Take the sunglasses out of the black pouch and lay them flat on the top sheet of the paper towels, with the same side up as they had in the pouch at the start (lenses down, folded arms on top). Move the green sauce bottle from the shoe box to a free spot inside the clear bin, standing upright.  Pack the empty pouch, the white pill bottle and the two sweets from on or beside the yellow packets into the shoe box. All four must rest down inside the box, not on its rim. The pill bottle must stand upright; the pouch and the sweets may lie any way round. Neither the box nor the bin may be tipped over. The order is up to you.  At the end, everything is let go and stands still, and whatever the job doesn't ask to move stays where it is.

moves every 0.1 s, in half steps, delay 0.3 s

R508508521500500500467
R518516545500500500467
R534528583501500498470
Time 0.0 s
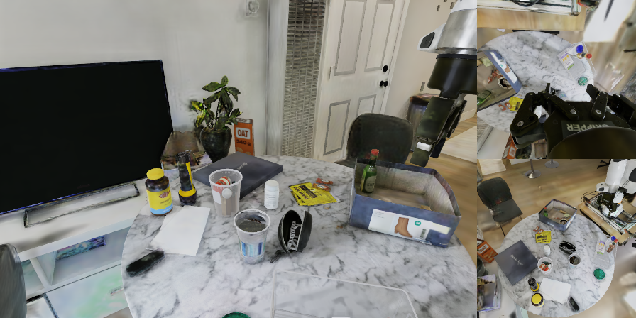C525 R578550346484599493428484433088e684460283

R547538616503500497480
R558548644504498495490
R562554658502498494500
R564556667502498492500
R560556672502498492500
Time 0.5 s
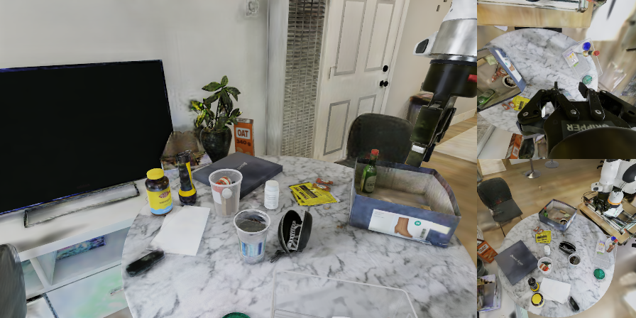C525 R582554356485599493427484433055e681458286

R559554676503498490500
R558554678503496490500
R560556678503496488500
R562556681503496488500
R564558681503496488500
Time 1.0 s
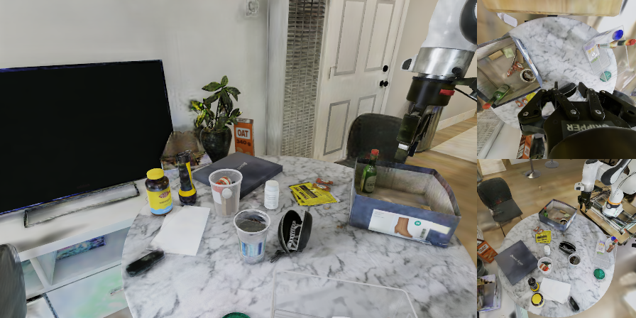C525 R595564384487599495427487433054e669453298

R563558683503496488500
R564560686503496488500
R563560685503498488500
R561560684503498490500
R559562684502498492500
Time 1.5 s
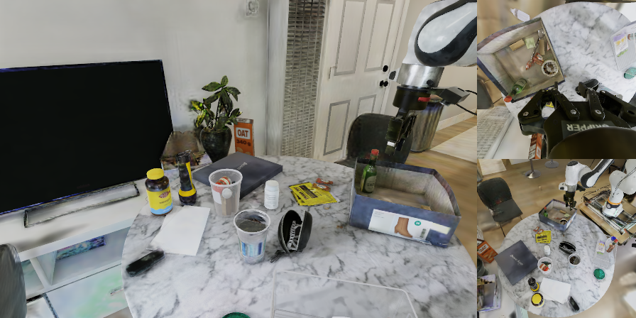C525 R607574414492600497427492432054e654452319

R557560681502498494500
R555560681502498494500
R550554665
R544550648499498496500
R532540618
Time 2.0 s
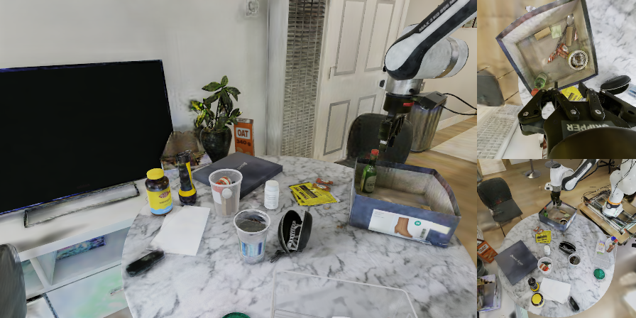C525 R620584443498600500427498432054e641459341

R524530597
R511516564
R501506540
R494498521
R491494510
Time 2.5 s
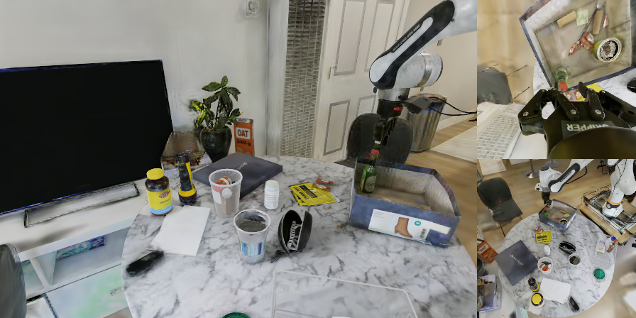C525 R628592465501600501427502432054e635470359

R492494506
R494496505
R496498505
hold
hold
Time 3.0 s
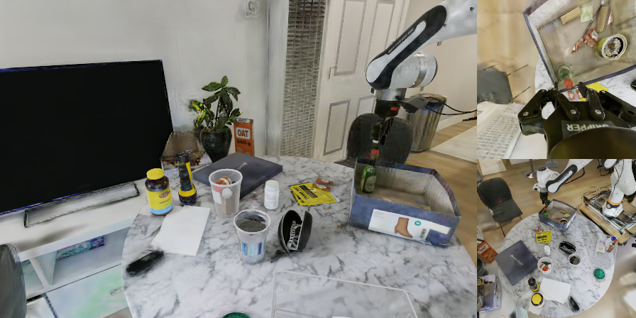C525 R628593469501600501427501432054e635473362

hold
hold
hold
hold
hold
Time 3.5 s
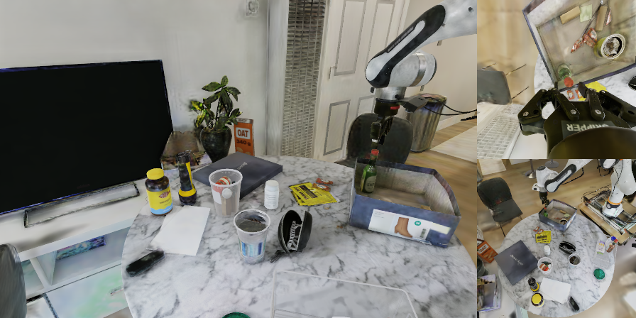C525 R628593469500600500427500431054e635474363

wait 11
R493512496
R485526496
R483528495
R487538496
R492542500
R495542503
R496540505
R496534505
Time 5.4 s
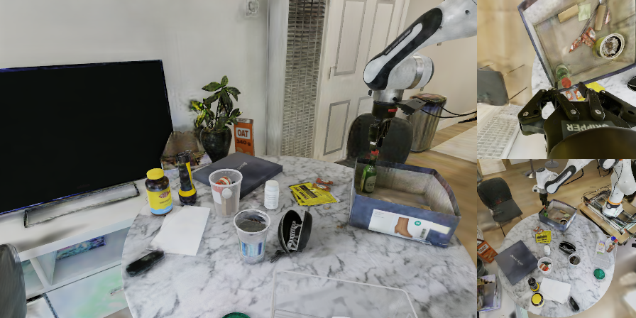C525 R626595468500600498428498431054e634475363

R498530506
R498528506
R498530506
R498528506
R498522506
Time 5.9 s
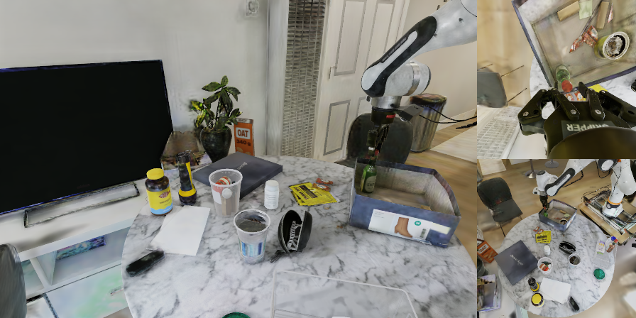C525 R626600468500600498427498431054e633477365

R498518506
R498512506
R498510506
R498510506
R499510504
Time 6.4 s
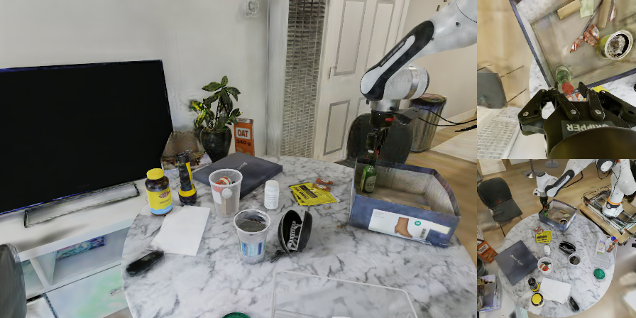C525 R626603468500600498427499431054e633478366

R500508500
R502506499
hold
hold
hold
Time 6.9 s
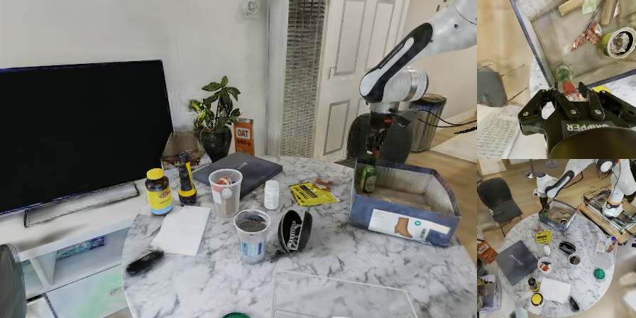C525 R626604469500600500427500431054e633478366

hold
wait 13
R498498499500500500460
R498498499500500500460
R501498498500500500460
R501500498500500500460
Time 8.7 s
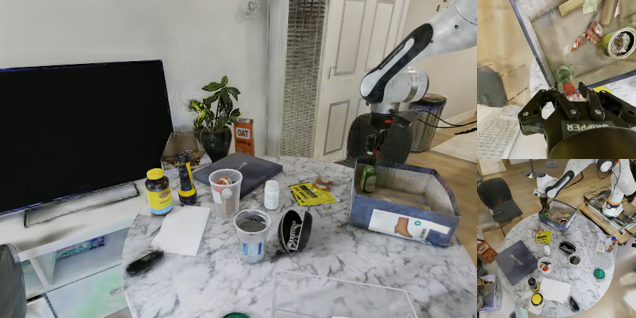C525 R626604469500600500427500431053e633479366

R501500498500500500468
R501500498500500500474
R499500498500500500475
R499500498500500500475
hold
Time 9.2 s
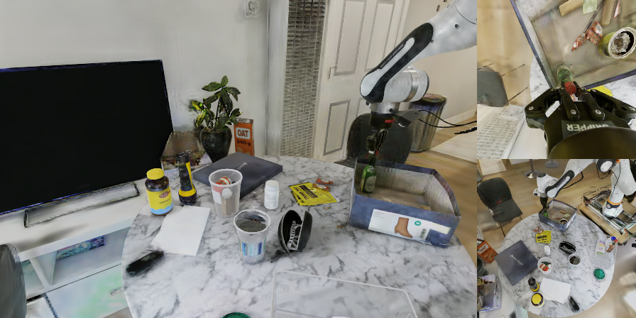C525 R626604469500600500427500431025e633478366

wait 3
R499482498
R500464500
R500424500
R500388500
R503344497
R506314495
R500300485498502493490
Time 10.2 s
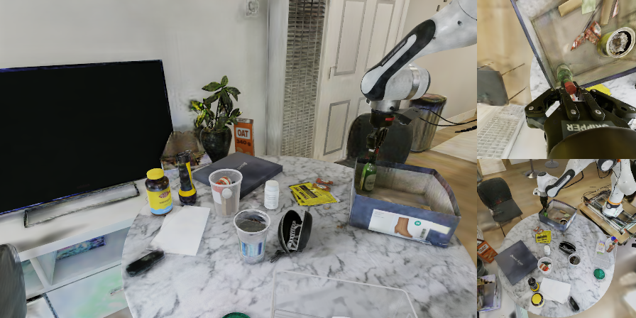C525 R625601469499600501427500431025e634476364

R491296474498502493490
R468318445498506493490
R452340421498508493490
R434382391498510491490
R423416365500512492490
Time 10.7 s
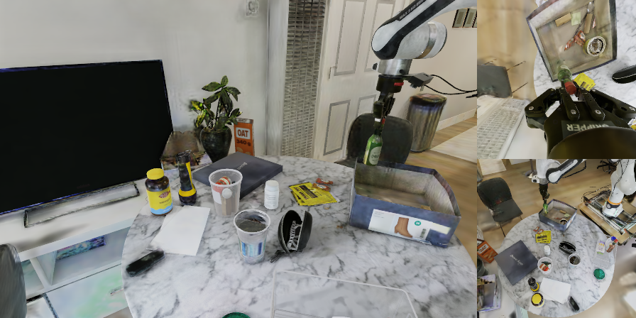C525 R623569466497600500429498430025e639465352

R416450346500514494490
R412470337500516494490
R414480337500516494490
R417482342502518494490
R417482349506518495490
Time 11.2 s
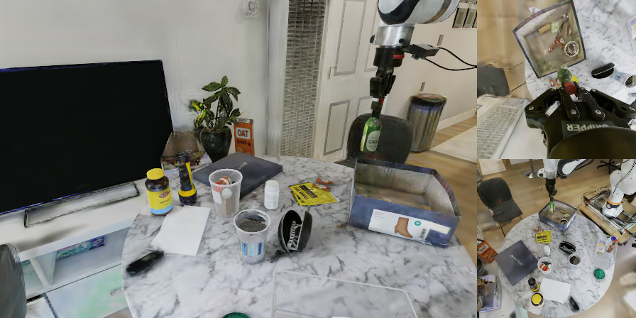C525 R606551446498600499426498433025e644456335

R416480352507520498490
R414480358507520498490
R414478360507522498490
R411478363509522498490
R408478365509522498490
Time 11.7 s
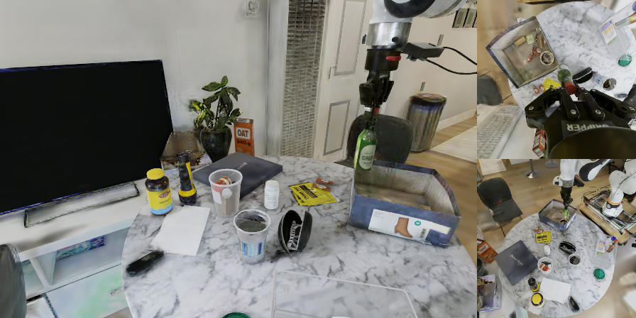C525 R587550414499600497421498439025e650451319

R406478366507522498490
R403478368506522500490
R399478366504522501490
R398478366503520503490
R394478365501520502490
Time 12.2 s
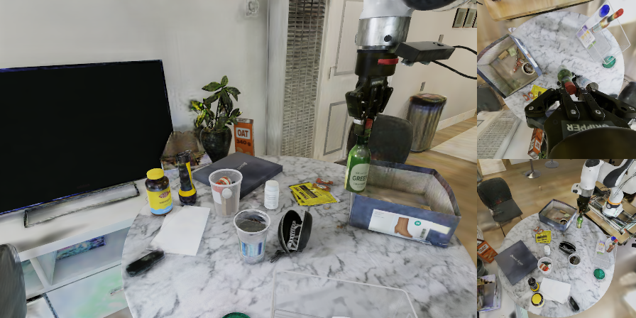C525 R568549384501600499416500446025e655450308

R392476364501520502490
R388478363501520502490
R381480365501520504490
R377504370499518504490
R374530376497516503490
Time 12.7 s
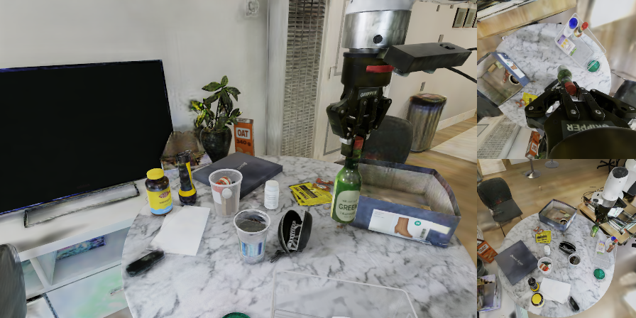C525 R551549355502600500411502454025e654451304

R386576400496514501490
R396610420496512501490
R419644456496510499490
R439664480498508499490
R457668498498508499490
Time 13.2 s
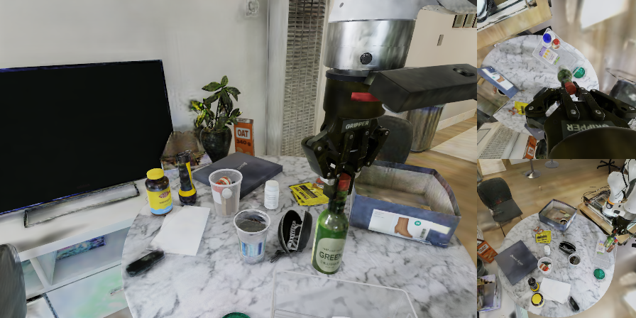C525 R535555329500600501409501459025e647451305

R467664505500506500490
R469636506
R471610508
R470582510501506502490
R469562512501506502490
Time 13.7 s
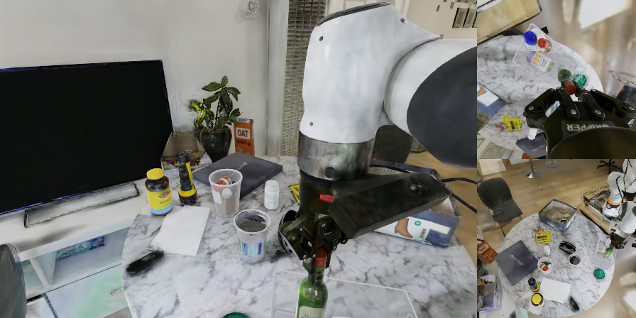C525 R530586323501600500408501461025e629455315

R472546511503506503490
R474534511504504501490
R474526509504504501490
R474520511504504501490
R472512511504506501490
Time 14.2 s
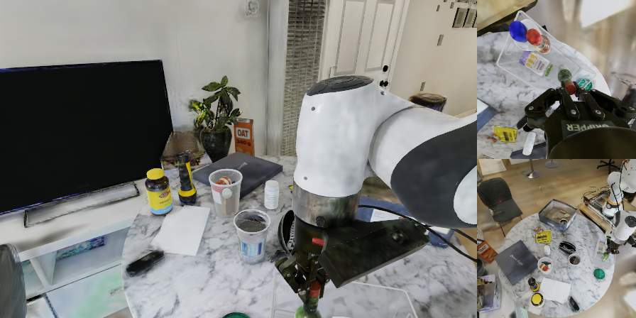C525 R529601323501600499408500461025e619460321

R471508512504506501490
R471502512503506503490
R471502512503504503490
R471502512
R474502511
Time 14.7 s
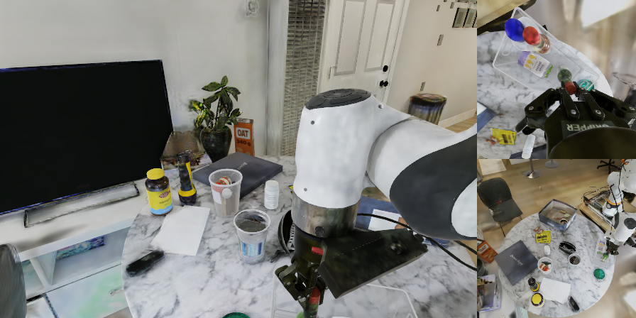C525 R530604323501600499408501461025e617461322

R476502510
R481502507
R487502502
R496502501
hold
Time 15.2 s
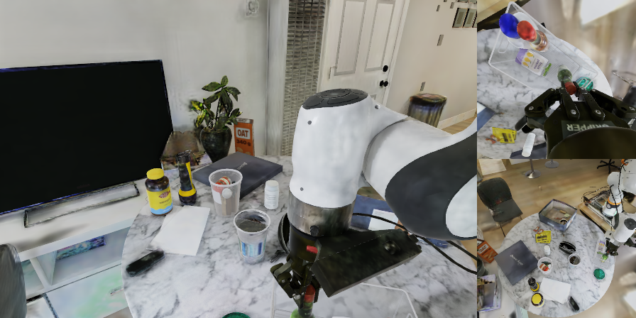C525 R527604324500600500407500463025e616461322

R504502499
R504502499
R504502499
R504502499
R504502499
R504502499
R504500499
R504500499
R504500499
R504500499
R504500499
R504500499
R504500499
R504502499
R504500499501500498519
R504500499501500498519
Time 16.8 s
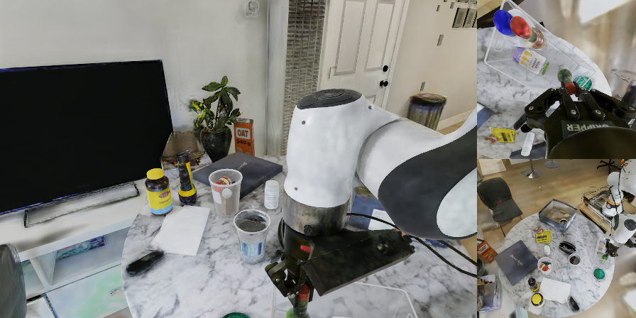C525 R526604324499600500407500463025e615462323

R504500499501500498519
R498498499499500502511
R494476500
R493456502
R497424512499502502500
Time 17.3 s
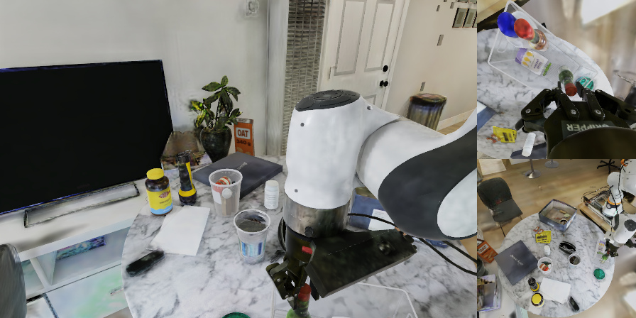C525 R527604324501600500407501463043e616462322

R501396519
R509394548498508501500
R516406573499512504500
R525446614497522503500
R531482643498530501500
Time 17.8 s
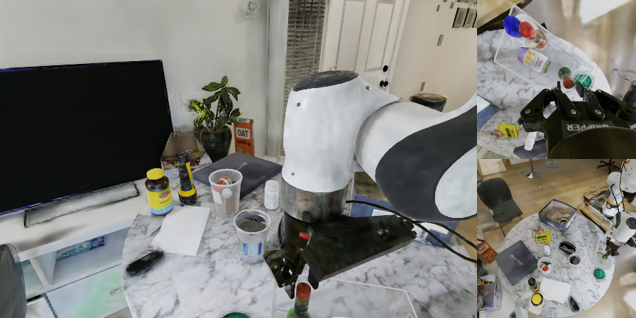C525 R526597326502600501407502464043e619460321

R535518658498538501500
R532540661496542501500
R525554657495546503500
R513562656496550505500
R506568658498550508500
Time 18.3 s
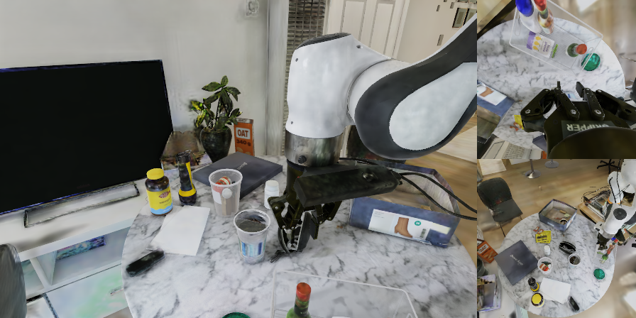C525 R531590349502600502402502481043e625458323

R503570659498550508500
R502572657498546506500
R499572654498542506500
R494572634500534508500
R490570618500526508500
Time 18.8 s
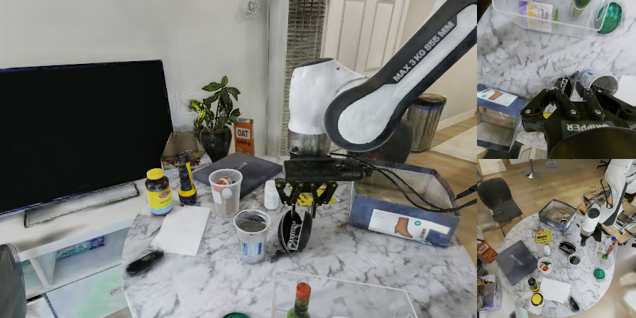C525 R539600379503600501401503510043e620463334

R486566583500518508500
R483562558500512508500
R480542534500508508500
R480524519500506508500
R482510513500506508500
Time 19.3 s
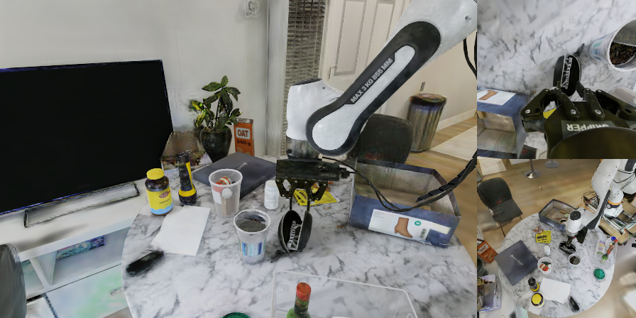C525 R542612400504600500404504527043e614472345

R484502512500504508500
R486500511500504506500
R486500511500504506500
R489502509500504506500
R494504507
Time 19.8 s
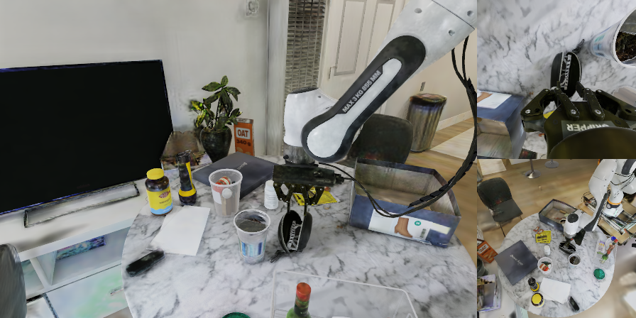C525 R541616402503600500404503528043e611475348

R499504504
hold
hold
hold
hold
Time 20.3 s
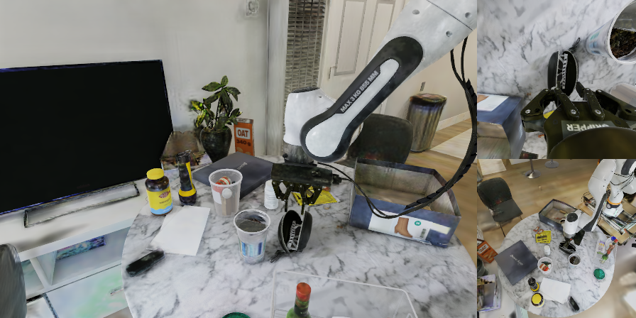C525 R539616404501600500405500531043e611476348

hold
hold
hold
hold
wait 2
R500498500500500500480
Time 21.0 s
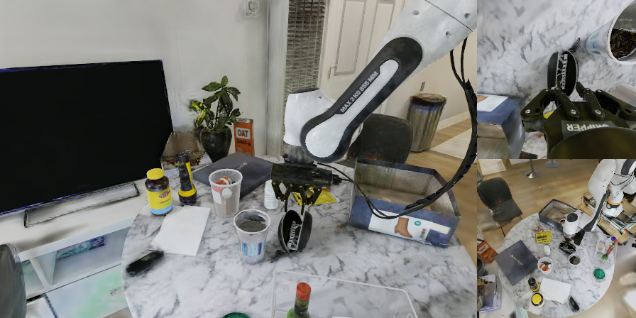C525 R539616403500600500405500530043e611476348

R500498500500500500480
R500498500500500500483
R500496500500500500493
R496514491
R495530482
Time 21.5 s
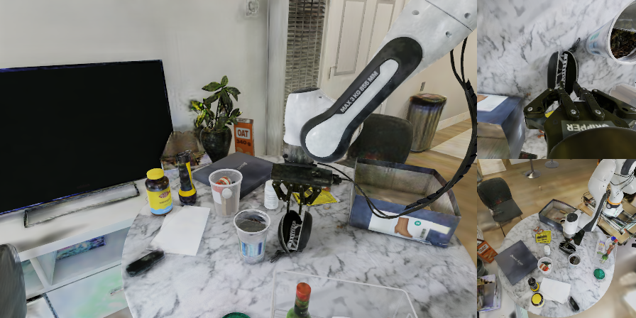C525 R539616403500600500405500530027e611476348

R495530482
R498542487
R500544492
R500544494501504498500
R499540496
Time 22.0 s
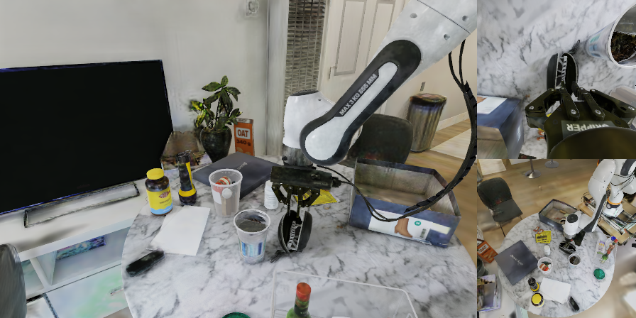C525 R538618402500600500404500530023e610477349

R499532498
R496528501
R495526503
R495528503
R495528503
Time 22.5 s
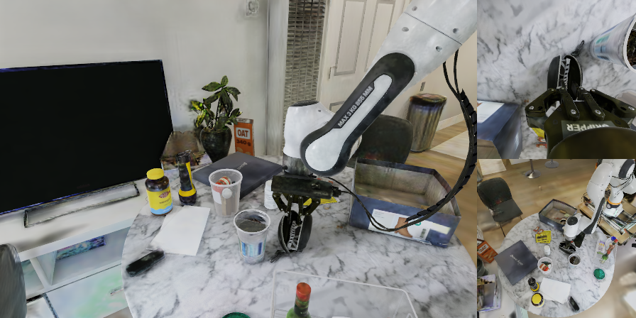C525 R539624401500600499404500530023e609479350

R495522503
R494518505
R496512505502504499500
R496510505502504499500
R497508503502504499500
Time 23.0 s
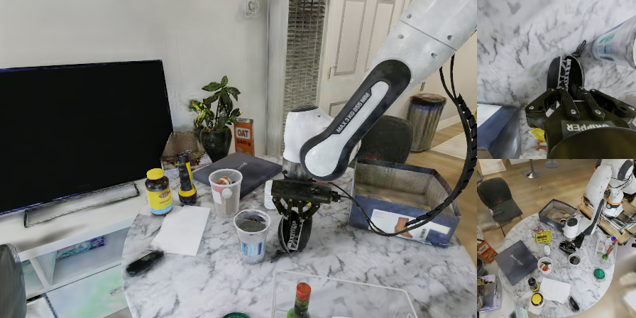C525 R539627401500600498404500530023e608481351

R497508503
R497508503
R498508501
R498504501
hold
hold
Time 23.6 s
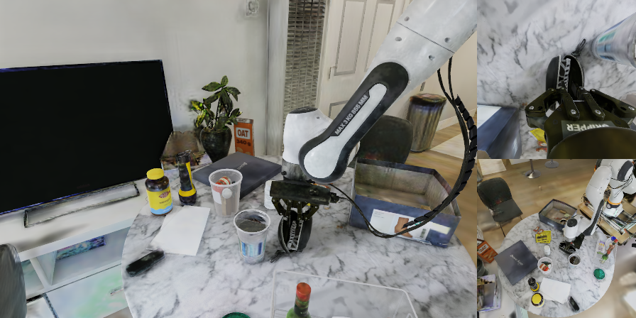C525 R539628401500600499405500531023e607482351

hold
hold
hold
hold
hold
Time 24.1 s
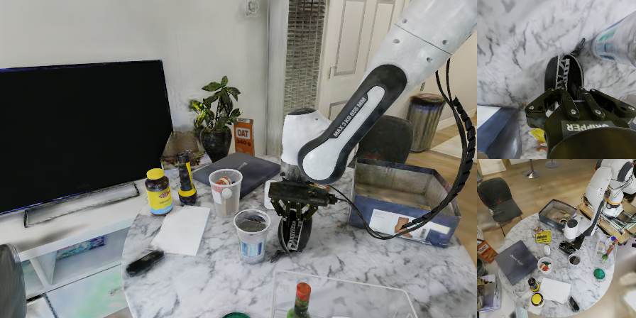C525 R538629401500600500405500531023e606482351

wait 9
R502502499500500500540
R502504499500500500540
R502506499500500500540
R502508499500500500540
R502512499500500500531
R502514499500500500522
R502514501500500500513
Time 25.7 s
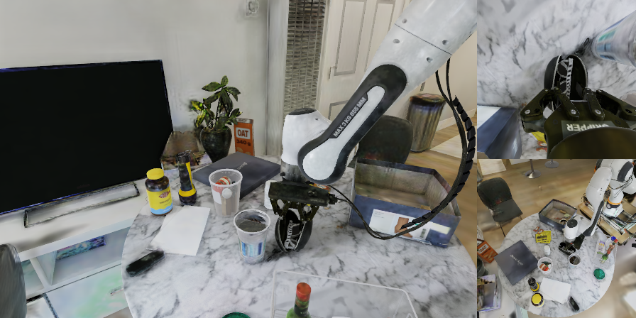C525 R538629401500600500405500532049e606482351

R500514500
R499512502
R497510503
R497508503
R497508503
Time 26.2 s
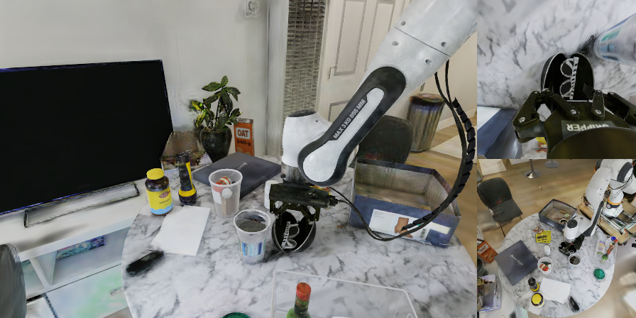C525 R539630401501600499405501532076e606483352

R497508503
R497508503
R497508503
R499506504
R499502504
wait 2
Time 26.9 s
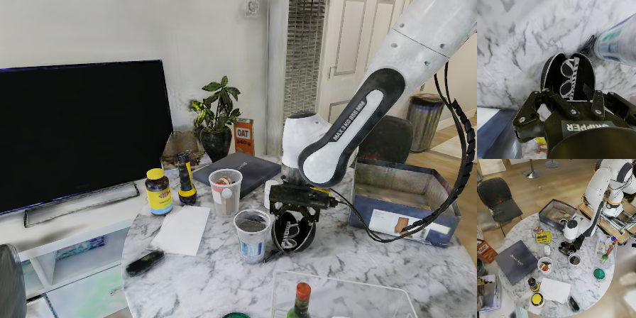C525 R539631401501600499405501532076e606483352

hold
hold
hold
hold
hold
R501500498500500500460
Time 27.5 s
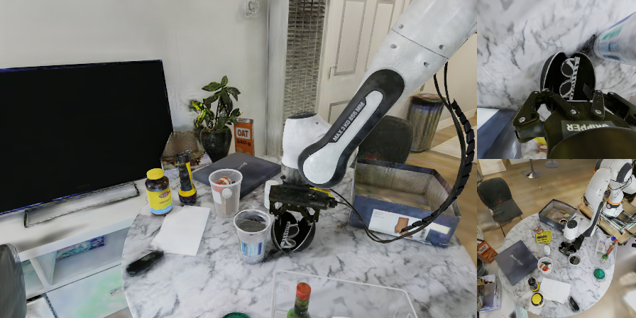C525 R538631401500600499405500532076e605484352

R501500498500500500460
R501500498500500500460
R501500498500500500464
R501500498500500500474
R501500498500500500483
R501500498500500500493
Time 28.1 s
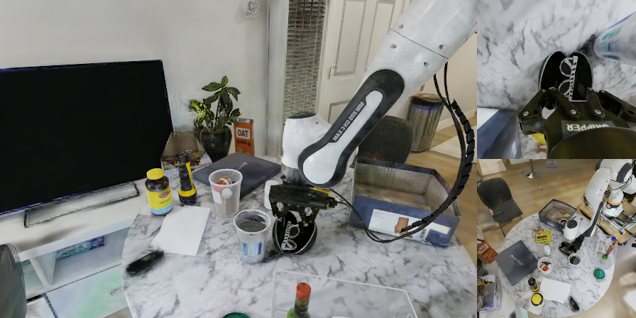C525 R538631401500600500405500532048e605484352

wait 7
R489506501
R480512503
R474514503500502500500
R471516506
R477518508
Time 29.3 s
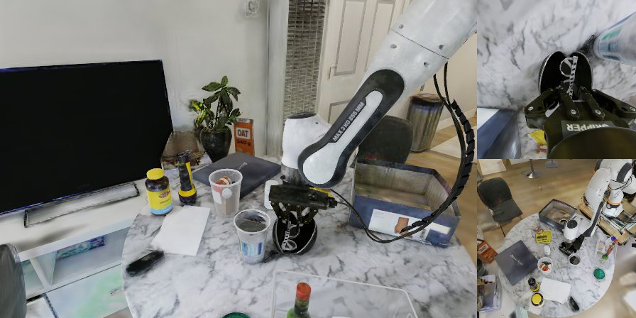C525 R538631401500600499405500531027e605484352

R485520508501504498500
R491522508
R493522508
R493518508
R493512510
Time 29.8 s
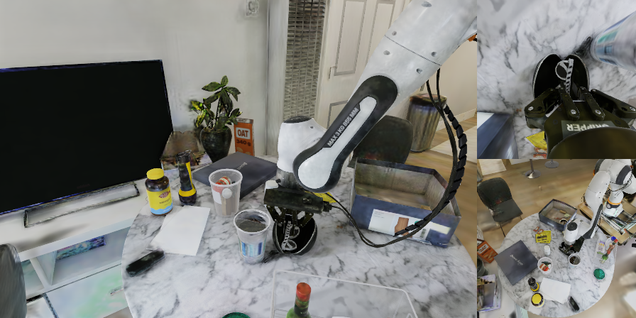C525 R535634401500600499405500532027e603486352

R493506510
R495504509
R495504509
R496504507
R496502507
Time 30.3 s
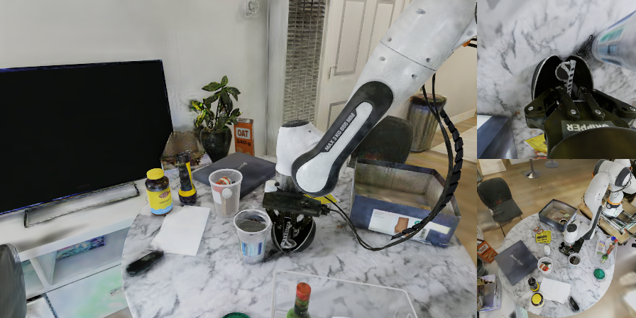C525 R535636401501600499405501533027e602488353

R499502504
hold
hold
hold
hold
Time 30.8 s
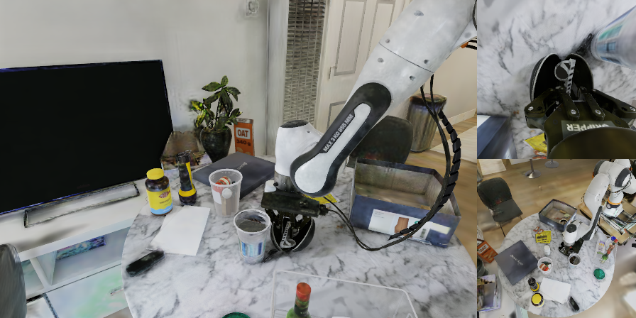C525 R534636402501600500406501533027e602489353

R502500499500500500473
R502500499500500500473
R502500499500500500476
R502500499500500500486
R502500499500500500490
R502500499500500500490
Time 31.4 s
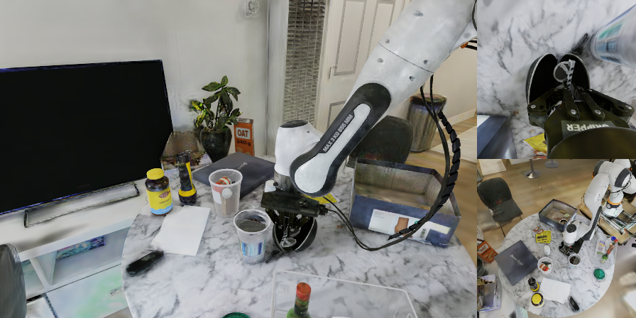C525 R534636402501600500406500533012e601489353

R502500499500500500490
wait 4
R502484499
R502466499
R502428499
R503392497
R504346493
R508314488
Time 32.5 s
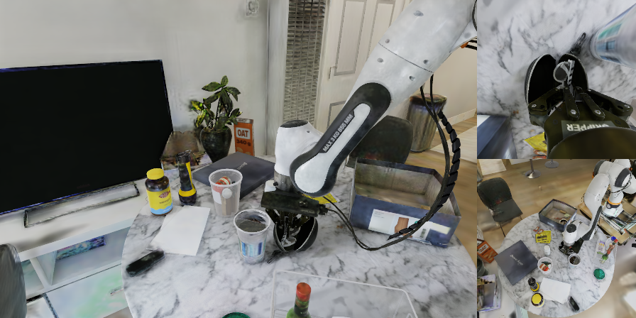C525 R534636402500600500406500533010e602488352

R503296484
R498292479498500501490
R471312477496500505490
R446336478497500510490
R404380485499500516490
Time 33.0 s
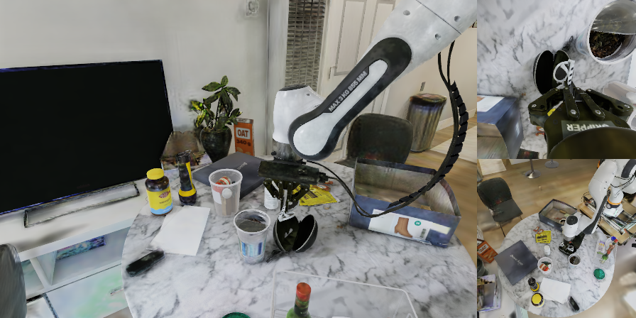C525 R532611405501600502406500533010e609477347

R369414493502502521490
R340460499504502528490
R319492505504504535490
R304520514507504540490
R298534522510504543490
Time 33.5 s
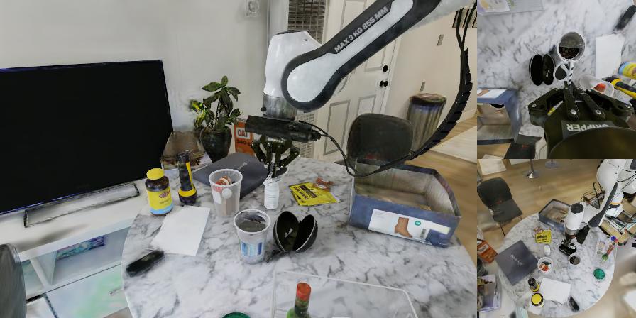C525 R519585404492599506406490534010e613469340

R295540525510504543490
R295540525510504543490
R301556525510504538490
R309572527508504536490
R333604530506504529490
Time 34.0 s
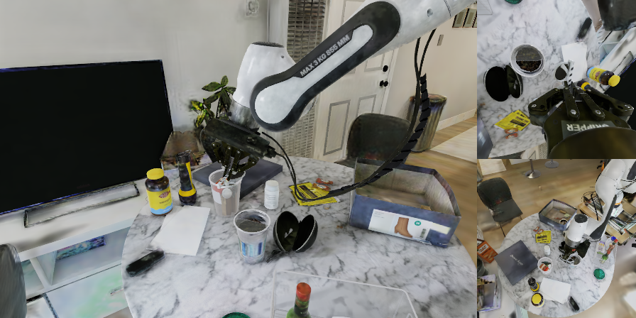C525 R487588405470594514412467533010e602481343

R353628532505504524490
R389638532505504518490
R414638531504504516490
R438614528502504513490
R453590526503502511490
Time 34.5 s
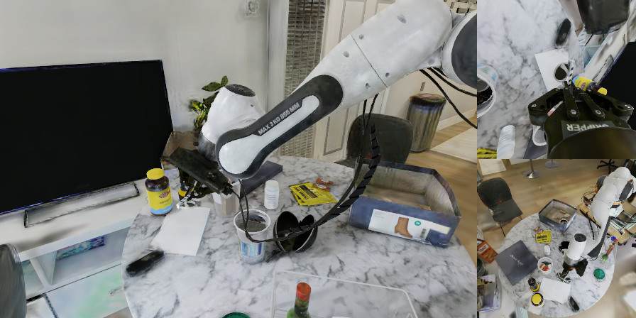C525 R461606406456588518418453532010e587506346

R464560523501502511490
R471542521501502511490
R476526518500502508490
R480520517500502508490
R483512516500502506490
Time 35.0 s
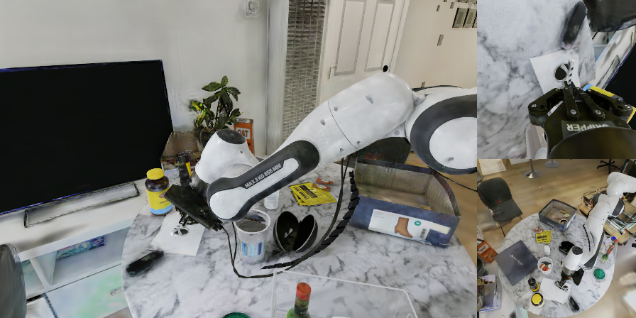C525 R455628407454587520419450531010e582533346

R488510513
R490504514
R492498512
R492494512
R495492511
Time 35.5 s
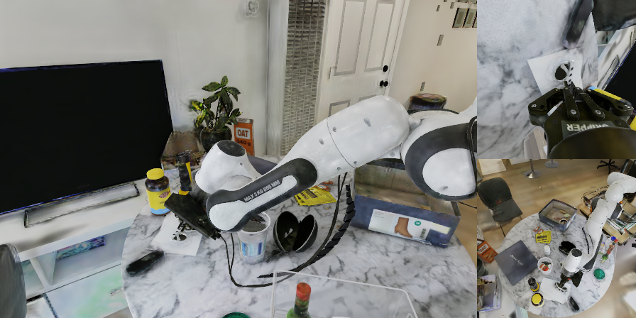C525 R453634408452585521420448531010e583542345

R497492512
R497492512
R499494510
R498496506
hold
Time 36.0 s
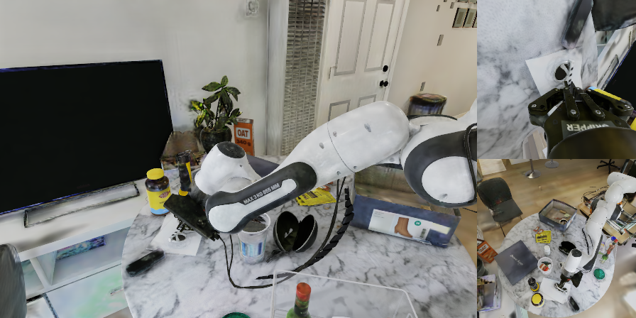C525 R452634408452585521421447531010e583544345

hold
hold
hold
R501500502500500500524
R501498502500500500524
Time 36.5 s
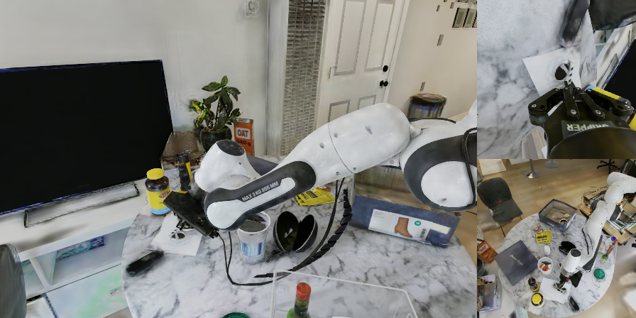C525 R452633409451585521421447532010e583546345

R501498502498500499523
R502500501498500499515
R502500501500500500506
hold
hold
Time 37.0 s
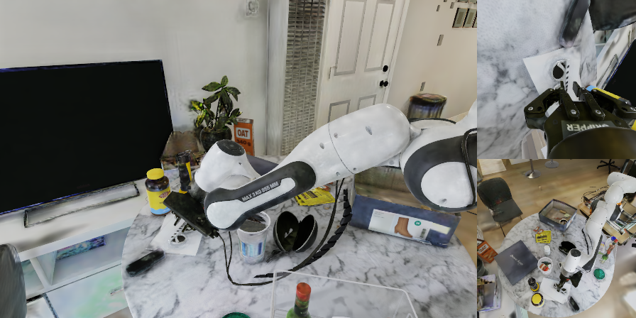C525 R452633409451585520421447532031e583546345

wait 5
R500478500
R500456500
R504416501
R510380501499498498500
R531348507495492494500
R553330511495488490500
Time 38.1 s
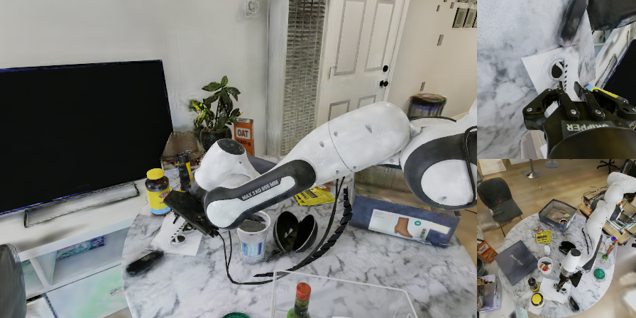C525 R451631409450584521422446532034e583543346

R592340521492474483500
R624356524488462476500
R656392531489442468500
R675418537490428462500
R681450538493414458500
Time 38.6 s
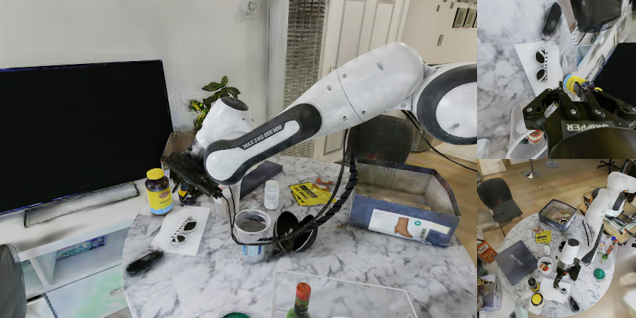C525 R454605416450584518419447525034e586520350

R677470542498408458500
R661490541504408459500
R647500545509410463500
R644510557515412465500
R647514566518412466500
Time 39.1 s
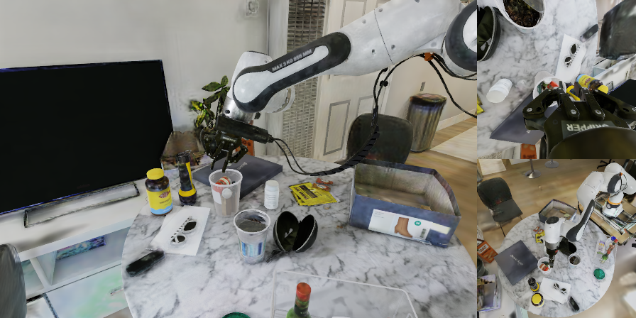C525 R485592427468595496407468484034e600502361

R650530573521420471500
R649540575521428473500
R627560556516448480500
R603572540513464485500
R564568523511480491500
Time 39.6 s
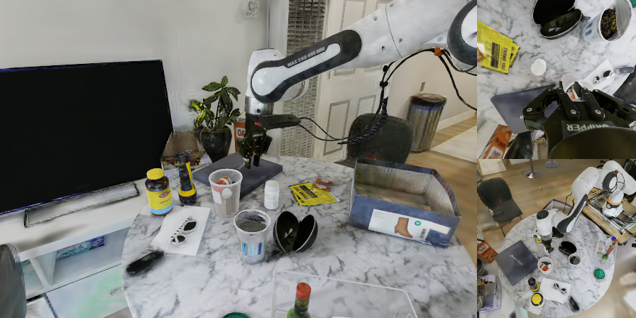C525 R512597439491599494426489434034e606501366

R536562513508488494500
R514536508507494496500
R504518509507498498500
R502504513509498498500
R500498515509500498500
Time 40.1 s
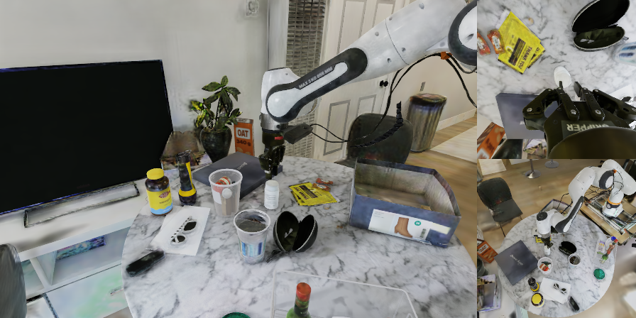C525 R528610444500600497440497420034e610501369

R502496513507500498500
R502496513507500498500
R501496511507500498500
R502496507
R501498502
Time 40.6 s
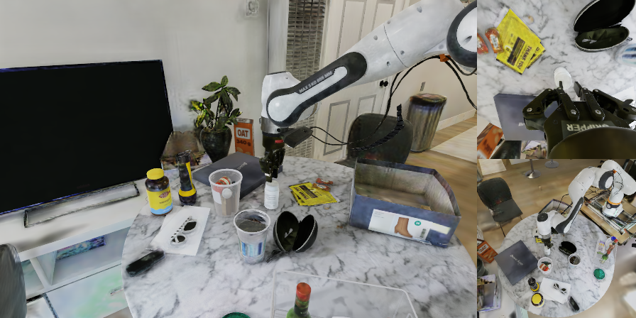C525 R528612445500600498441498420034e610502370

hold
hold
R502496499
R502496499
R502496499
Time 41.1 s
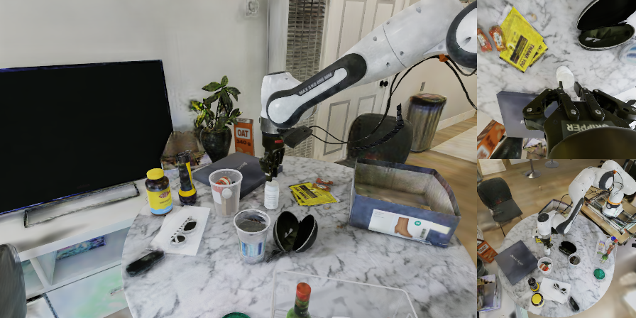C525 R528612446500600500441500419034e609502369

hold
hold
hold
hold
hold
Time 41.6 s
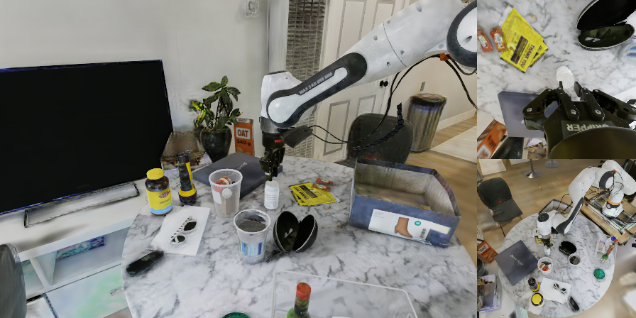C525 R528611446500600501441501420034e609502369

hold
R500500500498500499535
R500500500498500499535
R500500500498500499533
R500500500498500499523
R500516500498500501514
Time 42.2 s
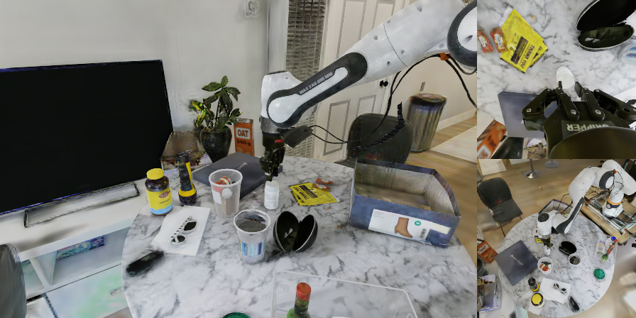C525 R528611446501600500441501420041e609501369

R500530500498500501505
R500540500
R498546501
R493540504
R490536505
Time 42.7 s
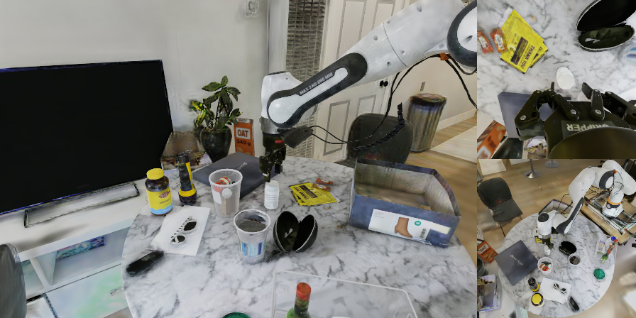C525 R529612446501600500440501420069e609502369

R488532507
R487532509
R487532509
R486532511
R486530511
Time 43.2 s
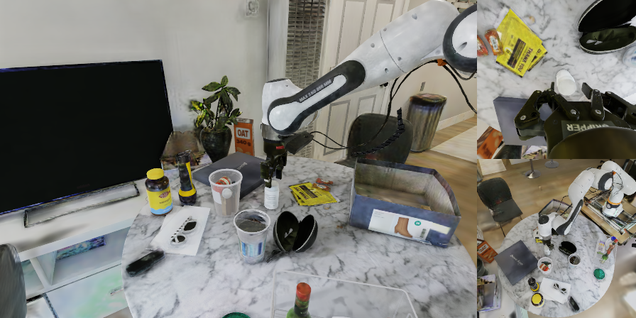C525 R530617445502600499440500420069e609504370

R486524511
R486518511
R484514512
R484512512
R484512512
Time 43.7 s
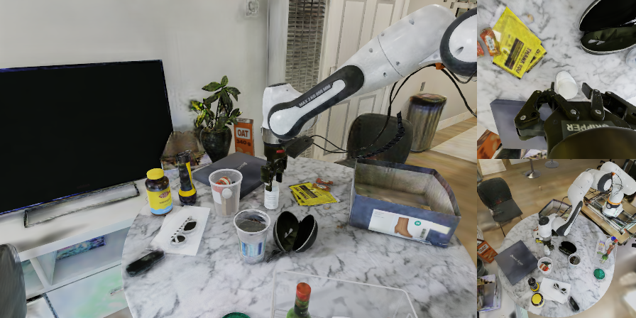C525 R530620445502600499440500420069e609505370

R484512512
R486512511
R490510507
R493506504
R495502503
hold
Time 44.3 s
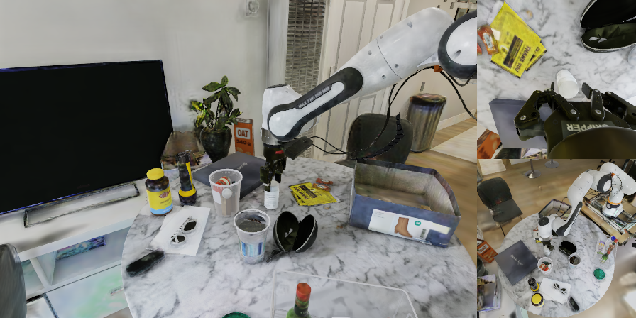C525 R529621445501600499440500420069e608506371

hold
R502496499
R503498497
R503498497
R503498497
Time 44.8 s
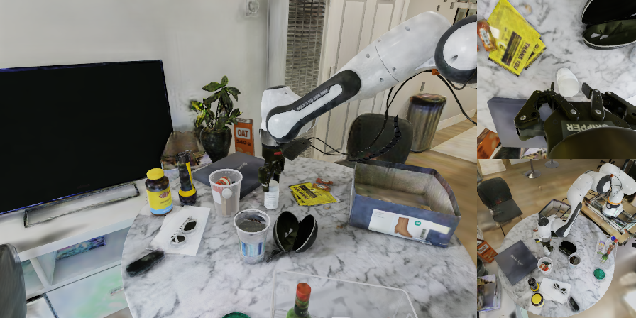C525 R528622446500600500440500420069e608508371

R503498497
R503498497
R503498497
R503498497
R503498497
R503498497
R503498497
R503498497
R503498497
R503498497500500500460
R503498497500500500460
R503498497500500500460
R503498497500500500460
R503498497501500498460
R503498497501500498460
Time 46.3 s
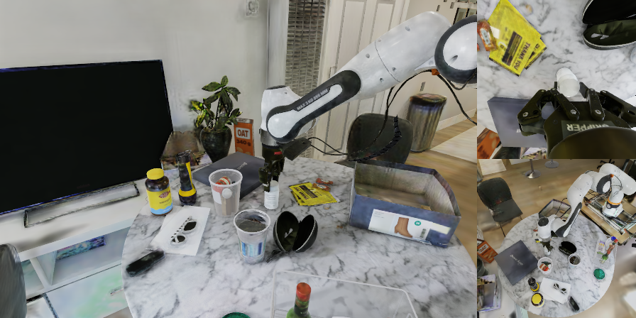C525 R528622446500600500441500420052e608508371

R503498497501500498460
hold
hold
hold
hold
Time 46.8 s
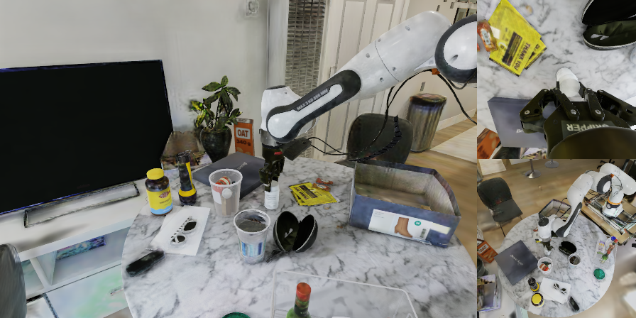C525 R528622446500600500441500419047e608508371

R498482499
R498466499
R498430499
R500402500
R509366496
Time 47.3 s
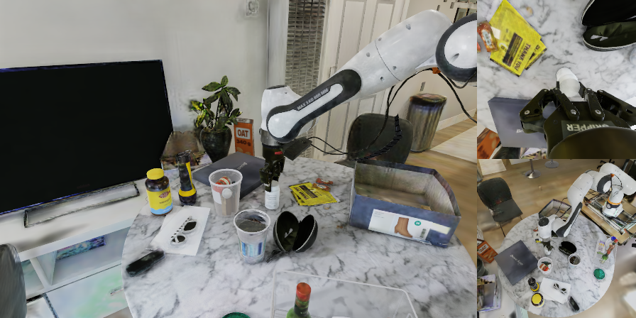C525 R528621446500600500441500419047e608506370

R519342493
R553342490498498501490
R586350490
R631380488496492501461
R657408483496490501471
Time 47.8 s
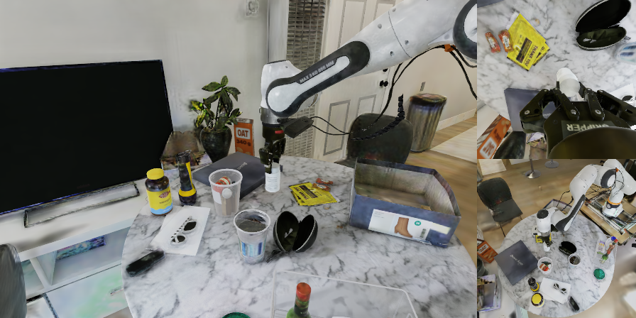C525 R528601447501600501440501420043e611496367

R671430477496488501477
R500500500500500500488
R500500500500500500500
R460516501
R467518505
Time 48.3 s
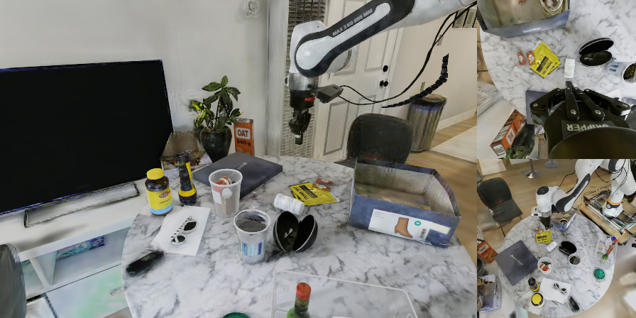C525 R552579448502600500442501418001e623477360

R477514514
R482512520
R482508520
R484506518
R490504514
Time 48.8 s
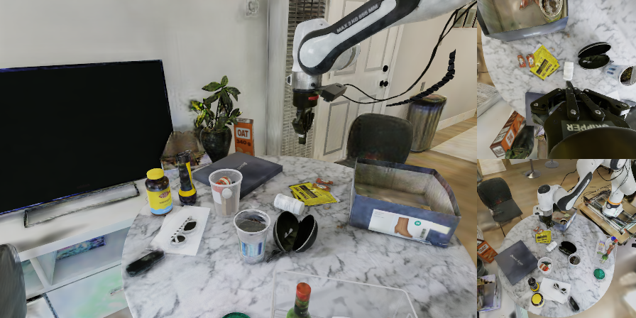C525 R551579445503600499443501418000e624476359

R496502507
hold
R504496499
R505496497
R503496497
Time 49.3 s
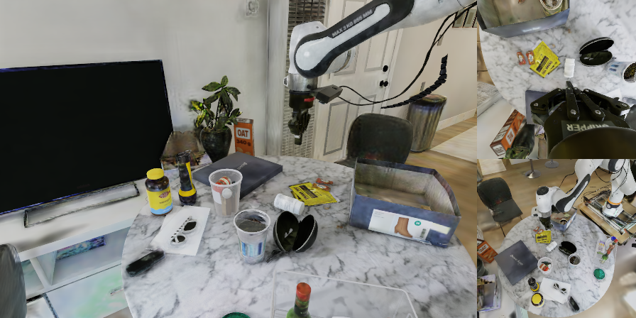C525 R549580448502600500442501418000e623478361

R504498495
R504498495
R501520484507500510540
R496542472513500520540
R492576456525502536540
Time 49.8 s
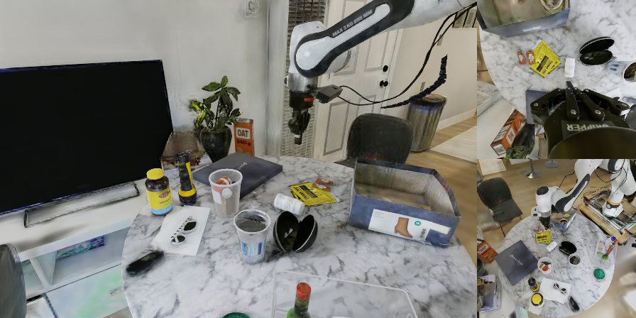C525 R549580448502600500442501418000e623478361

R502570451523502534540
R507582440527504541540
R516556444523504536533
R519584443523504536524
R518612445525502535515
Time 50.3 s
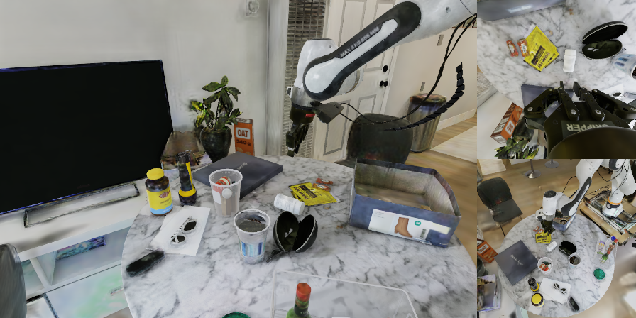C525 R544591446487599511443501418035e625476360

R517628455519502526506
R516638467513500518500
R515618490510500509500
R511592505509500505500
R507554512508500502500
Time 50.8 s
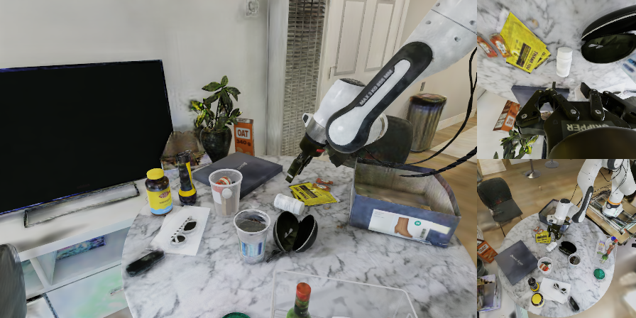C525 R544610437467591523441499419064e626478362

R501522517508500500500
R501504519508500500500
R503496518508500500500
R504498516506500500500
R506500514506500500500
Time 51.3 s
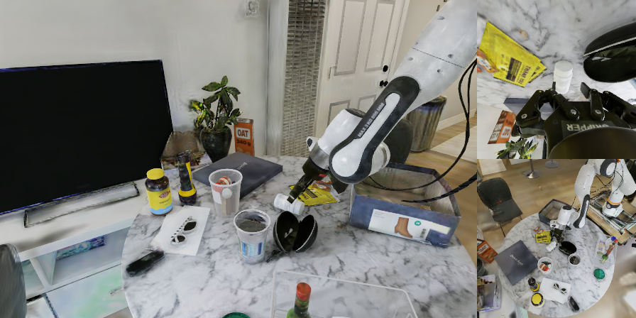C525 R545625434464590524441497420064e623487369

R505500510
R505502506
R502502501
hold
hold
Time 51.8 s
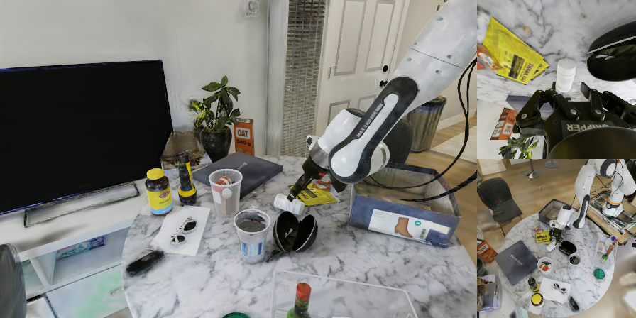C525 R546624436464589526441500419064e622487369

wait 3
R498518501
R493534502
R493534502
R490538505
R491536508
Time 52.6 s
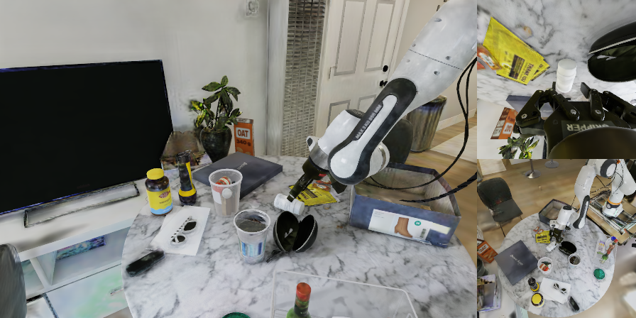C525 R546625436464589527441500419064e621488369

R491534508
R493530508
R491526508
R491522508
R491520508
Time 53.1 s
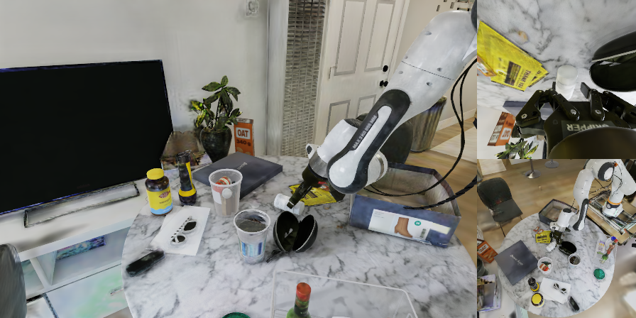C525 R546632436464590526441500419064e620492371

R491520508
R493518508
R494512507
R494508507
R494504507
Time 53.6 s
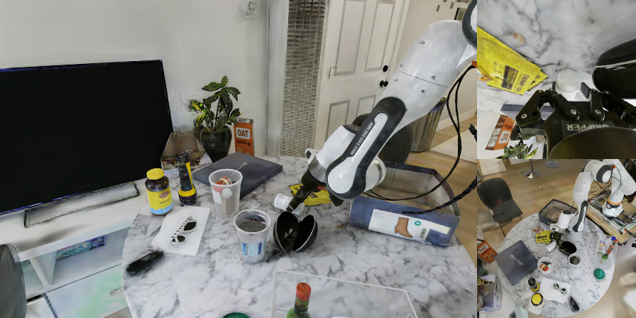C525 R546636436464590526441500419064e619496372

R492500506
R494500507
R494500507
R494502505
R497502503
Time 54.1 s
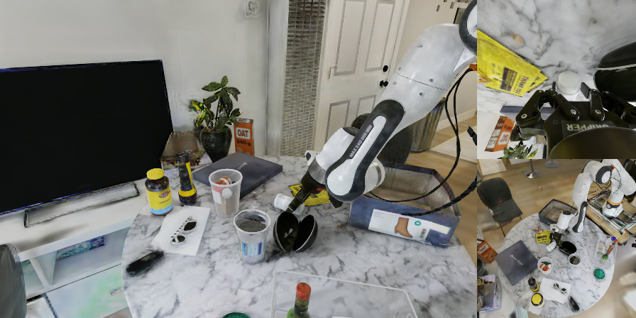C525 R546637436464589526441500419064e618497373

hold
hold
hold
hold
hold
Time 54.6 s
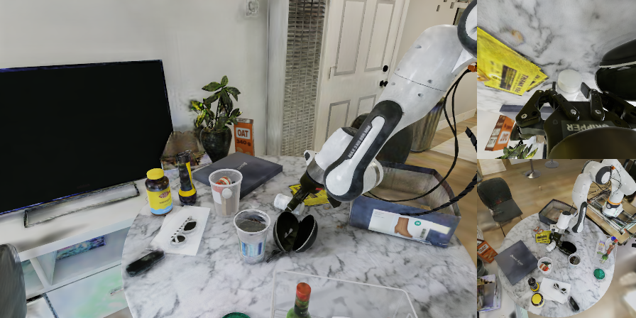C525 R545637437464589527441500419064e618497373

R501500498500500500460
R501500498500500500460
R501500498500500500460
R501500498500500500460
R501500498500500500460
R501500498500500500460
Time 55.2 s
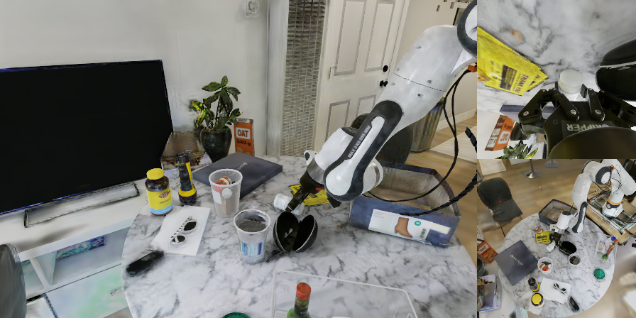C525 R545637437464589527441500419053e618497373

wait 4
R501482498
R501464498
R502428499
R505394497499502498490
R537360494489516488490
R570338487481532480490
R606334485467556470490
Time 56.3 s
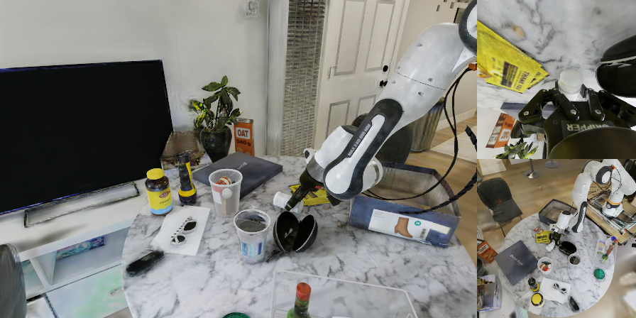C525 R544634438463589528441501419052e618495371

R625338480459574463490
R626356474448586464490
R620376475444590469490
R608400481440592476490
R598418491437592481490
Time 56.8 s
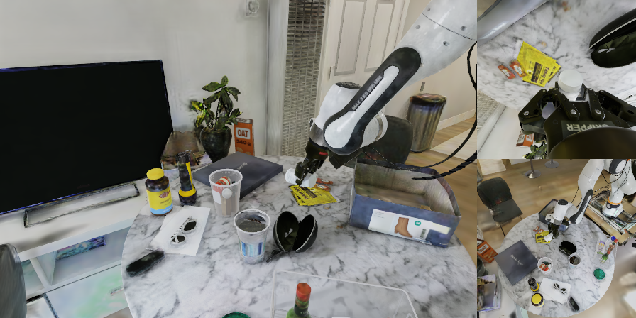C525 R557610441484596521422501438052e620477358

R588430499434592489490
R580434503433592495490
R576438510434592504490
R575444514435590510490
R575448516434590520490
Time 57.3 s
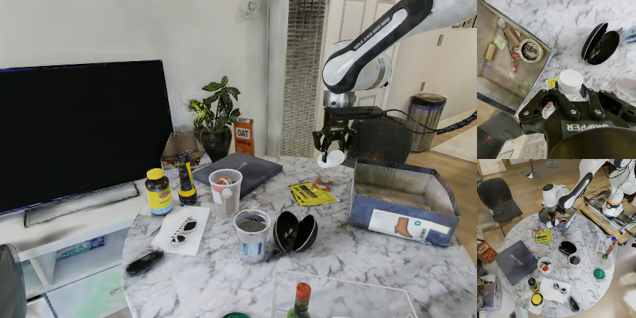C525 R577591437501599486400500492052e626470352

R575450514436590527490
R577458514440588533490
R579464515445586538490
R578480512453578538490
R575494507460572538490
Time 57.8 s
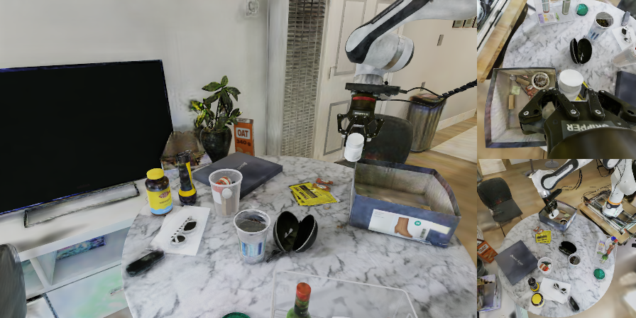C525 R593580438473585455413499549052e634473361

R571536500467562536490
R566570496471554533490
R548616493479538527490
R533648495488526521490
R513660498494514513490
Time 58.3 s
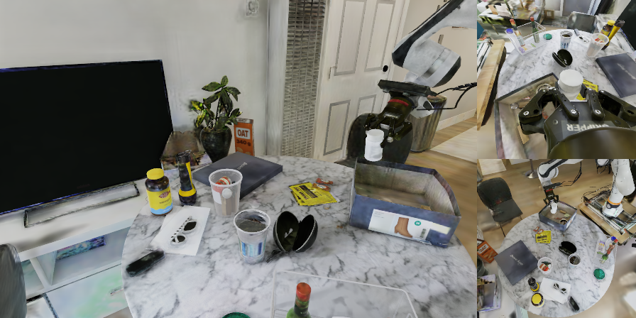C525 R609580442435563458446499584052e646477368

R499660502498508508490
R492632506498504506490
R494606515500502506490
R496576520502502507490
R500558523502504507490
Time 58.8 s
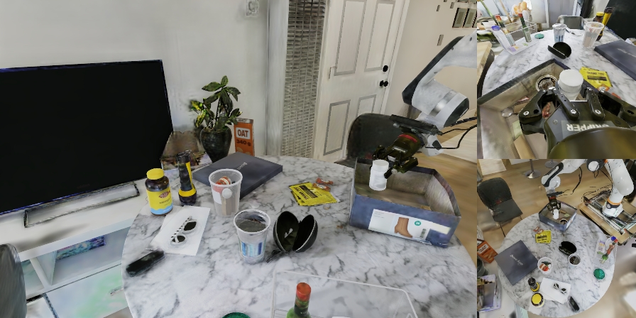C525 R615608439425555463457502590052e650488377

R501542523502504507490
R500532521502504507490
R501524519502504507490
R499518516502504507490
R499512516502506507490
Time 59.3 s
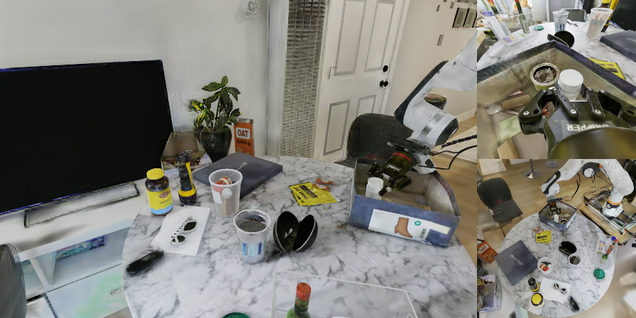C525 R615623439425554462457503590052e649499383

R497506516502506507490
R498502514502506507490
R498502514502504507490
R498502514502504507490
R501502511501504504490
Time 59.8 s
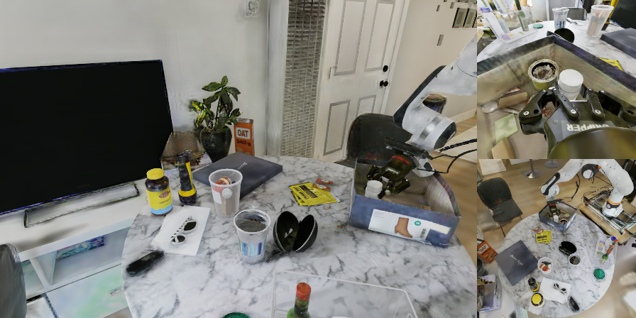C525 R615625440425554462457502590052e650501384

R502502507
R501502504
hold
hold
hold
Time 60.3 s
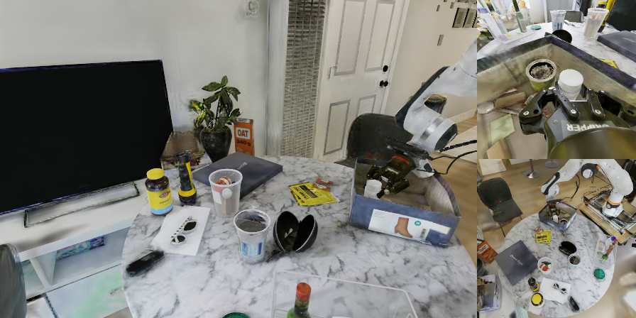C525 R615625441423552464458501591052e652502385

hold
R499502498500500500514
R499500498500500500513
R499500498500500500513
R499500498500500500507
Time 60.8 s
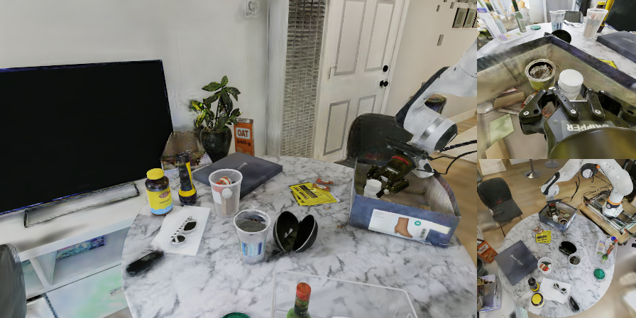C525 R615625442423552465459500591052e652502385

R499476498
R498454499
R498412499
R499372498
R488344499500486494500
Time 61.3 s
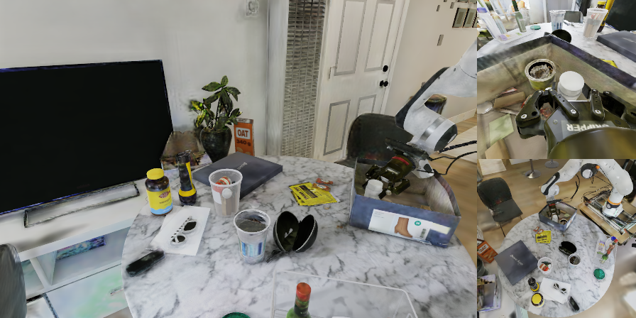C525 R615625442422552465459500591065e652502384

R482334497501474488500
R476368497504458480500
R472408502507450475500
R473452507510442472500
R478482512512436472500
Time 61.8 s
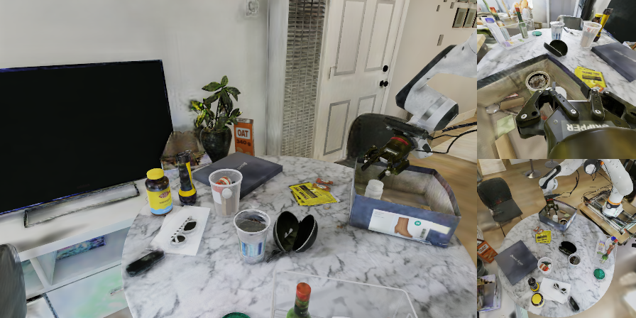C525 R612606446425555462453496588064e651494381

R479502521519426472500
R481514530525418472500
R481526538532408476500
R479528542537402480500
R482528541536406485500
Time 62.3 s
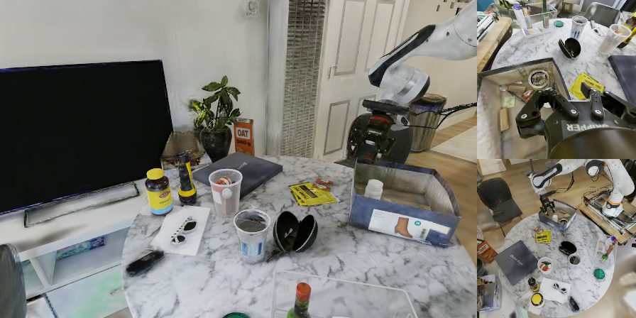C525 R605597449452570447423496564064e642494379

R486526542534410489500
R487528544537414496500
R488530547540414499500
R486532548540408505500
R481536542541404510500
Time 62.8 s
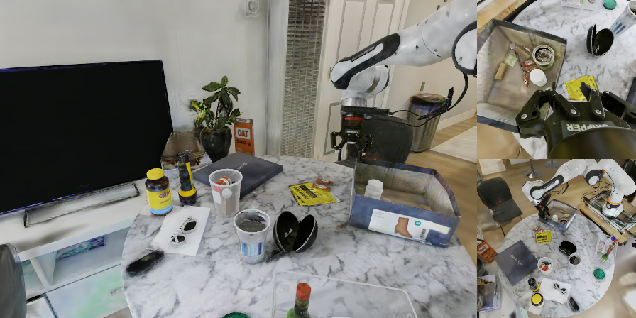C525 R597603456490586450401495510064e630502380

R479542538537400517500
R478544533536398521500
R474556532530400525500
R471568533527402529500
R478582527519422522500
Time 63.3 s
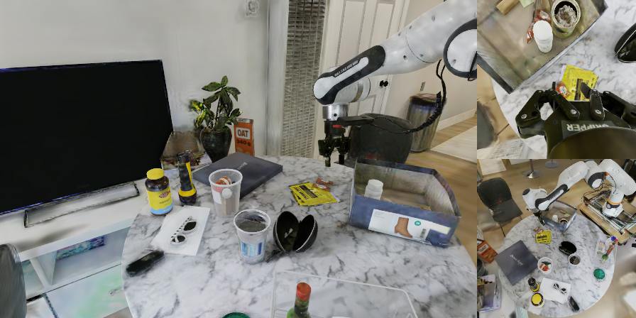C525 R589613467505597476413492452064e623503378

R487596523512442516500
R499592516506464508500
R505580512505478504500
R506546514504488501500
R504518514502492501500
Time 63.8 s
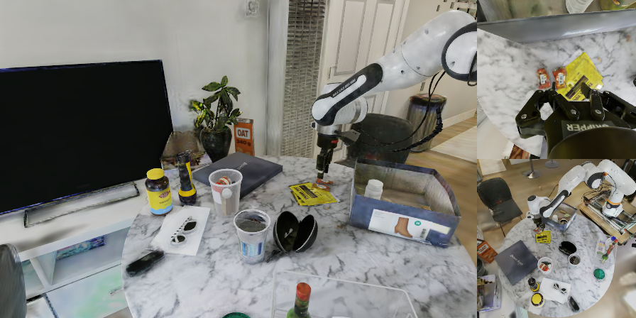C525 R582628473497600491447490415064e623507380

R504498514502494499500
R505490512502494499500
R508492509501494498500
R508494507501494498500
R509496505
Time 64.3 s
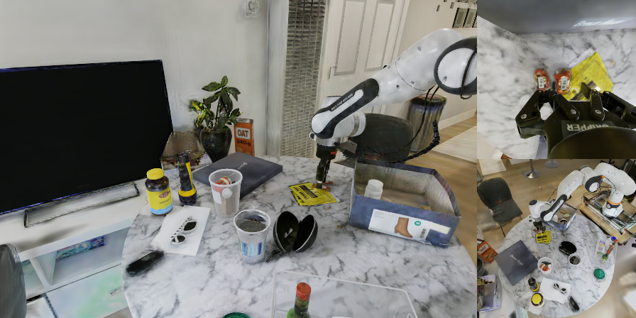C525 R582637473496600492452491413064e624513382

R506498500
R505498497
R501500496
R499500496
R499500496
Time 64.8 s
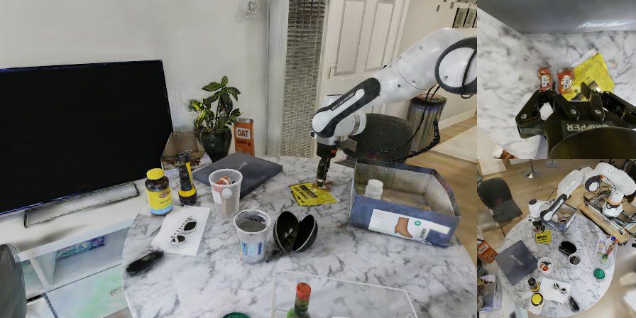C525 R583636475496600493454492412064e624513382

hold
hold
hold
hold
R500506500500500500493
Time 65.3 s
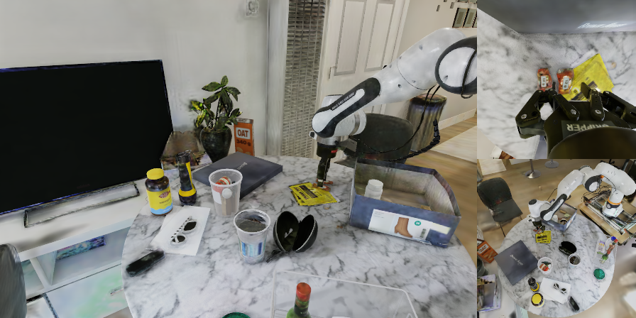C525 R583636474496600492454491411064e624513382

R498512499500498500493
R498516501500496500495
R498520501
R497520503
R497518503500496500500
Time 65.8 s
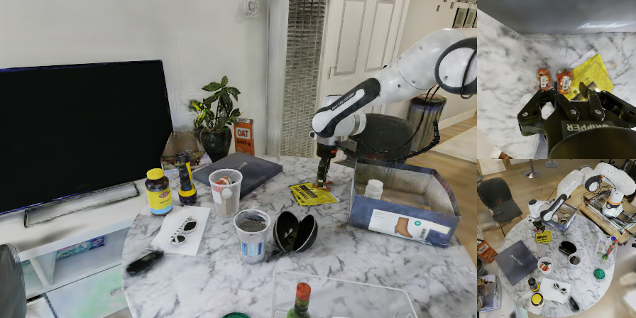C525 R583636474497600492455491411057e624513382

R497516503
R497510503
R497506503
hold
hold
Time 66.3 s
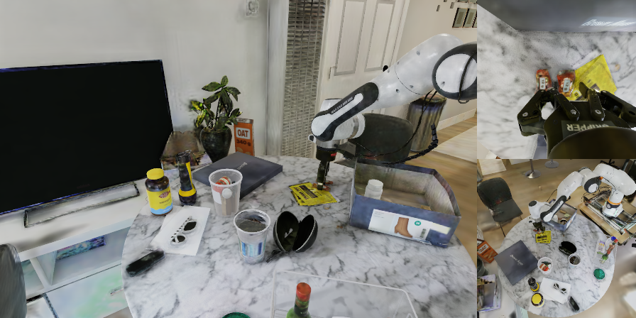C525 R583640474497600491456491410057e624516383

hold
hold
R500502500502500501460
R500502500502500501460
R500500500502500501460
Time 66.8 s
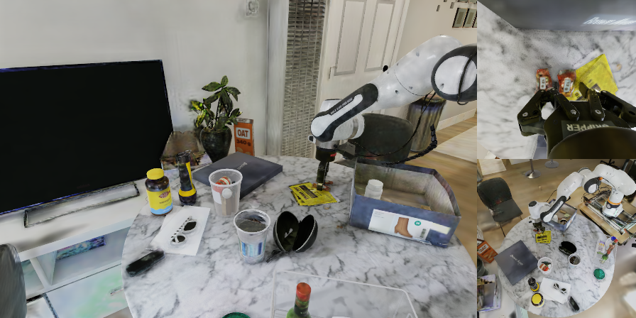C525 R582640474497600491457491410057e624516383

R500500500502500501460
R500500500502500501461
R500500500502500501462
R500500500502500501463
R500500500502500501463
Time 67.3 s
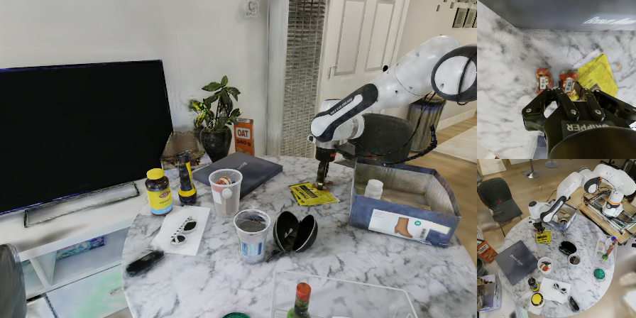C525 R582640474497600491457491410037e624517383

hold
hold
R501502496
R501502496
R501484496
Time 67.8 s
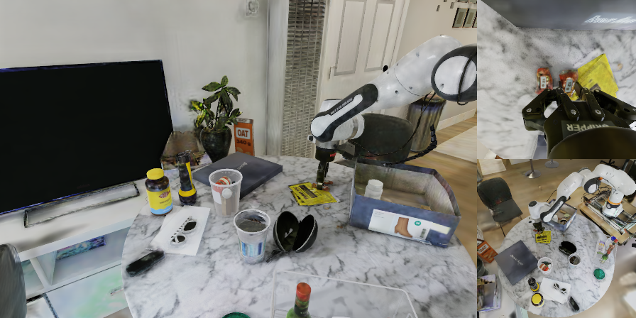C525 R582640475496600492457491410037e624516383

R501464496
R504426495
R506388493
R520346481
R537318465
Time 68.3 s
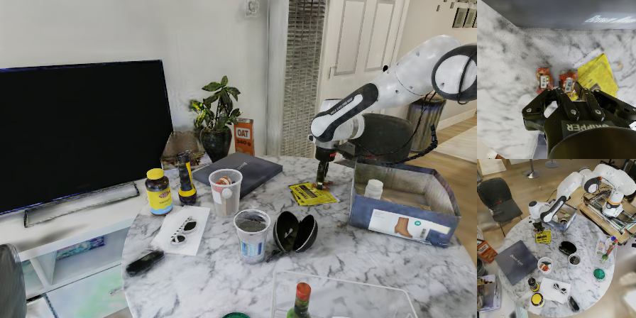C525 R582639475496600493457492410037e624515382

R570316437495500496490
R598322416495500496490
R628354391495498494490
R649380375495498494490
R655414368499500496490
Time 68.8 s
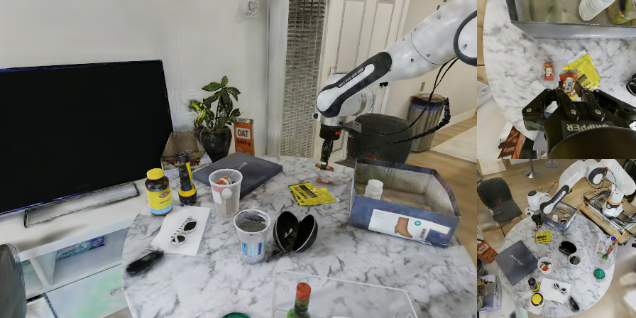C525 R585614475495600496457494410037e628497377

R655438370503500497490
R653464370506500495490
R650478371506500495490
R649504377505500497490
R645526382507500498490
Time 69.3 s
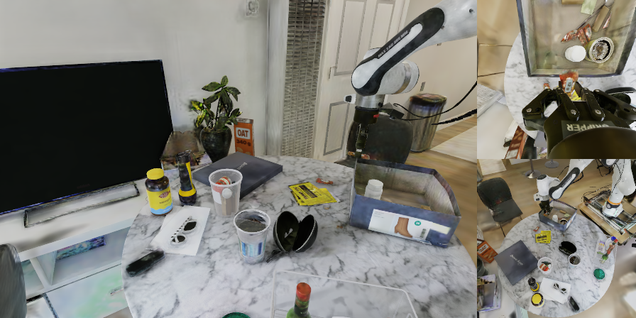C525 R610598458498600496458495409037e638473362

R630564398506500500490
R613596414
R580620440
R554632466
R529624492
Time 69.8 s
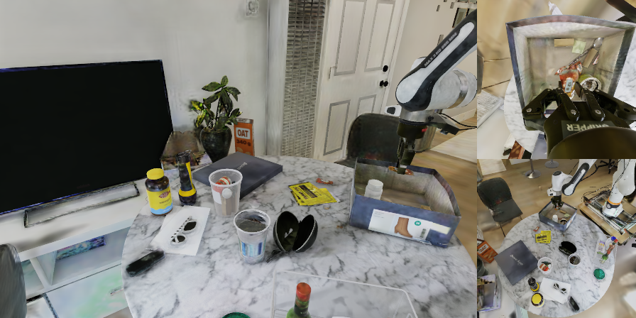C525 R637605437501600498459499409037e646463351

R512614510
R503590520
R500572527
R500552535
R501540538
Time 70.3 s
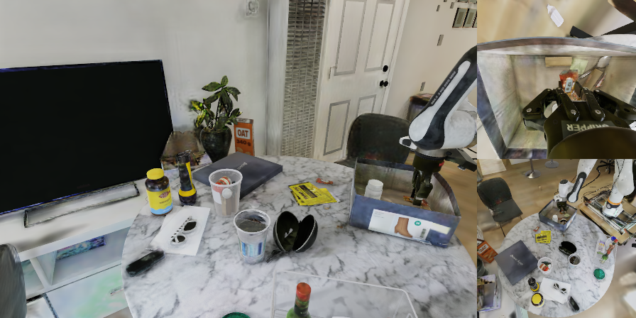C525 R646627427501600499460500408037e647469360

R502530536
R501524534
R501516534
R501508532
R501504532
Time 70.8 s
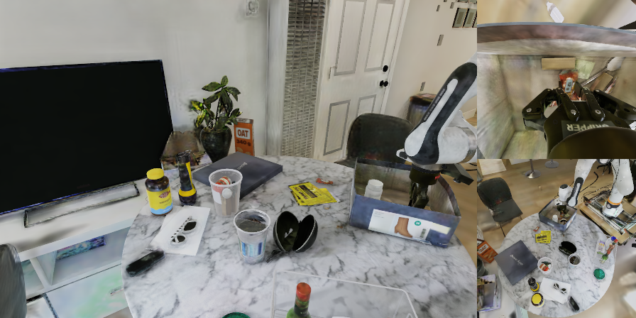C525 R646637427501600499460500408037e646475367

R501502532
R502502530
R502502530
R501502525
R502504515
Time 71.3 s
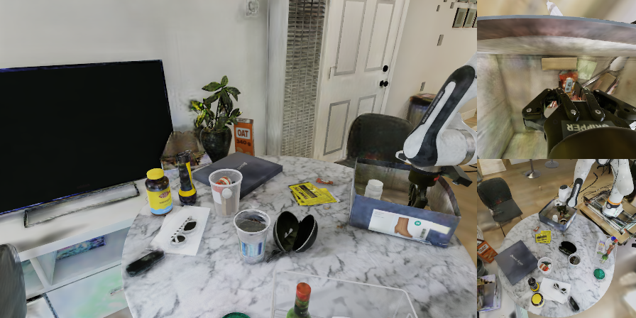C525 R646638427501600499460500408037e646477368

R498504506
hold
R497500495
R499496496
R499496496
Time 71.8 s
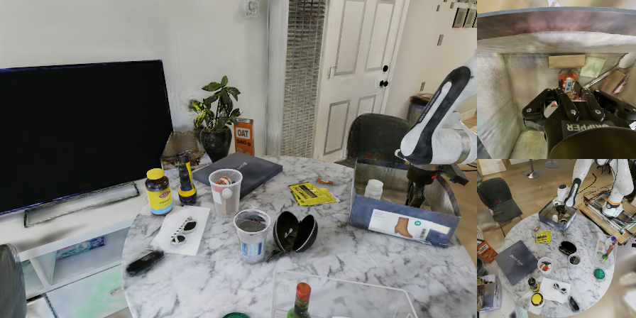C525 R646638431500600501458501409037e647478370

R501496496
R501496496
R501496498
R501496498
R501496498
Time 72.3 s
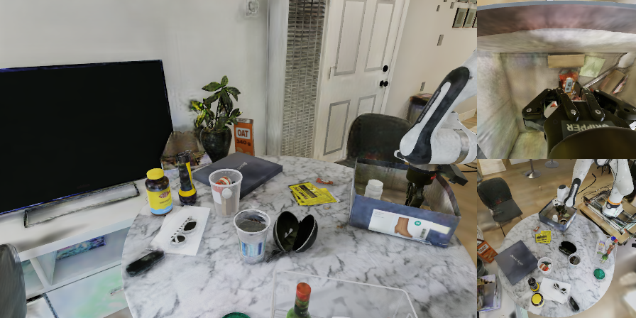C525 R646639431500600500458499409037e647478370

R501496498
R501496498
R501496498
R501496498
R501496498
R501496498
R501496496
R501498496
R501498496501500498531
R501500496501500498531
R501478496501500498531
R501456496501500498524
R494416505501500498515
R487384509501500498505
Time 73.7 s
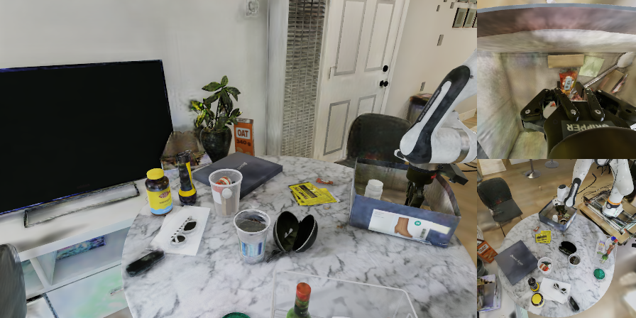C525 R646638431500600499458499409048e647477369

R461362532
R439354551
R413372577
R398394599
R388430619
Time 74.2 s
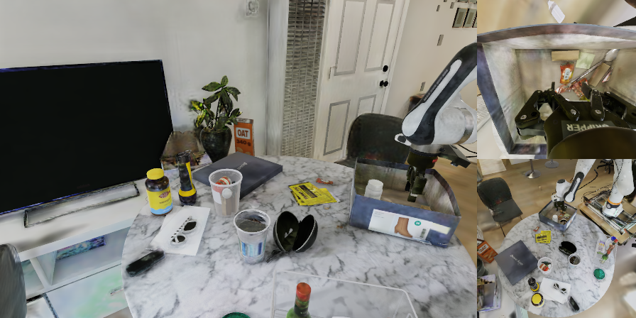C525 R643622434499600499459499409067e646470361

R384458633501500496500
R389484636
R393506639500500494500
R389530645498500493500
R380546653498502493500
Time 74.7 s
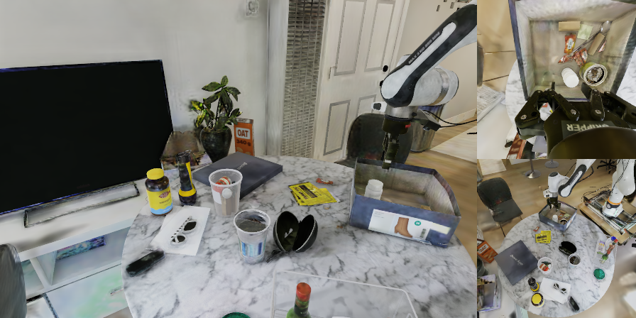C525 R623600449498600501460499408067e642466355

R380576654500502494500
R383602651500502494500
R404640630502502494500
R421668612502502494500
R451676583502502494500
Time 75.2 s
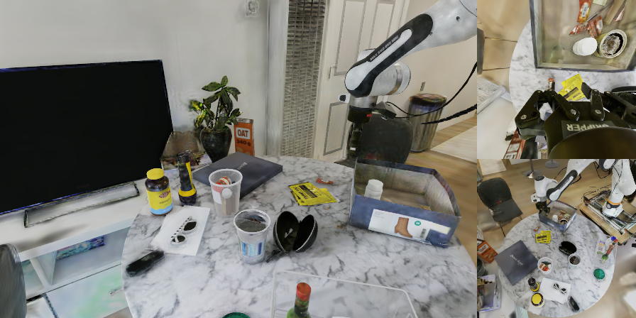C525 R602600470498600500461499408067e634480367

R469672562502502494500
R483644545502504494500
R487616536503504497500
R490576533505504497500
R492548529505502497500
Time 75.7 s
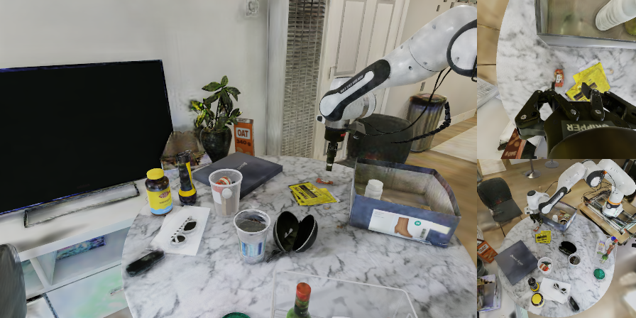C525 R591624482499600498462498408067e627505380

R493530525505502497500
R494526519505504497500
R498526514
R499530512
R497528510
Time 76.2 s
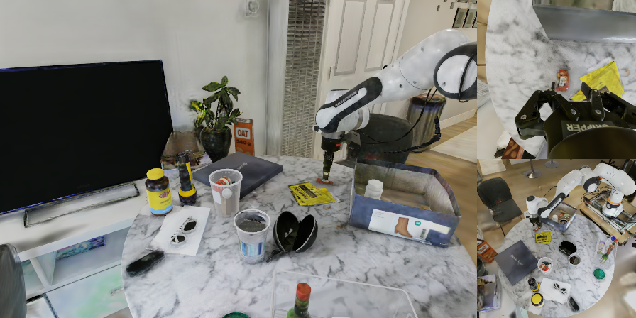C525 R590632485499600499461498408067e626515383

R495522509
R496512507
R498502508
R499494504
R499494502
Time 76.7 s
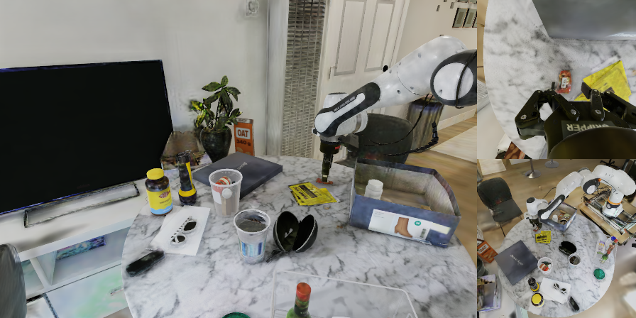C525 R590636485501600499460500408067e625518384

R501494498
R503498497
R503498497
R503498497
R503498497
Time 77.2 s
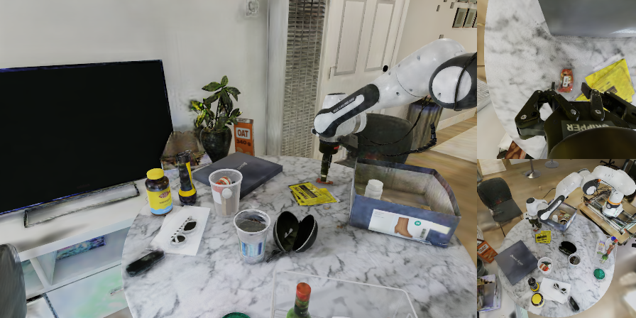C525 R590636487501600500460500408067e625520384

R503498497
R501498496
R501498496
R501498496
R501498496
R501498496
R501498496
R501498496
R501498498
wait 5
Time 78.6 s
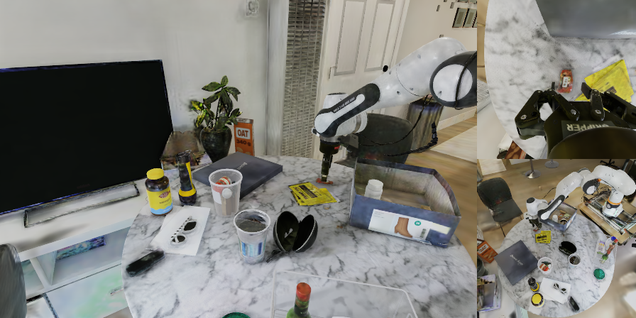C525 R590636486501600500460500409067e625519384

R498508499
R498514501
R498520501
R499524504
R498528506500502500500
R498526506
R498526508
R495524511
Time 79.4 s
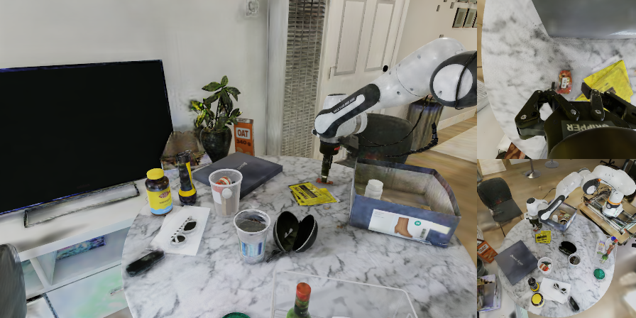C525 R590637485501600499460500409067e625519384

R495520511
R494518513
R494514513
R494514513
R494514513
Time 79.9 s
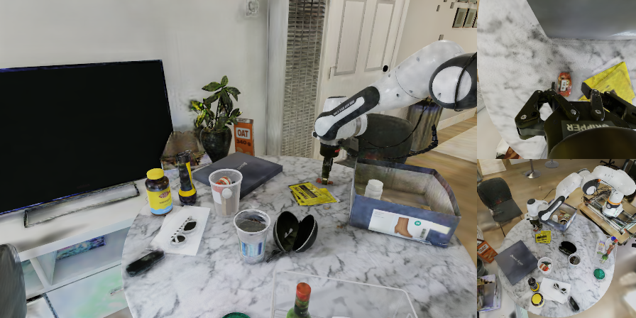C525 R590639485501600499460499409067e625520384

R494514513
R494512515
R494508515
R495502511
R498500508
R499496504
hold
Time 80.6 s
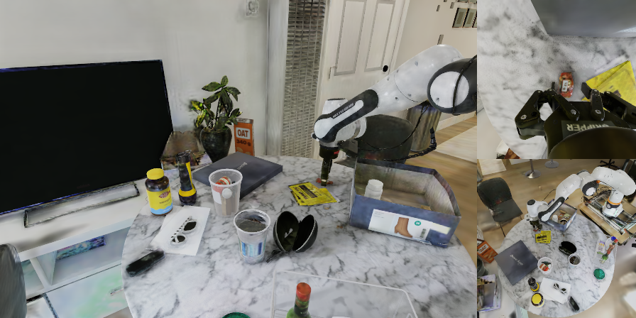C525 R590641486501600499459500409067e625522384

R501496496
R502498494
R502500492
R502500492
R502500492
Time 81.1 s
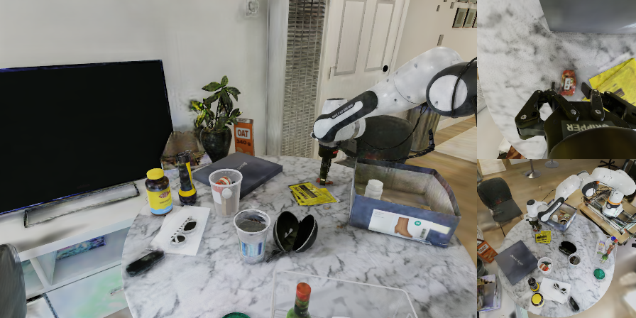C525 R589641487500600501459501409067e625524384

R502498494
R502498494
R501498496
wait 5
R501498498500500500460
R501498498500500500460
R501498498500500500460
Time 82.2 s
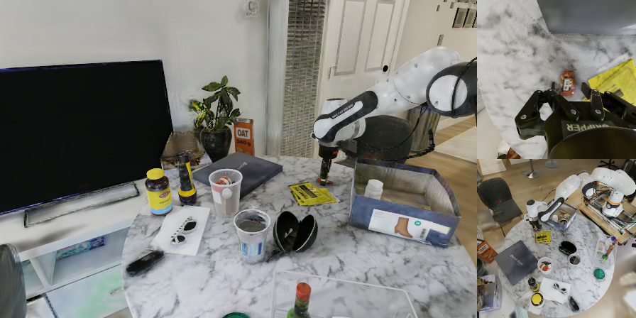C525 R589641486501600500459500409067e625524384

R501498498500500500460
R501498498500500500460
R501498496500500500464
R501498496500500500465
R501500498500500500466
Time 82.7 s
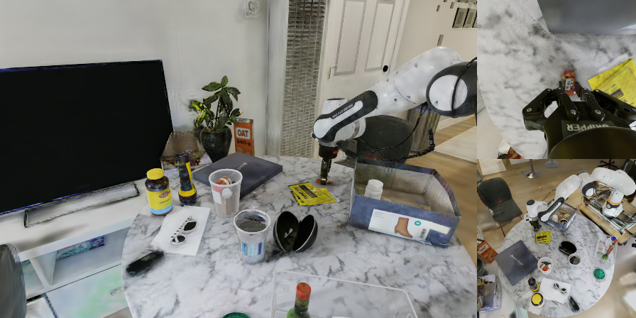C525 R589641487501600500459500409035e625524384

R500500500500500500466
hold
hold
hold
hold
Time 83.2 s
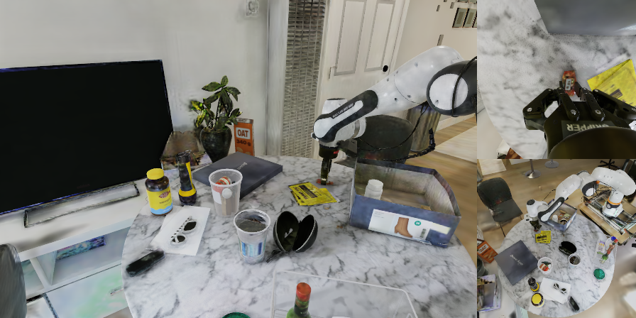C525 R590640486500600499459500409033e625523384

R499482502
R499466502
R500428500
R503400497
R515364486
R524338476
R548332456
R569336437
R601368413
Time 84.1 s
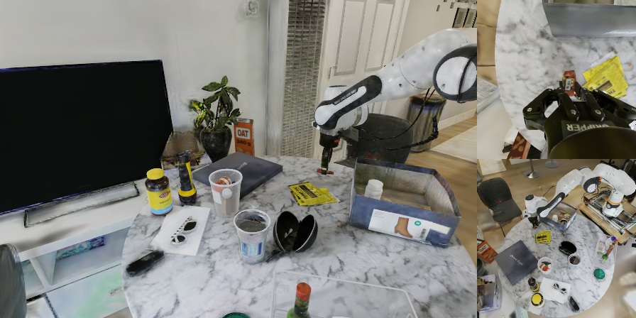C525 R589626488500600501458501409033e626513382

R625398393
R644442379
R649474375
R639504380
R626518389503496503490
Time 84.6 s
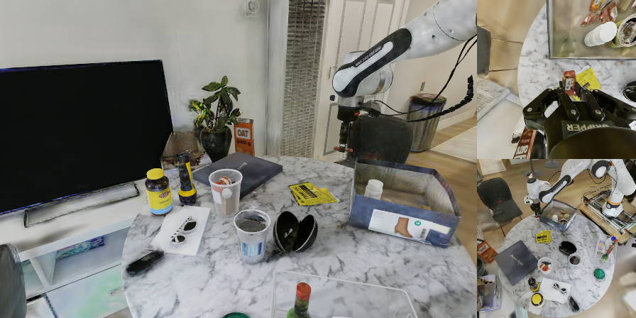C525 R604600479501600499457500410033e632488373

R620536396505496504490
R620548402505494504490
R616572411507494504490
R608590421508494502490
R583606443506494502490
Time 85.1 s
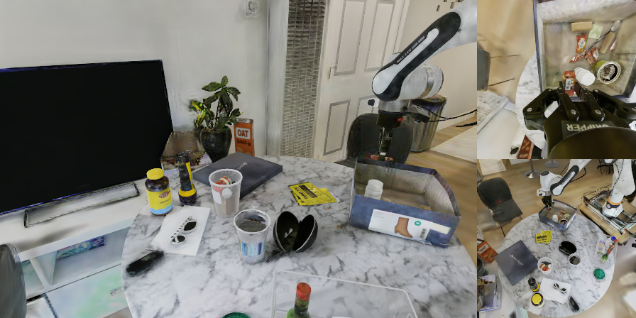C525 R631602458501600497456498410033e642472362

R560614465506494502490
R531608493506494502490
R511602512506494502490
R497586526506494502490
R490572533508494502490
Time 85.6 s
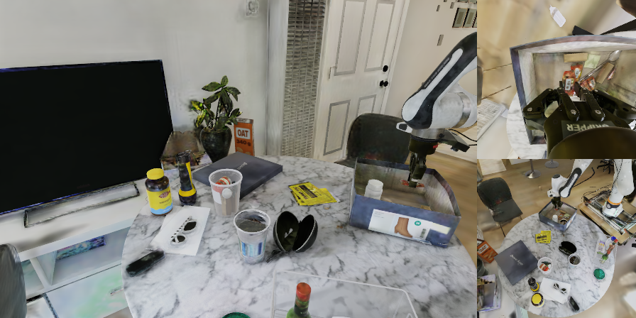C525 R651620441501600497456498410032e648471362

R491556539508496502490
R491546543508496502490
R491536545506496502490
R491532545505496504490
R489524545505496504490
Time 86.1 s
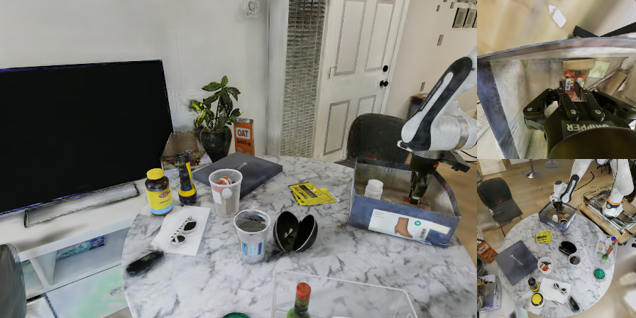C525 R652633438501600497457498410032e648477369

R490520543507496504490
R490516543507494504490
R490512541507494504490
R491512539506494502490
R491512539506496502490
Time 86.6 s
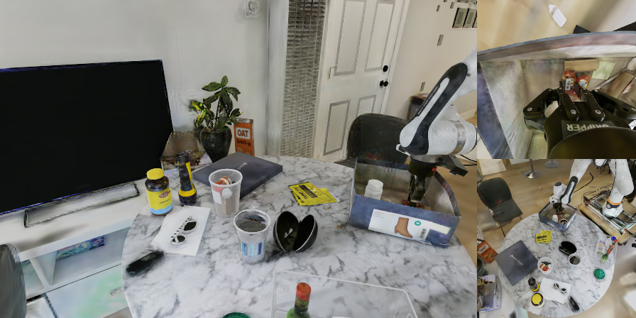C525 R653636439501600497456498410032e648480371

R492512533504496501490
R495510524
R500506515
R502502507
hold
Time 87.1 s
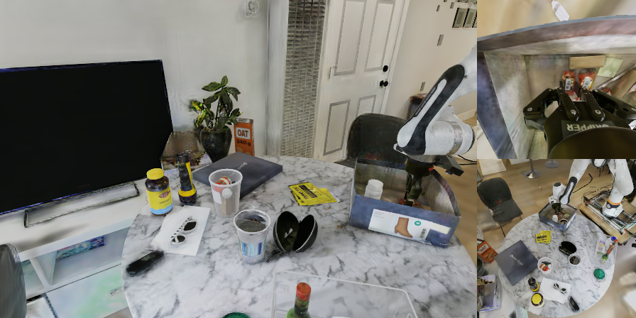C525 R651637442500600499458500409032e648481372

R501496498
R499496496
R499496496
R499496496
R499496496
R499496496
R499496496
R499496496
R499496496
R499496496
R499496496
R499496496
R499496496
R500496494
R500496494
R501498496500502500517
R501498498500502500517
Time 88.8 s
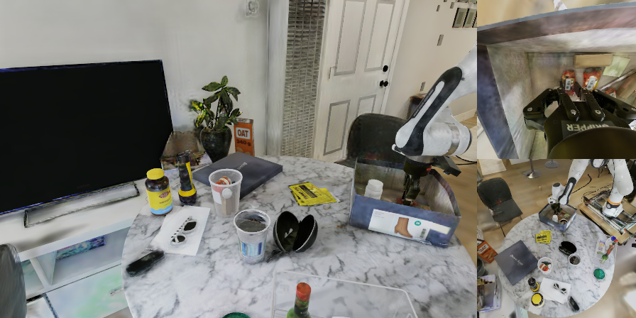C525 R651638444500600500459500409032e648483374

R500478500500502500517
R500456500500502500511
R495416496500500500500
R491384489498498499500
R466360473498490499500
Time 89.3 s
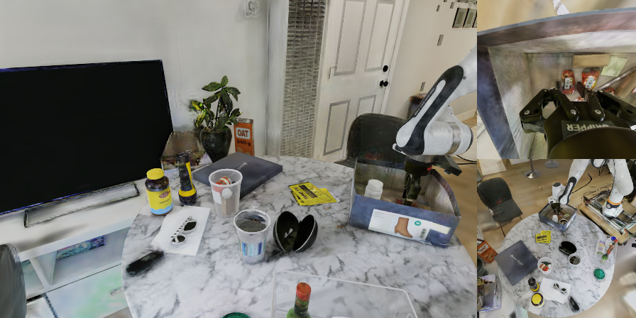C525 R651637444500600500459500409049e648481372

R441346458498482499500
R406362437498468499500
R381384421498456499500
R361420411498442499500
R352448409498430499500
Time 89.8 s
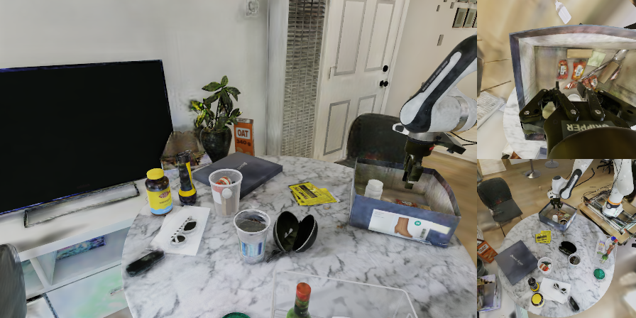C525 R645616443500600501464501407049e648470360

R349474410498418499500
R352490415498410499500
R351500419498406499500
R352502423500404500500
R349504427499404502500
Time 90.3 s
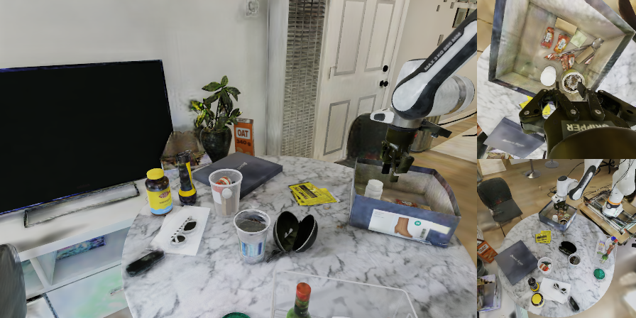C525 R617603427500600500503500400049e643460344

R346504430499404502500
R344508434501408502500
R341512437501410502500
R340524443499420502500
R338536448499428502500
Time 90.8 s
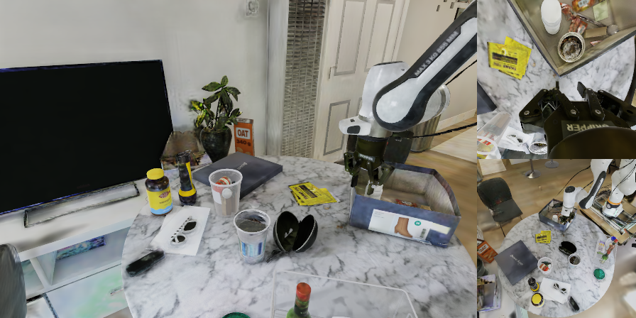C525 R588603410501600500559499420049e637459340

R355556462498444501500
R371570471496456501500
R409578492495472503500
R435582508497484503500
R457564519498492506500
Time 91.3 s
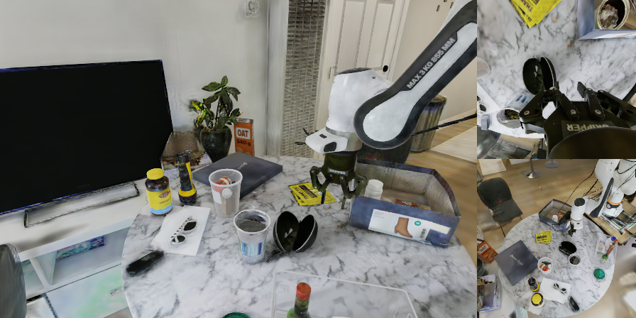C525 R562606395501600502589500455049e629462341

R468544524
R474526524
R474514524
R475510522
R477512520
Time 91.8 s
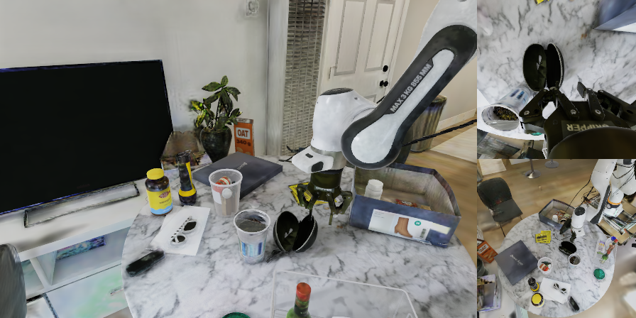C525 R555616392501600500593499463049e623468347

R480512517
R486514511
R493510504
R496504501
hold
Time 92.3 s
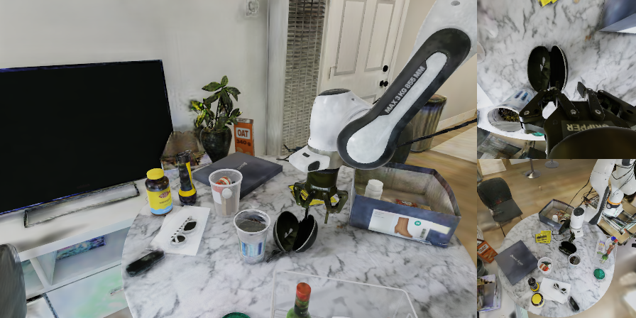C525 R553616394500600501593500463049e622469348

R501496498
R502494499
R505496497
R505496497
R505496497
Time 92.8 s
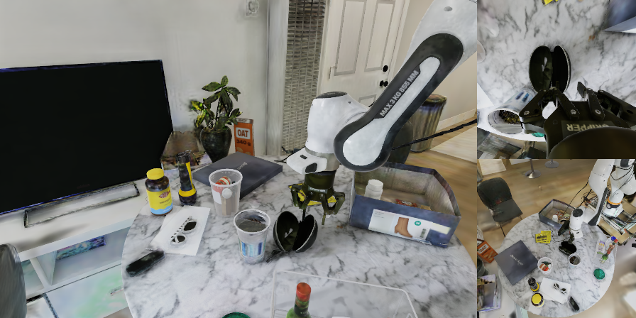C525 R551618395499600500593501463049e621470350

R505496497
R505496497
R505496497
R503496497
R503496497
R503496497
R503496497
R503498497
R503498497
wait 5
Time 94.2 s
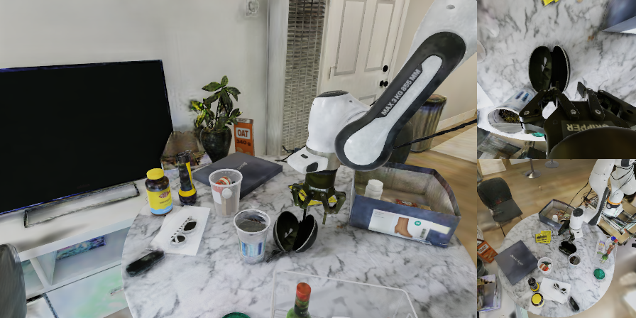C525 R552617395499600501593501464049e621470349

R508516500
R516532501
R516532501
R508540502500500500500
R499544504
R492546506
R490546505
R490542507
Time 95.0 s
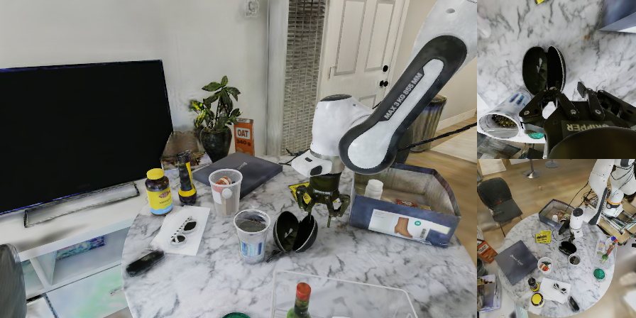C525 R555620394500600500593499462049e621470350

R488540511
R486538513
R486538513
R484536512
R483530514
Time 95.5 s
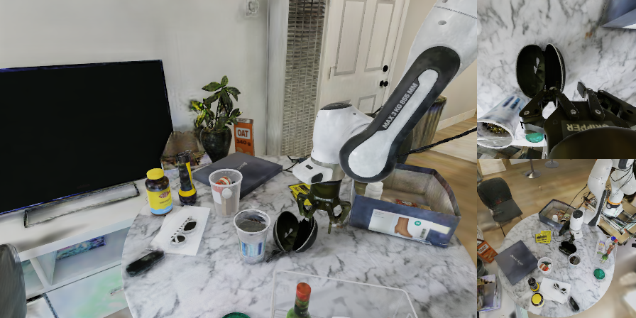C525 R556625393500600499593499462049e619472352

R483524514
R483520516
R483518516
R483518514
R486518511
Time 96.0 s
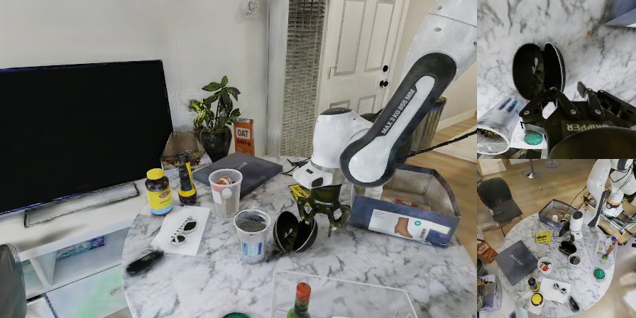C525 R556627393500600499593499463049e618474353

R490516507
R494510505
R498502501
hold
R501494498
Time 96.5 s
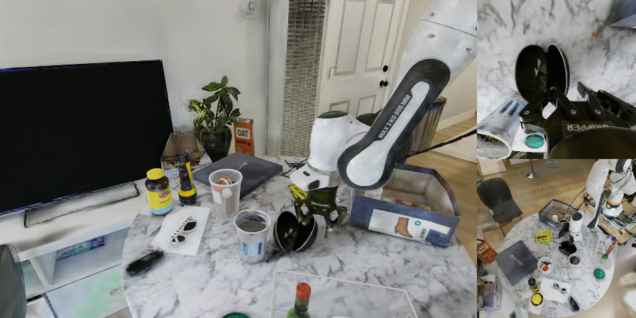C525 R554629394500600500593500463049e617476354

R502494499
R502494499
R502494499
R502494499
R502494499
R502494499
R504496499
R505496497
R505498497
R505498497
R506498495
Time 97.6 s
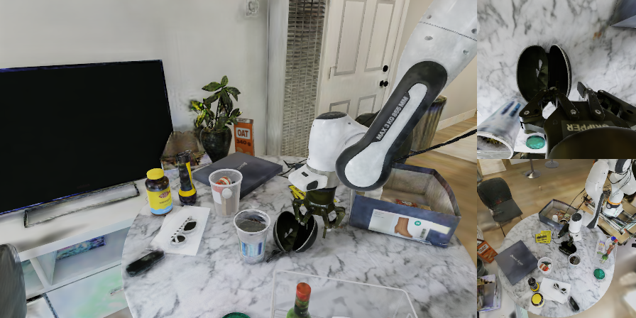C525 R554630395500600500593500463049e617477355

R506500495
R506500495
R503500497
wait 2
R500500500500502500460
R500500500500502500460
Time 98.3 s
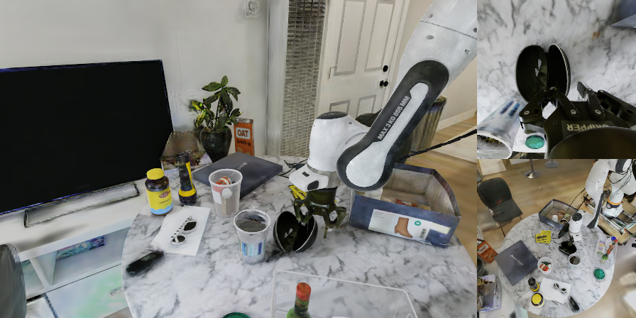C525 R554630394500600500593500463049e617476354

R500500500498502499460
R500500500500500500463
R500500500500500500473
R500500500500500500483
R499500502500500500491
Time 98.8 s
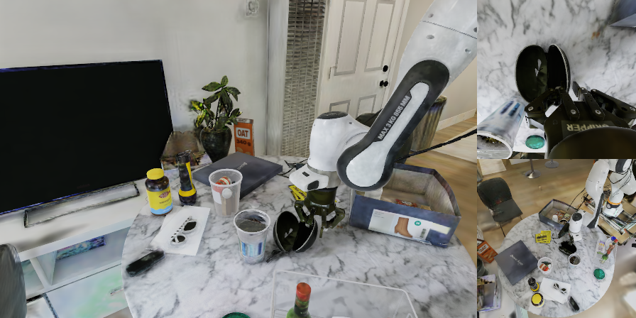C525 R554629394500600500593500463022e617476354

R499500502500500500494
R499500502500500500495
R499500502500500500495
hold
hold
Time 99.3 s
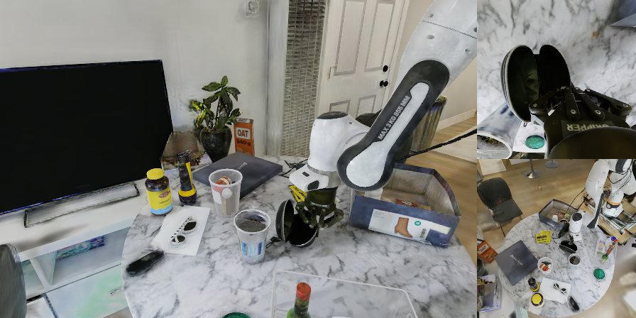C525 R554629394500600500593500463005e617476354

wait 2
R499482502
R499464502
R505430504498502499495
R512402501498504499495
R546378513496514499495
R582366526498524499495
R619374541498540499495
R644386550498552499495
R656402552498566501495
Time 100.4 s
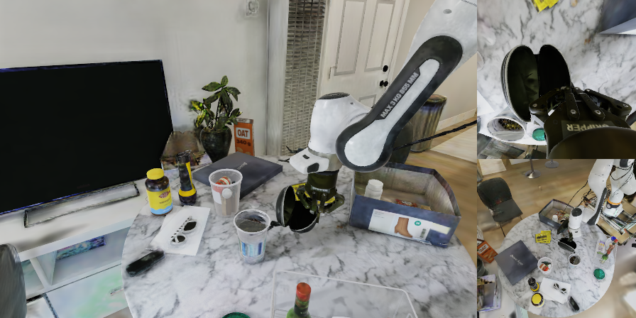C525 R555616398500600501590500457005e623469349

R659414555498578501495
R657420554498588501495
R653424555498594501495
R650424556498598501495
R648424558499600502495
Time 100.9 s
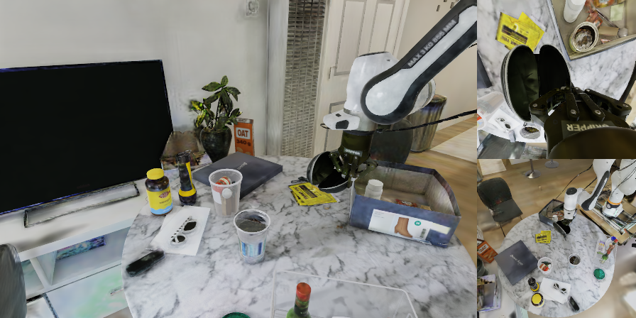C525 R581597411501600500567500426005e637458337

R645424559499598502495
R645426561499596502495
R642440564498588501495
R640454570498584501495
R622498567498566501495
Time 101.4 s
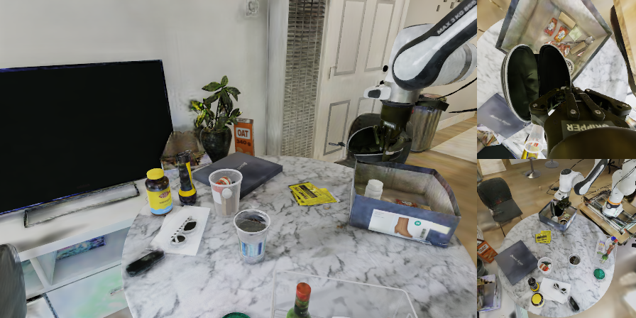C525 R611583423501600501511501401005e646454330

R605534562498552501495
R573594550498536501495
R547642547498524501495
R522678540499514502495
R507700531499508502495
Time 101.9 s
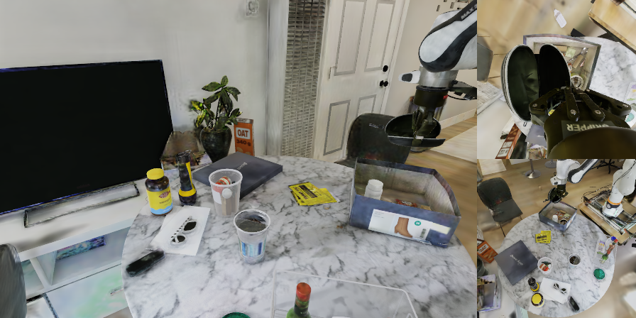C525 R638577433501600501466501406005e651454330

R503698524
R500686521
R498656520
R495628524
R494598527
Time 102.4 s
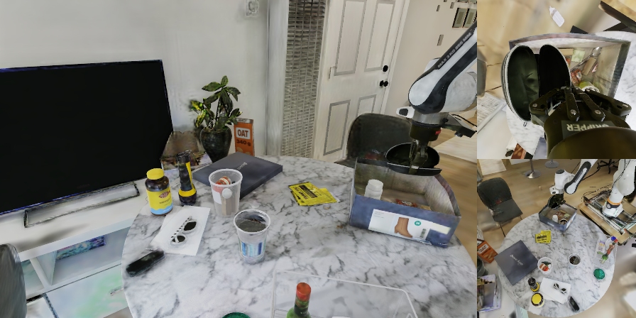C525 R642606435501600499458500409005e648462349

R494580527
R497562526
R497554524
R498546522
R496540520
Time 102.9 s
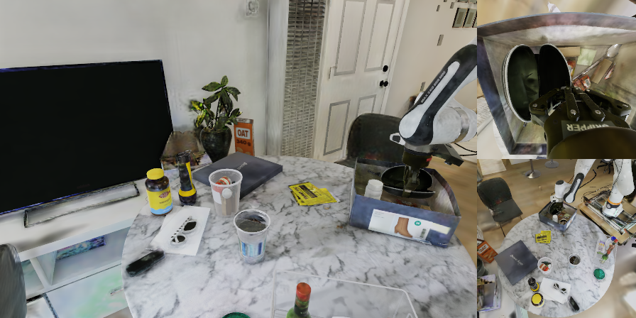C525 R642626435502600499457500410005e646472363

R497532518
R497526518
R497520518
R495518517
R496518515
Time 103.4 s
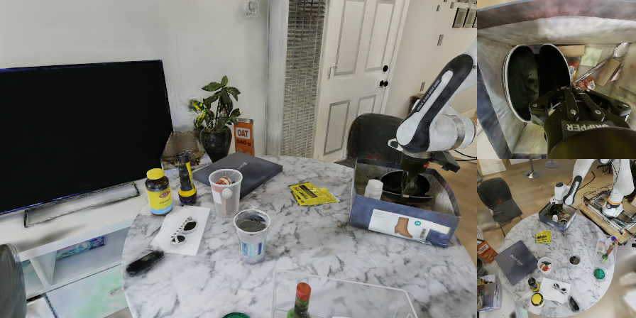C525 R642631436502600499457500410005e645475366

R496518515
R499518512
R500514508
R500508506
hold
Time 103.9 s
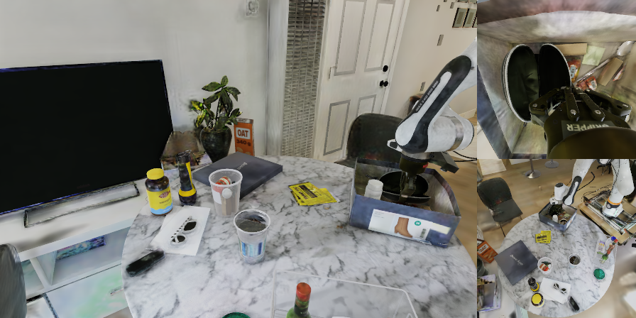C525 R642632437501600500458500409005e646476367

hold
R498496499
R499496496
R501496496
R501496496
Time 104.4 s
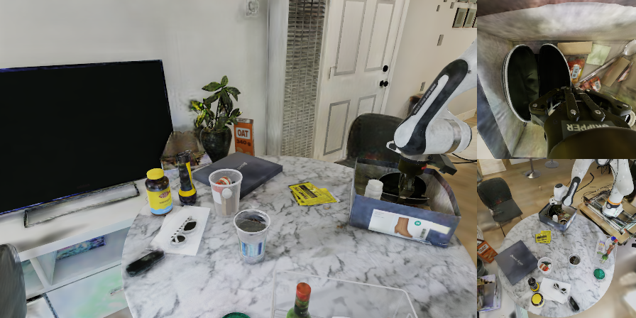C525 R642634438500600500458500409005e646477369

R501496496
R501496496
R501496496
R501496496
R501496496
R501496496
R501496496
R501496496
R501496496
R501498496
R501498496
R501498496498500499527
R501498496498500499527
R501498498498500499525
R501500496498500499516
R501502496498500499507
R501502496
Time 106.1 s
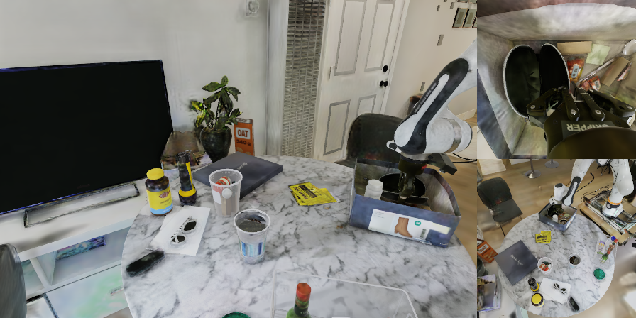C525 R642633438500600500458500409020e646477368

R499482498
R499464498
R498424499
R498392499
R499356498
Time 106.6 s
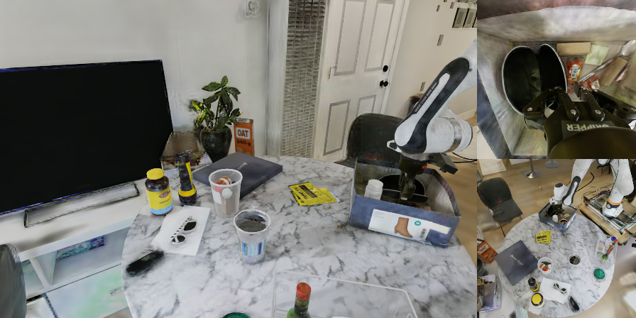C525 R642632438500600500458500409032e646476367

R499334496
R500336494
R502346492
R503378490
R504406493
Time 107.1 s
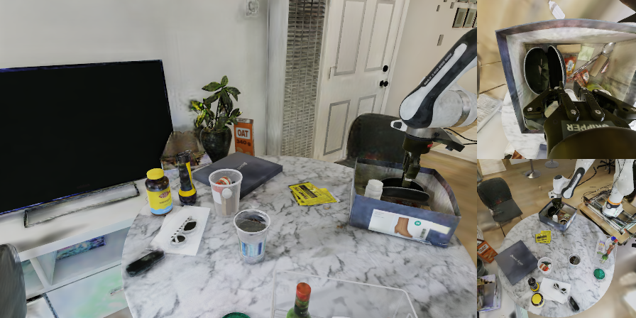C525 R642612439499600499458498409032e648466356

R504446495
R505476497
R506496502
R505504504
R505504506
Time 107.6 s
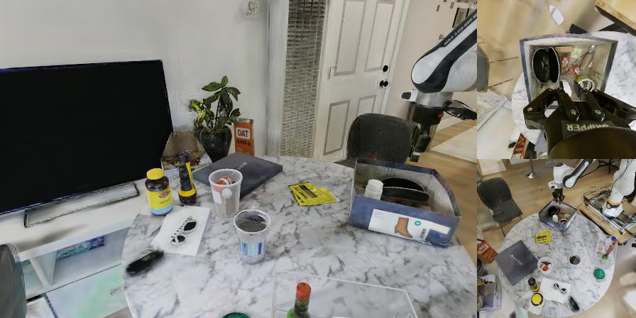C525 R641591438498600499459498409032e650458342

R504502507
R504502509
R502502509
R502502509
R500502508
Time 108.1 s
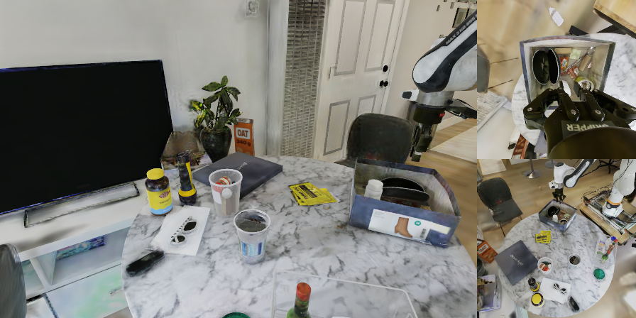C525 R642591437499600499458499409032e650457341

R500502508
R500502508
R500502508
R500502508
R498502506
R498502506
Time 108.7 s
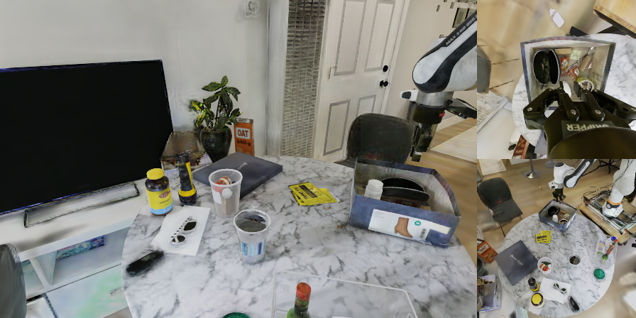C525 R642590437500600499458499409032e650457341

R499502504
hold
hold
hold
hold
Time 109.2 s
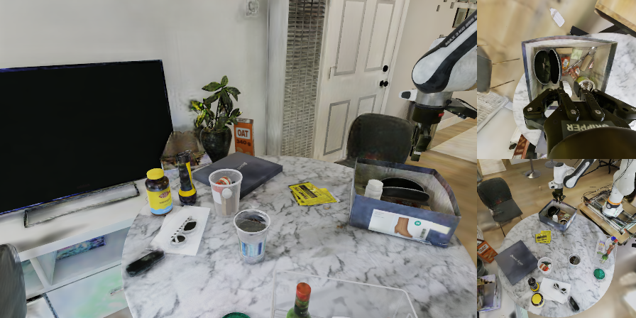C525 R642591438500600500458500409032e650457341

hold
hold
hold
hold
hold
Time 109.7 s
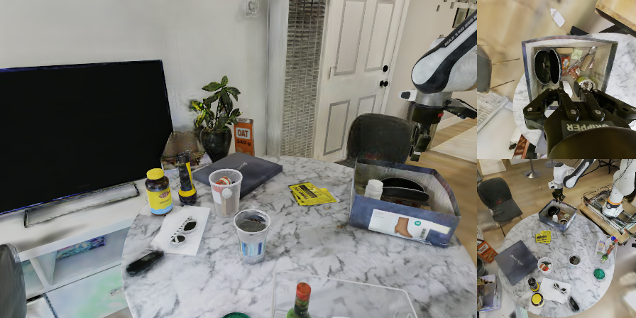C525 R642591438500600500458500409032e650457341

hold
hold
hold
hold
hold
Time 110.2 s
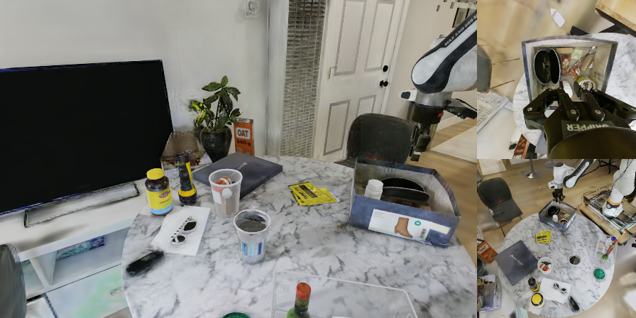C525 R642591438500600500458500409032e650457341

hold
hold
hold
hold
hold
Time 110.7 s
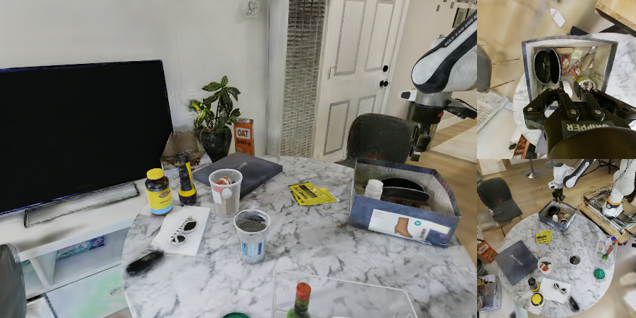C525 R642591438500600500458500409032e650457341

done
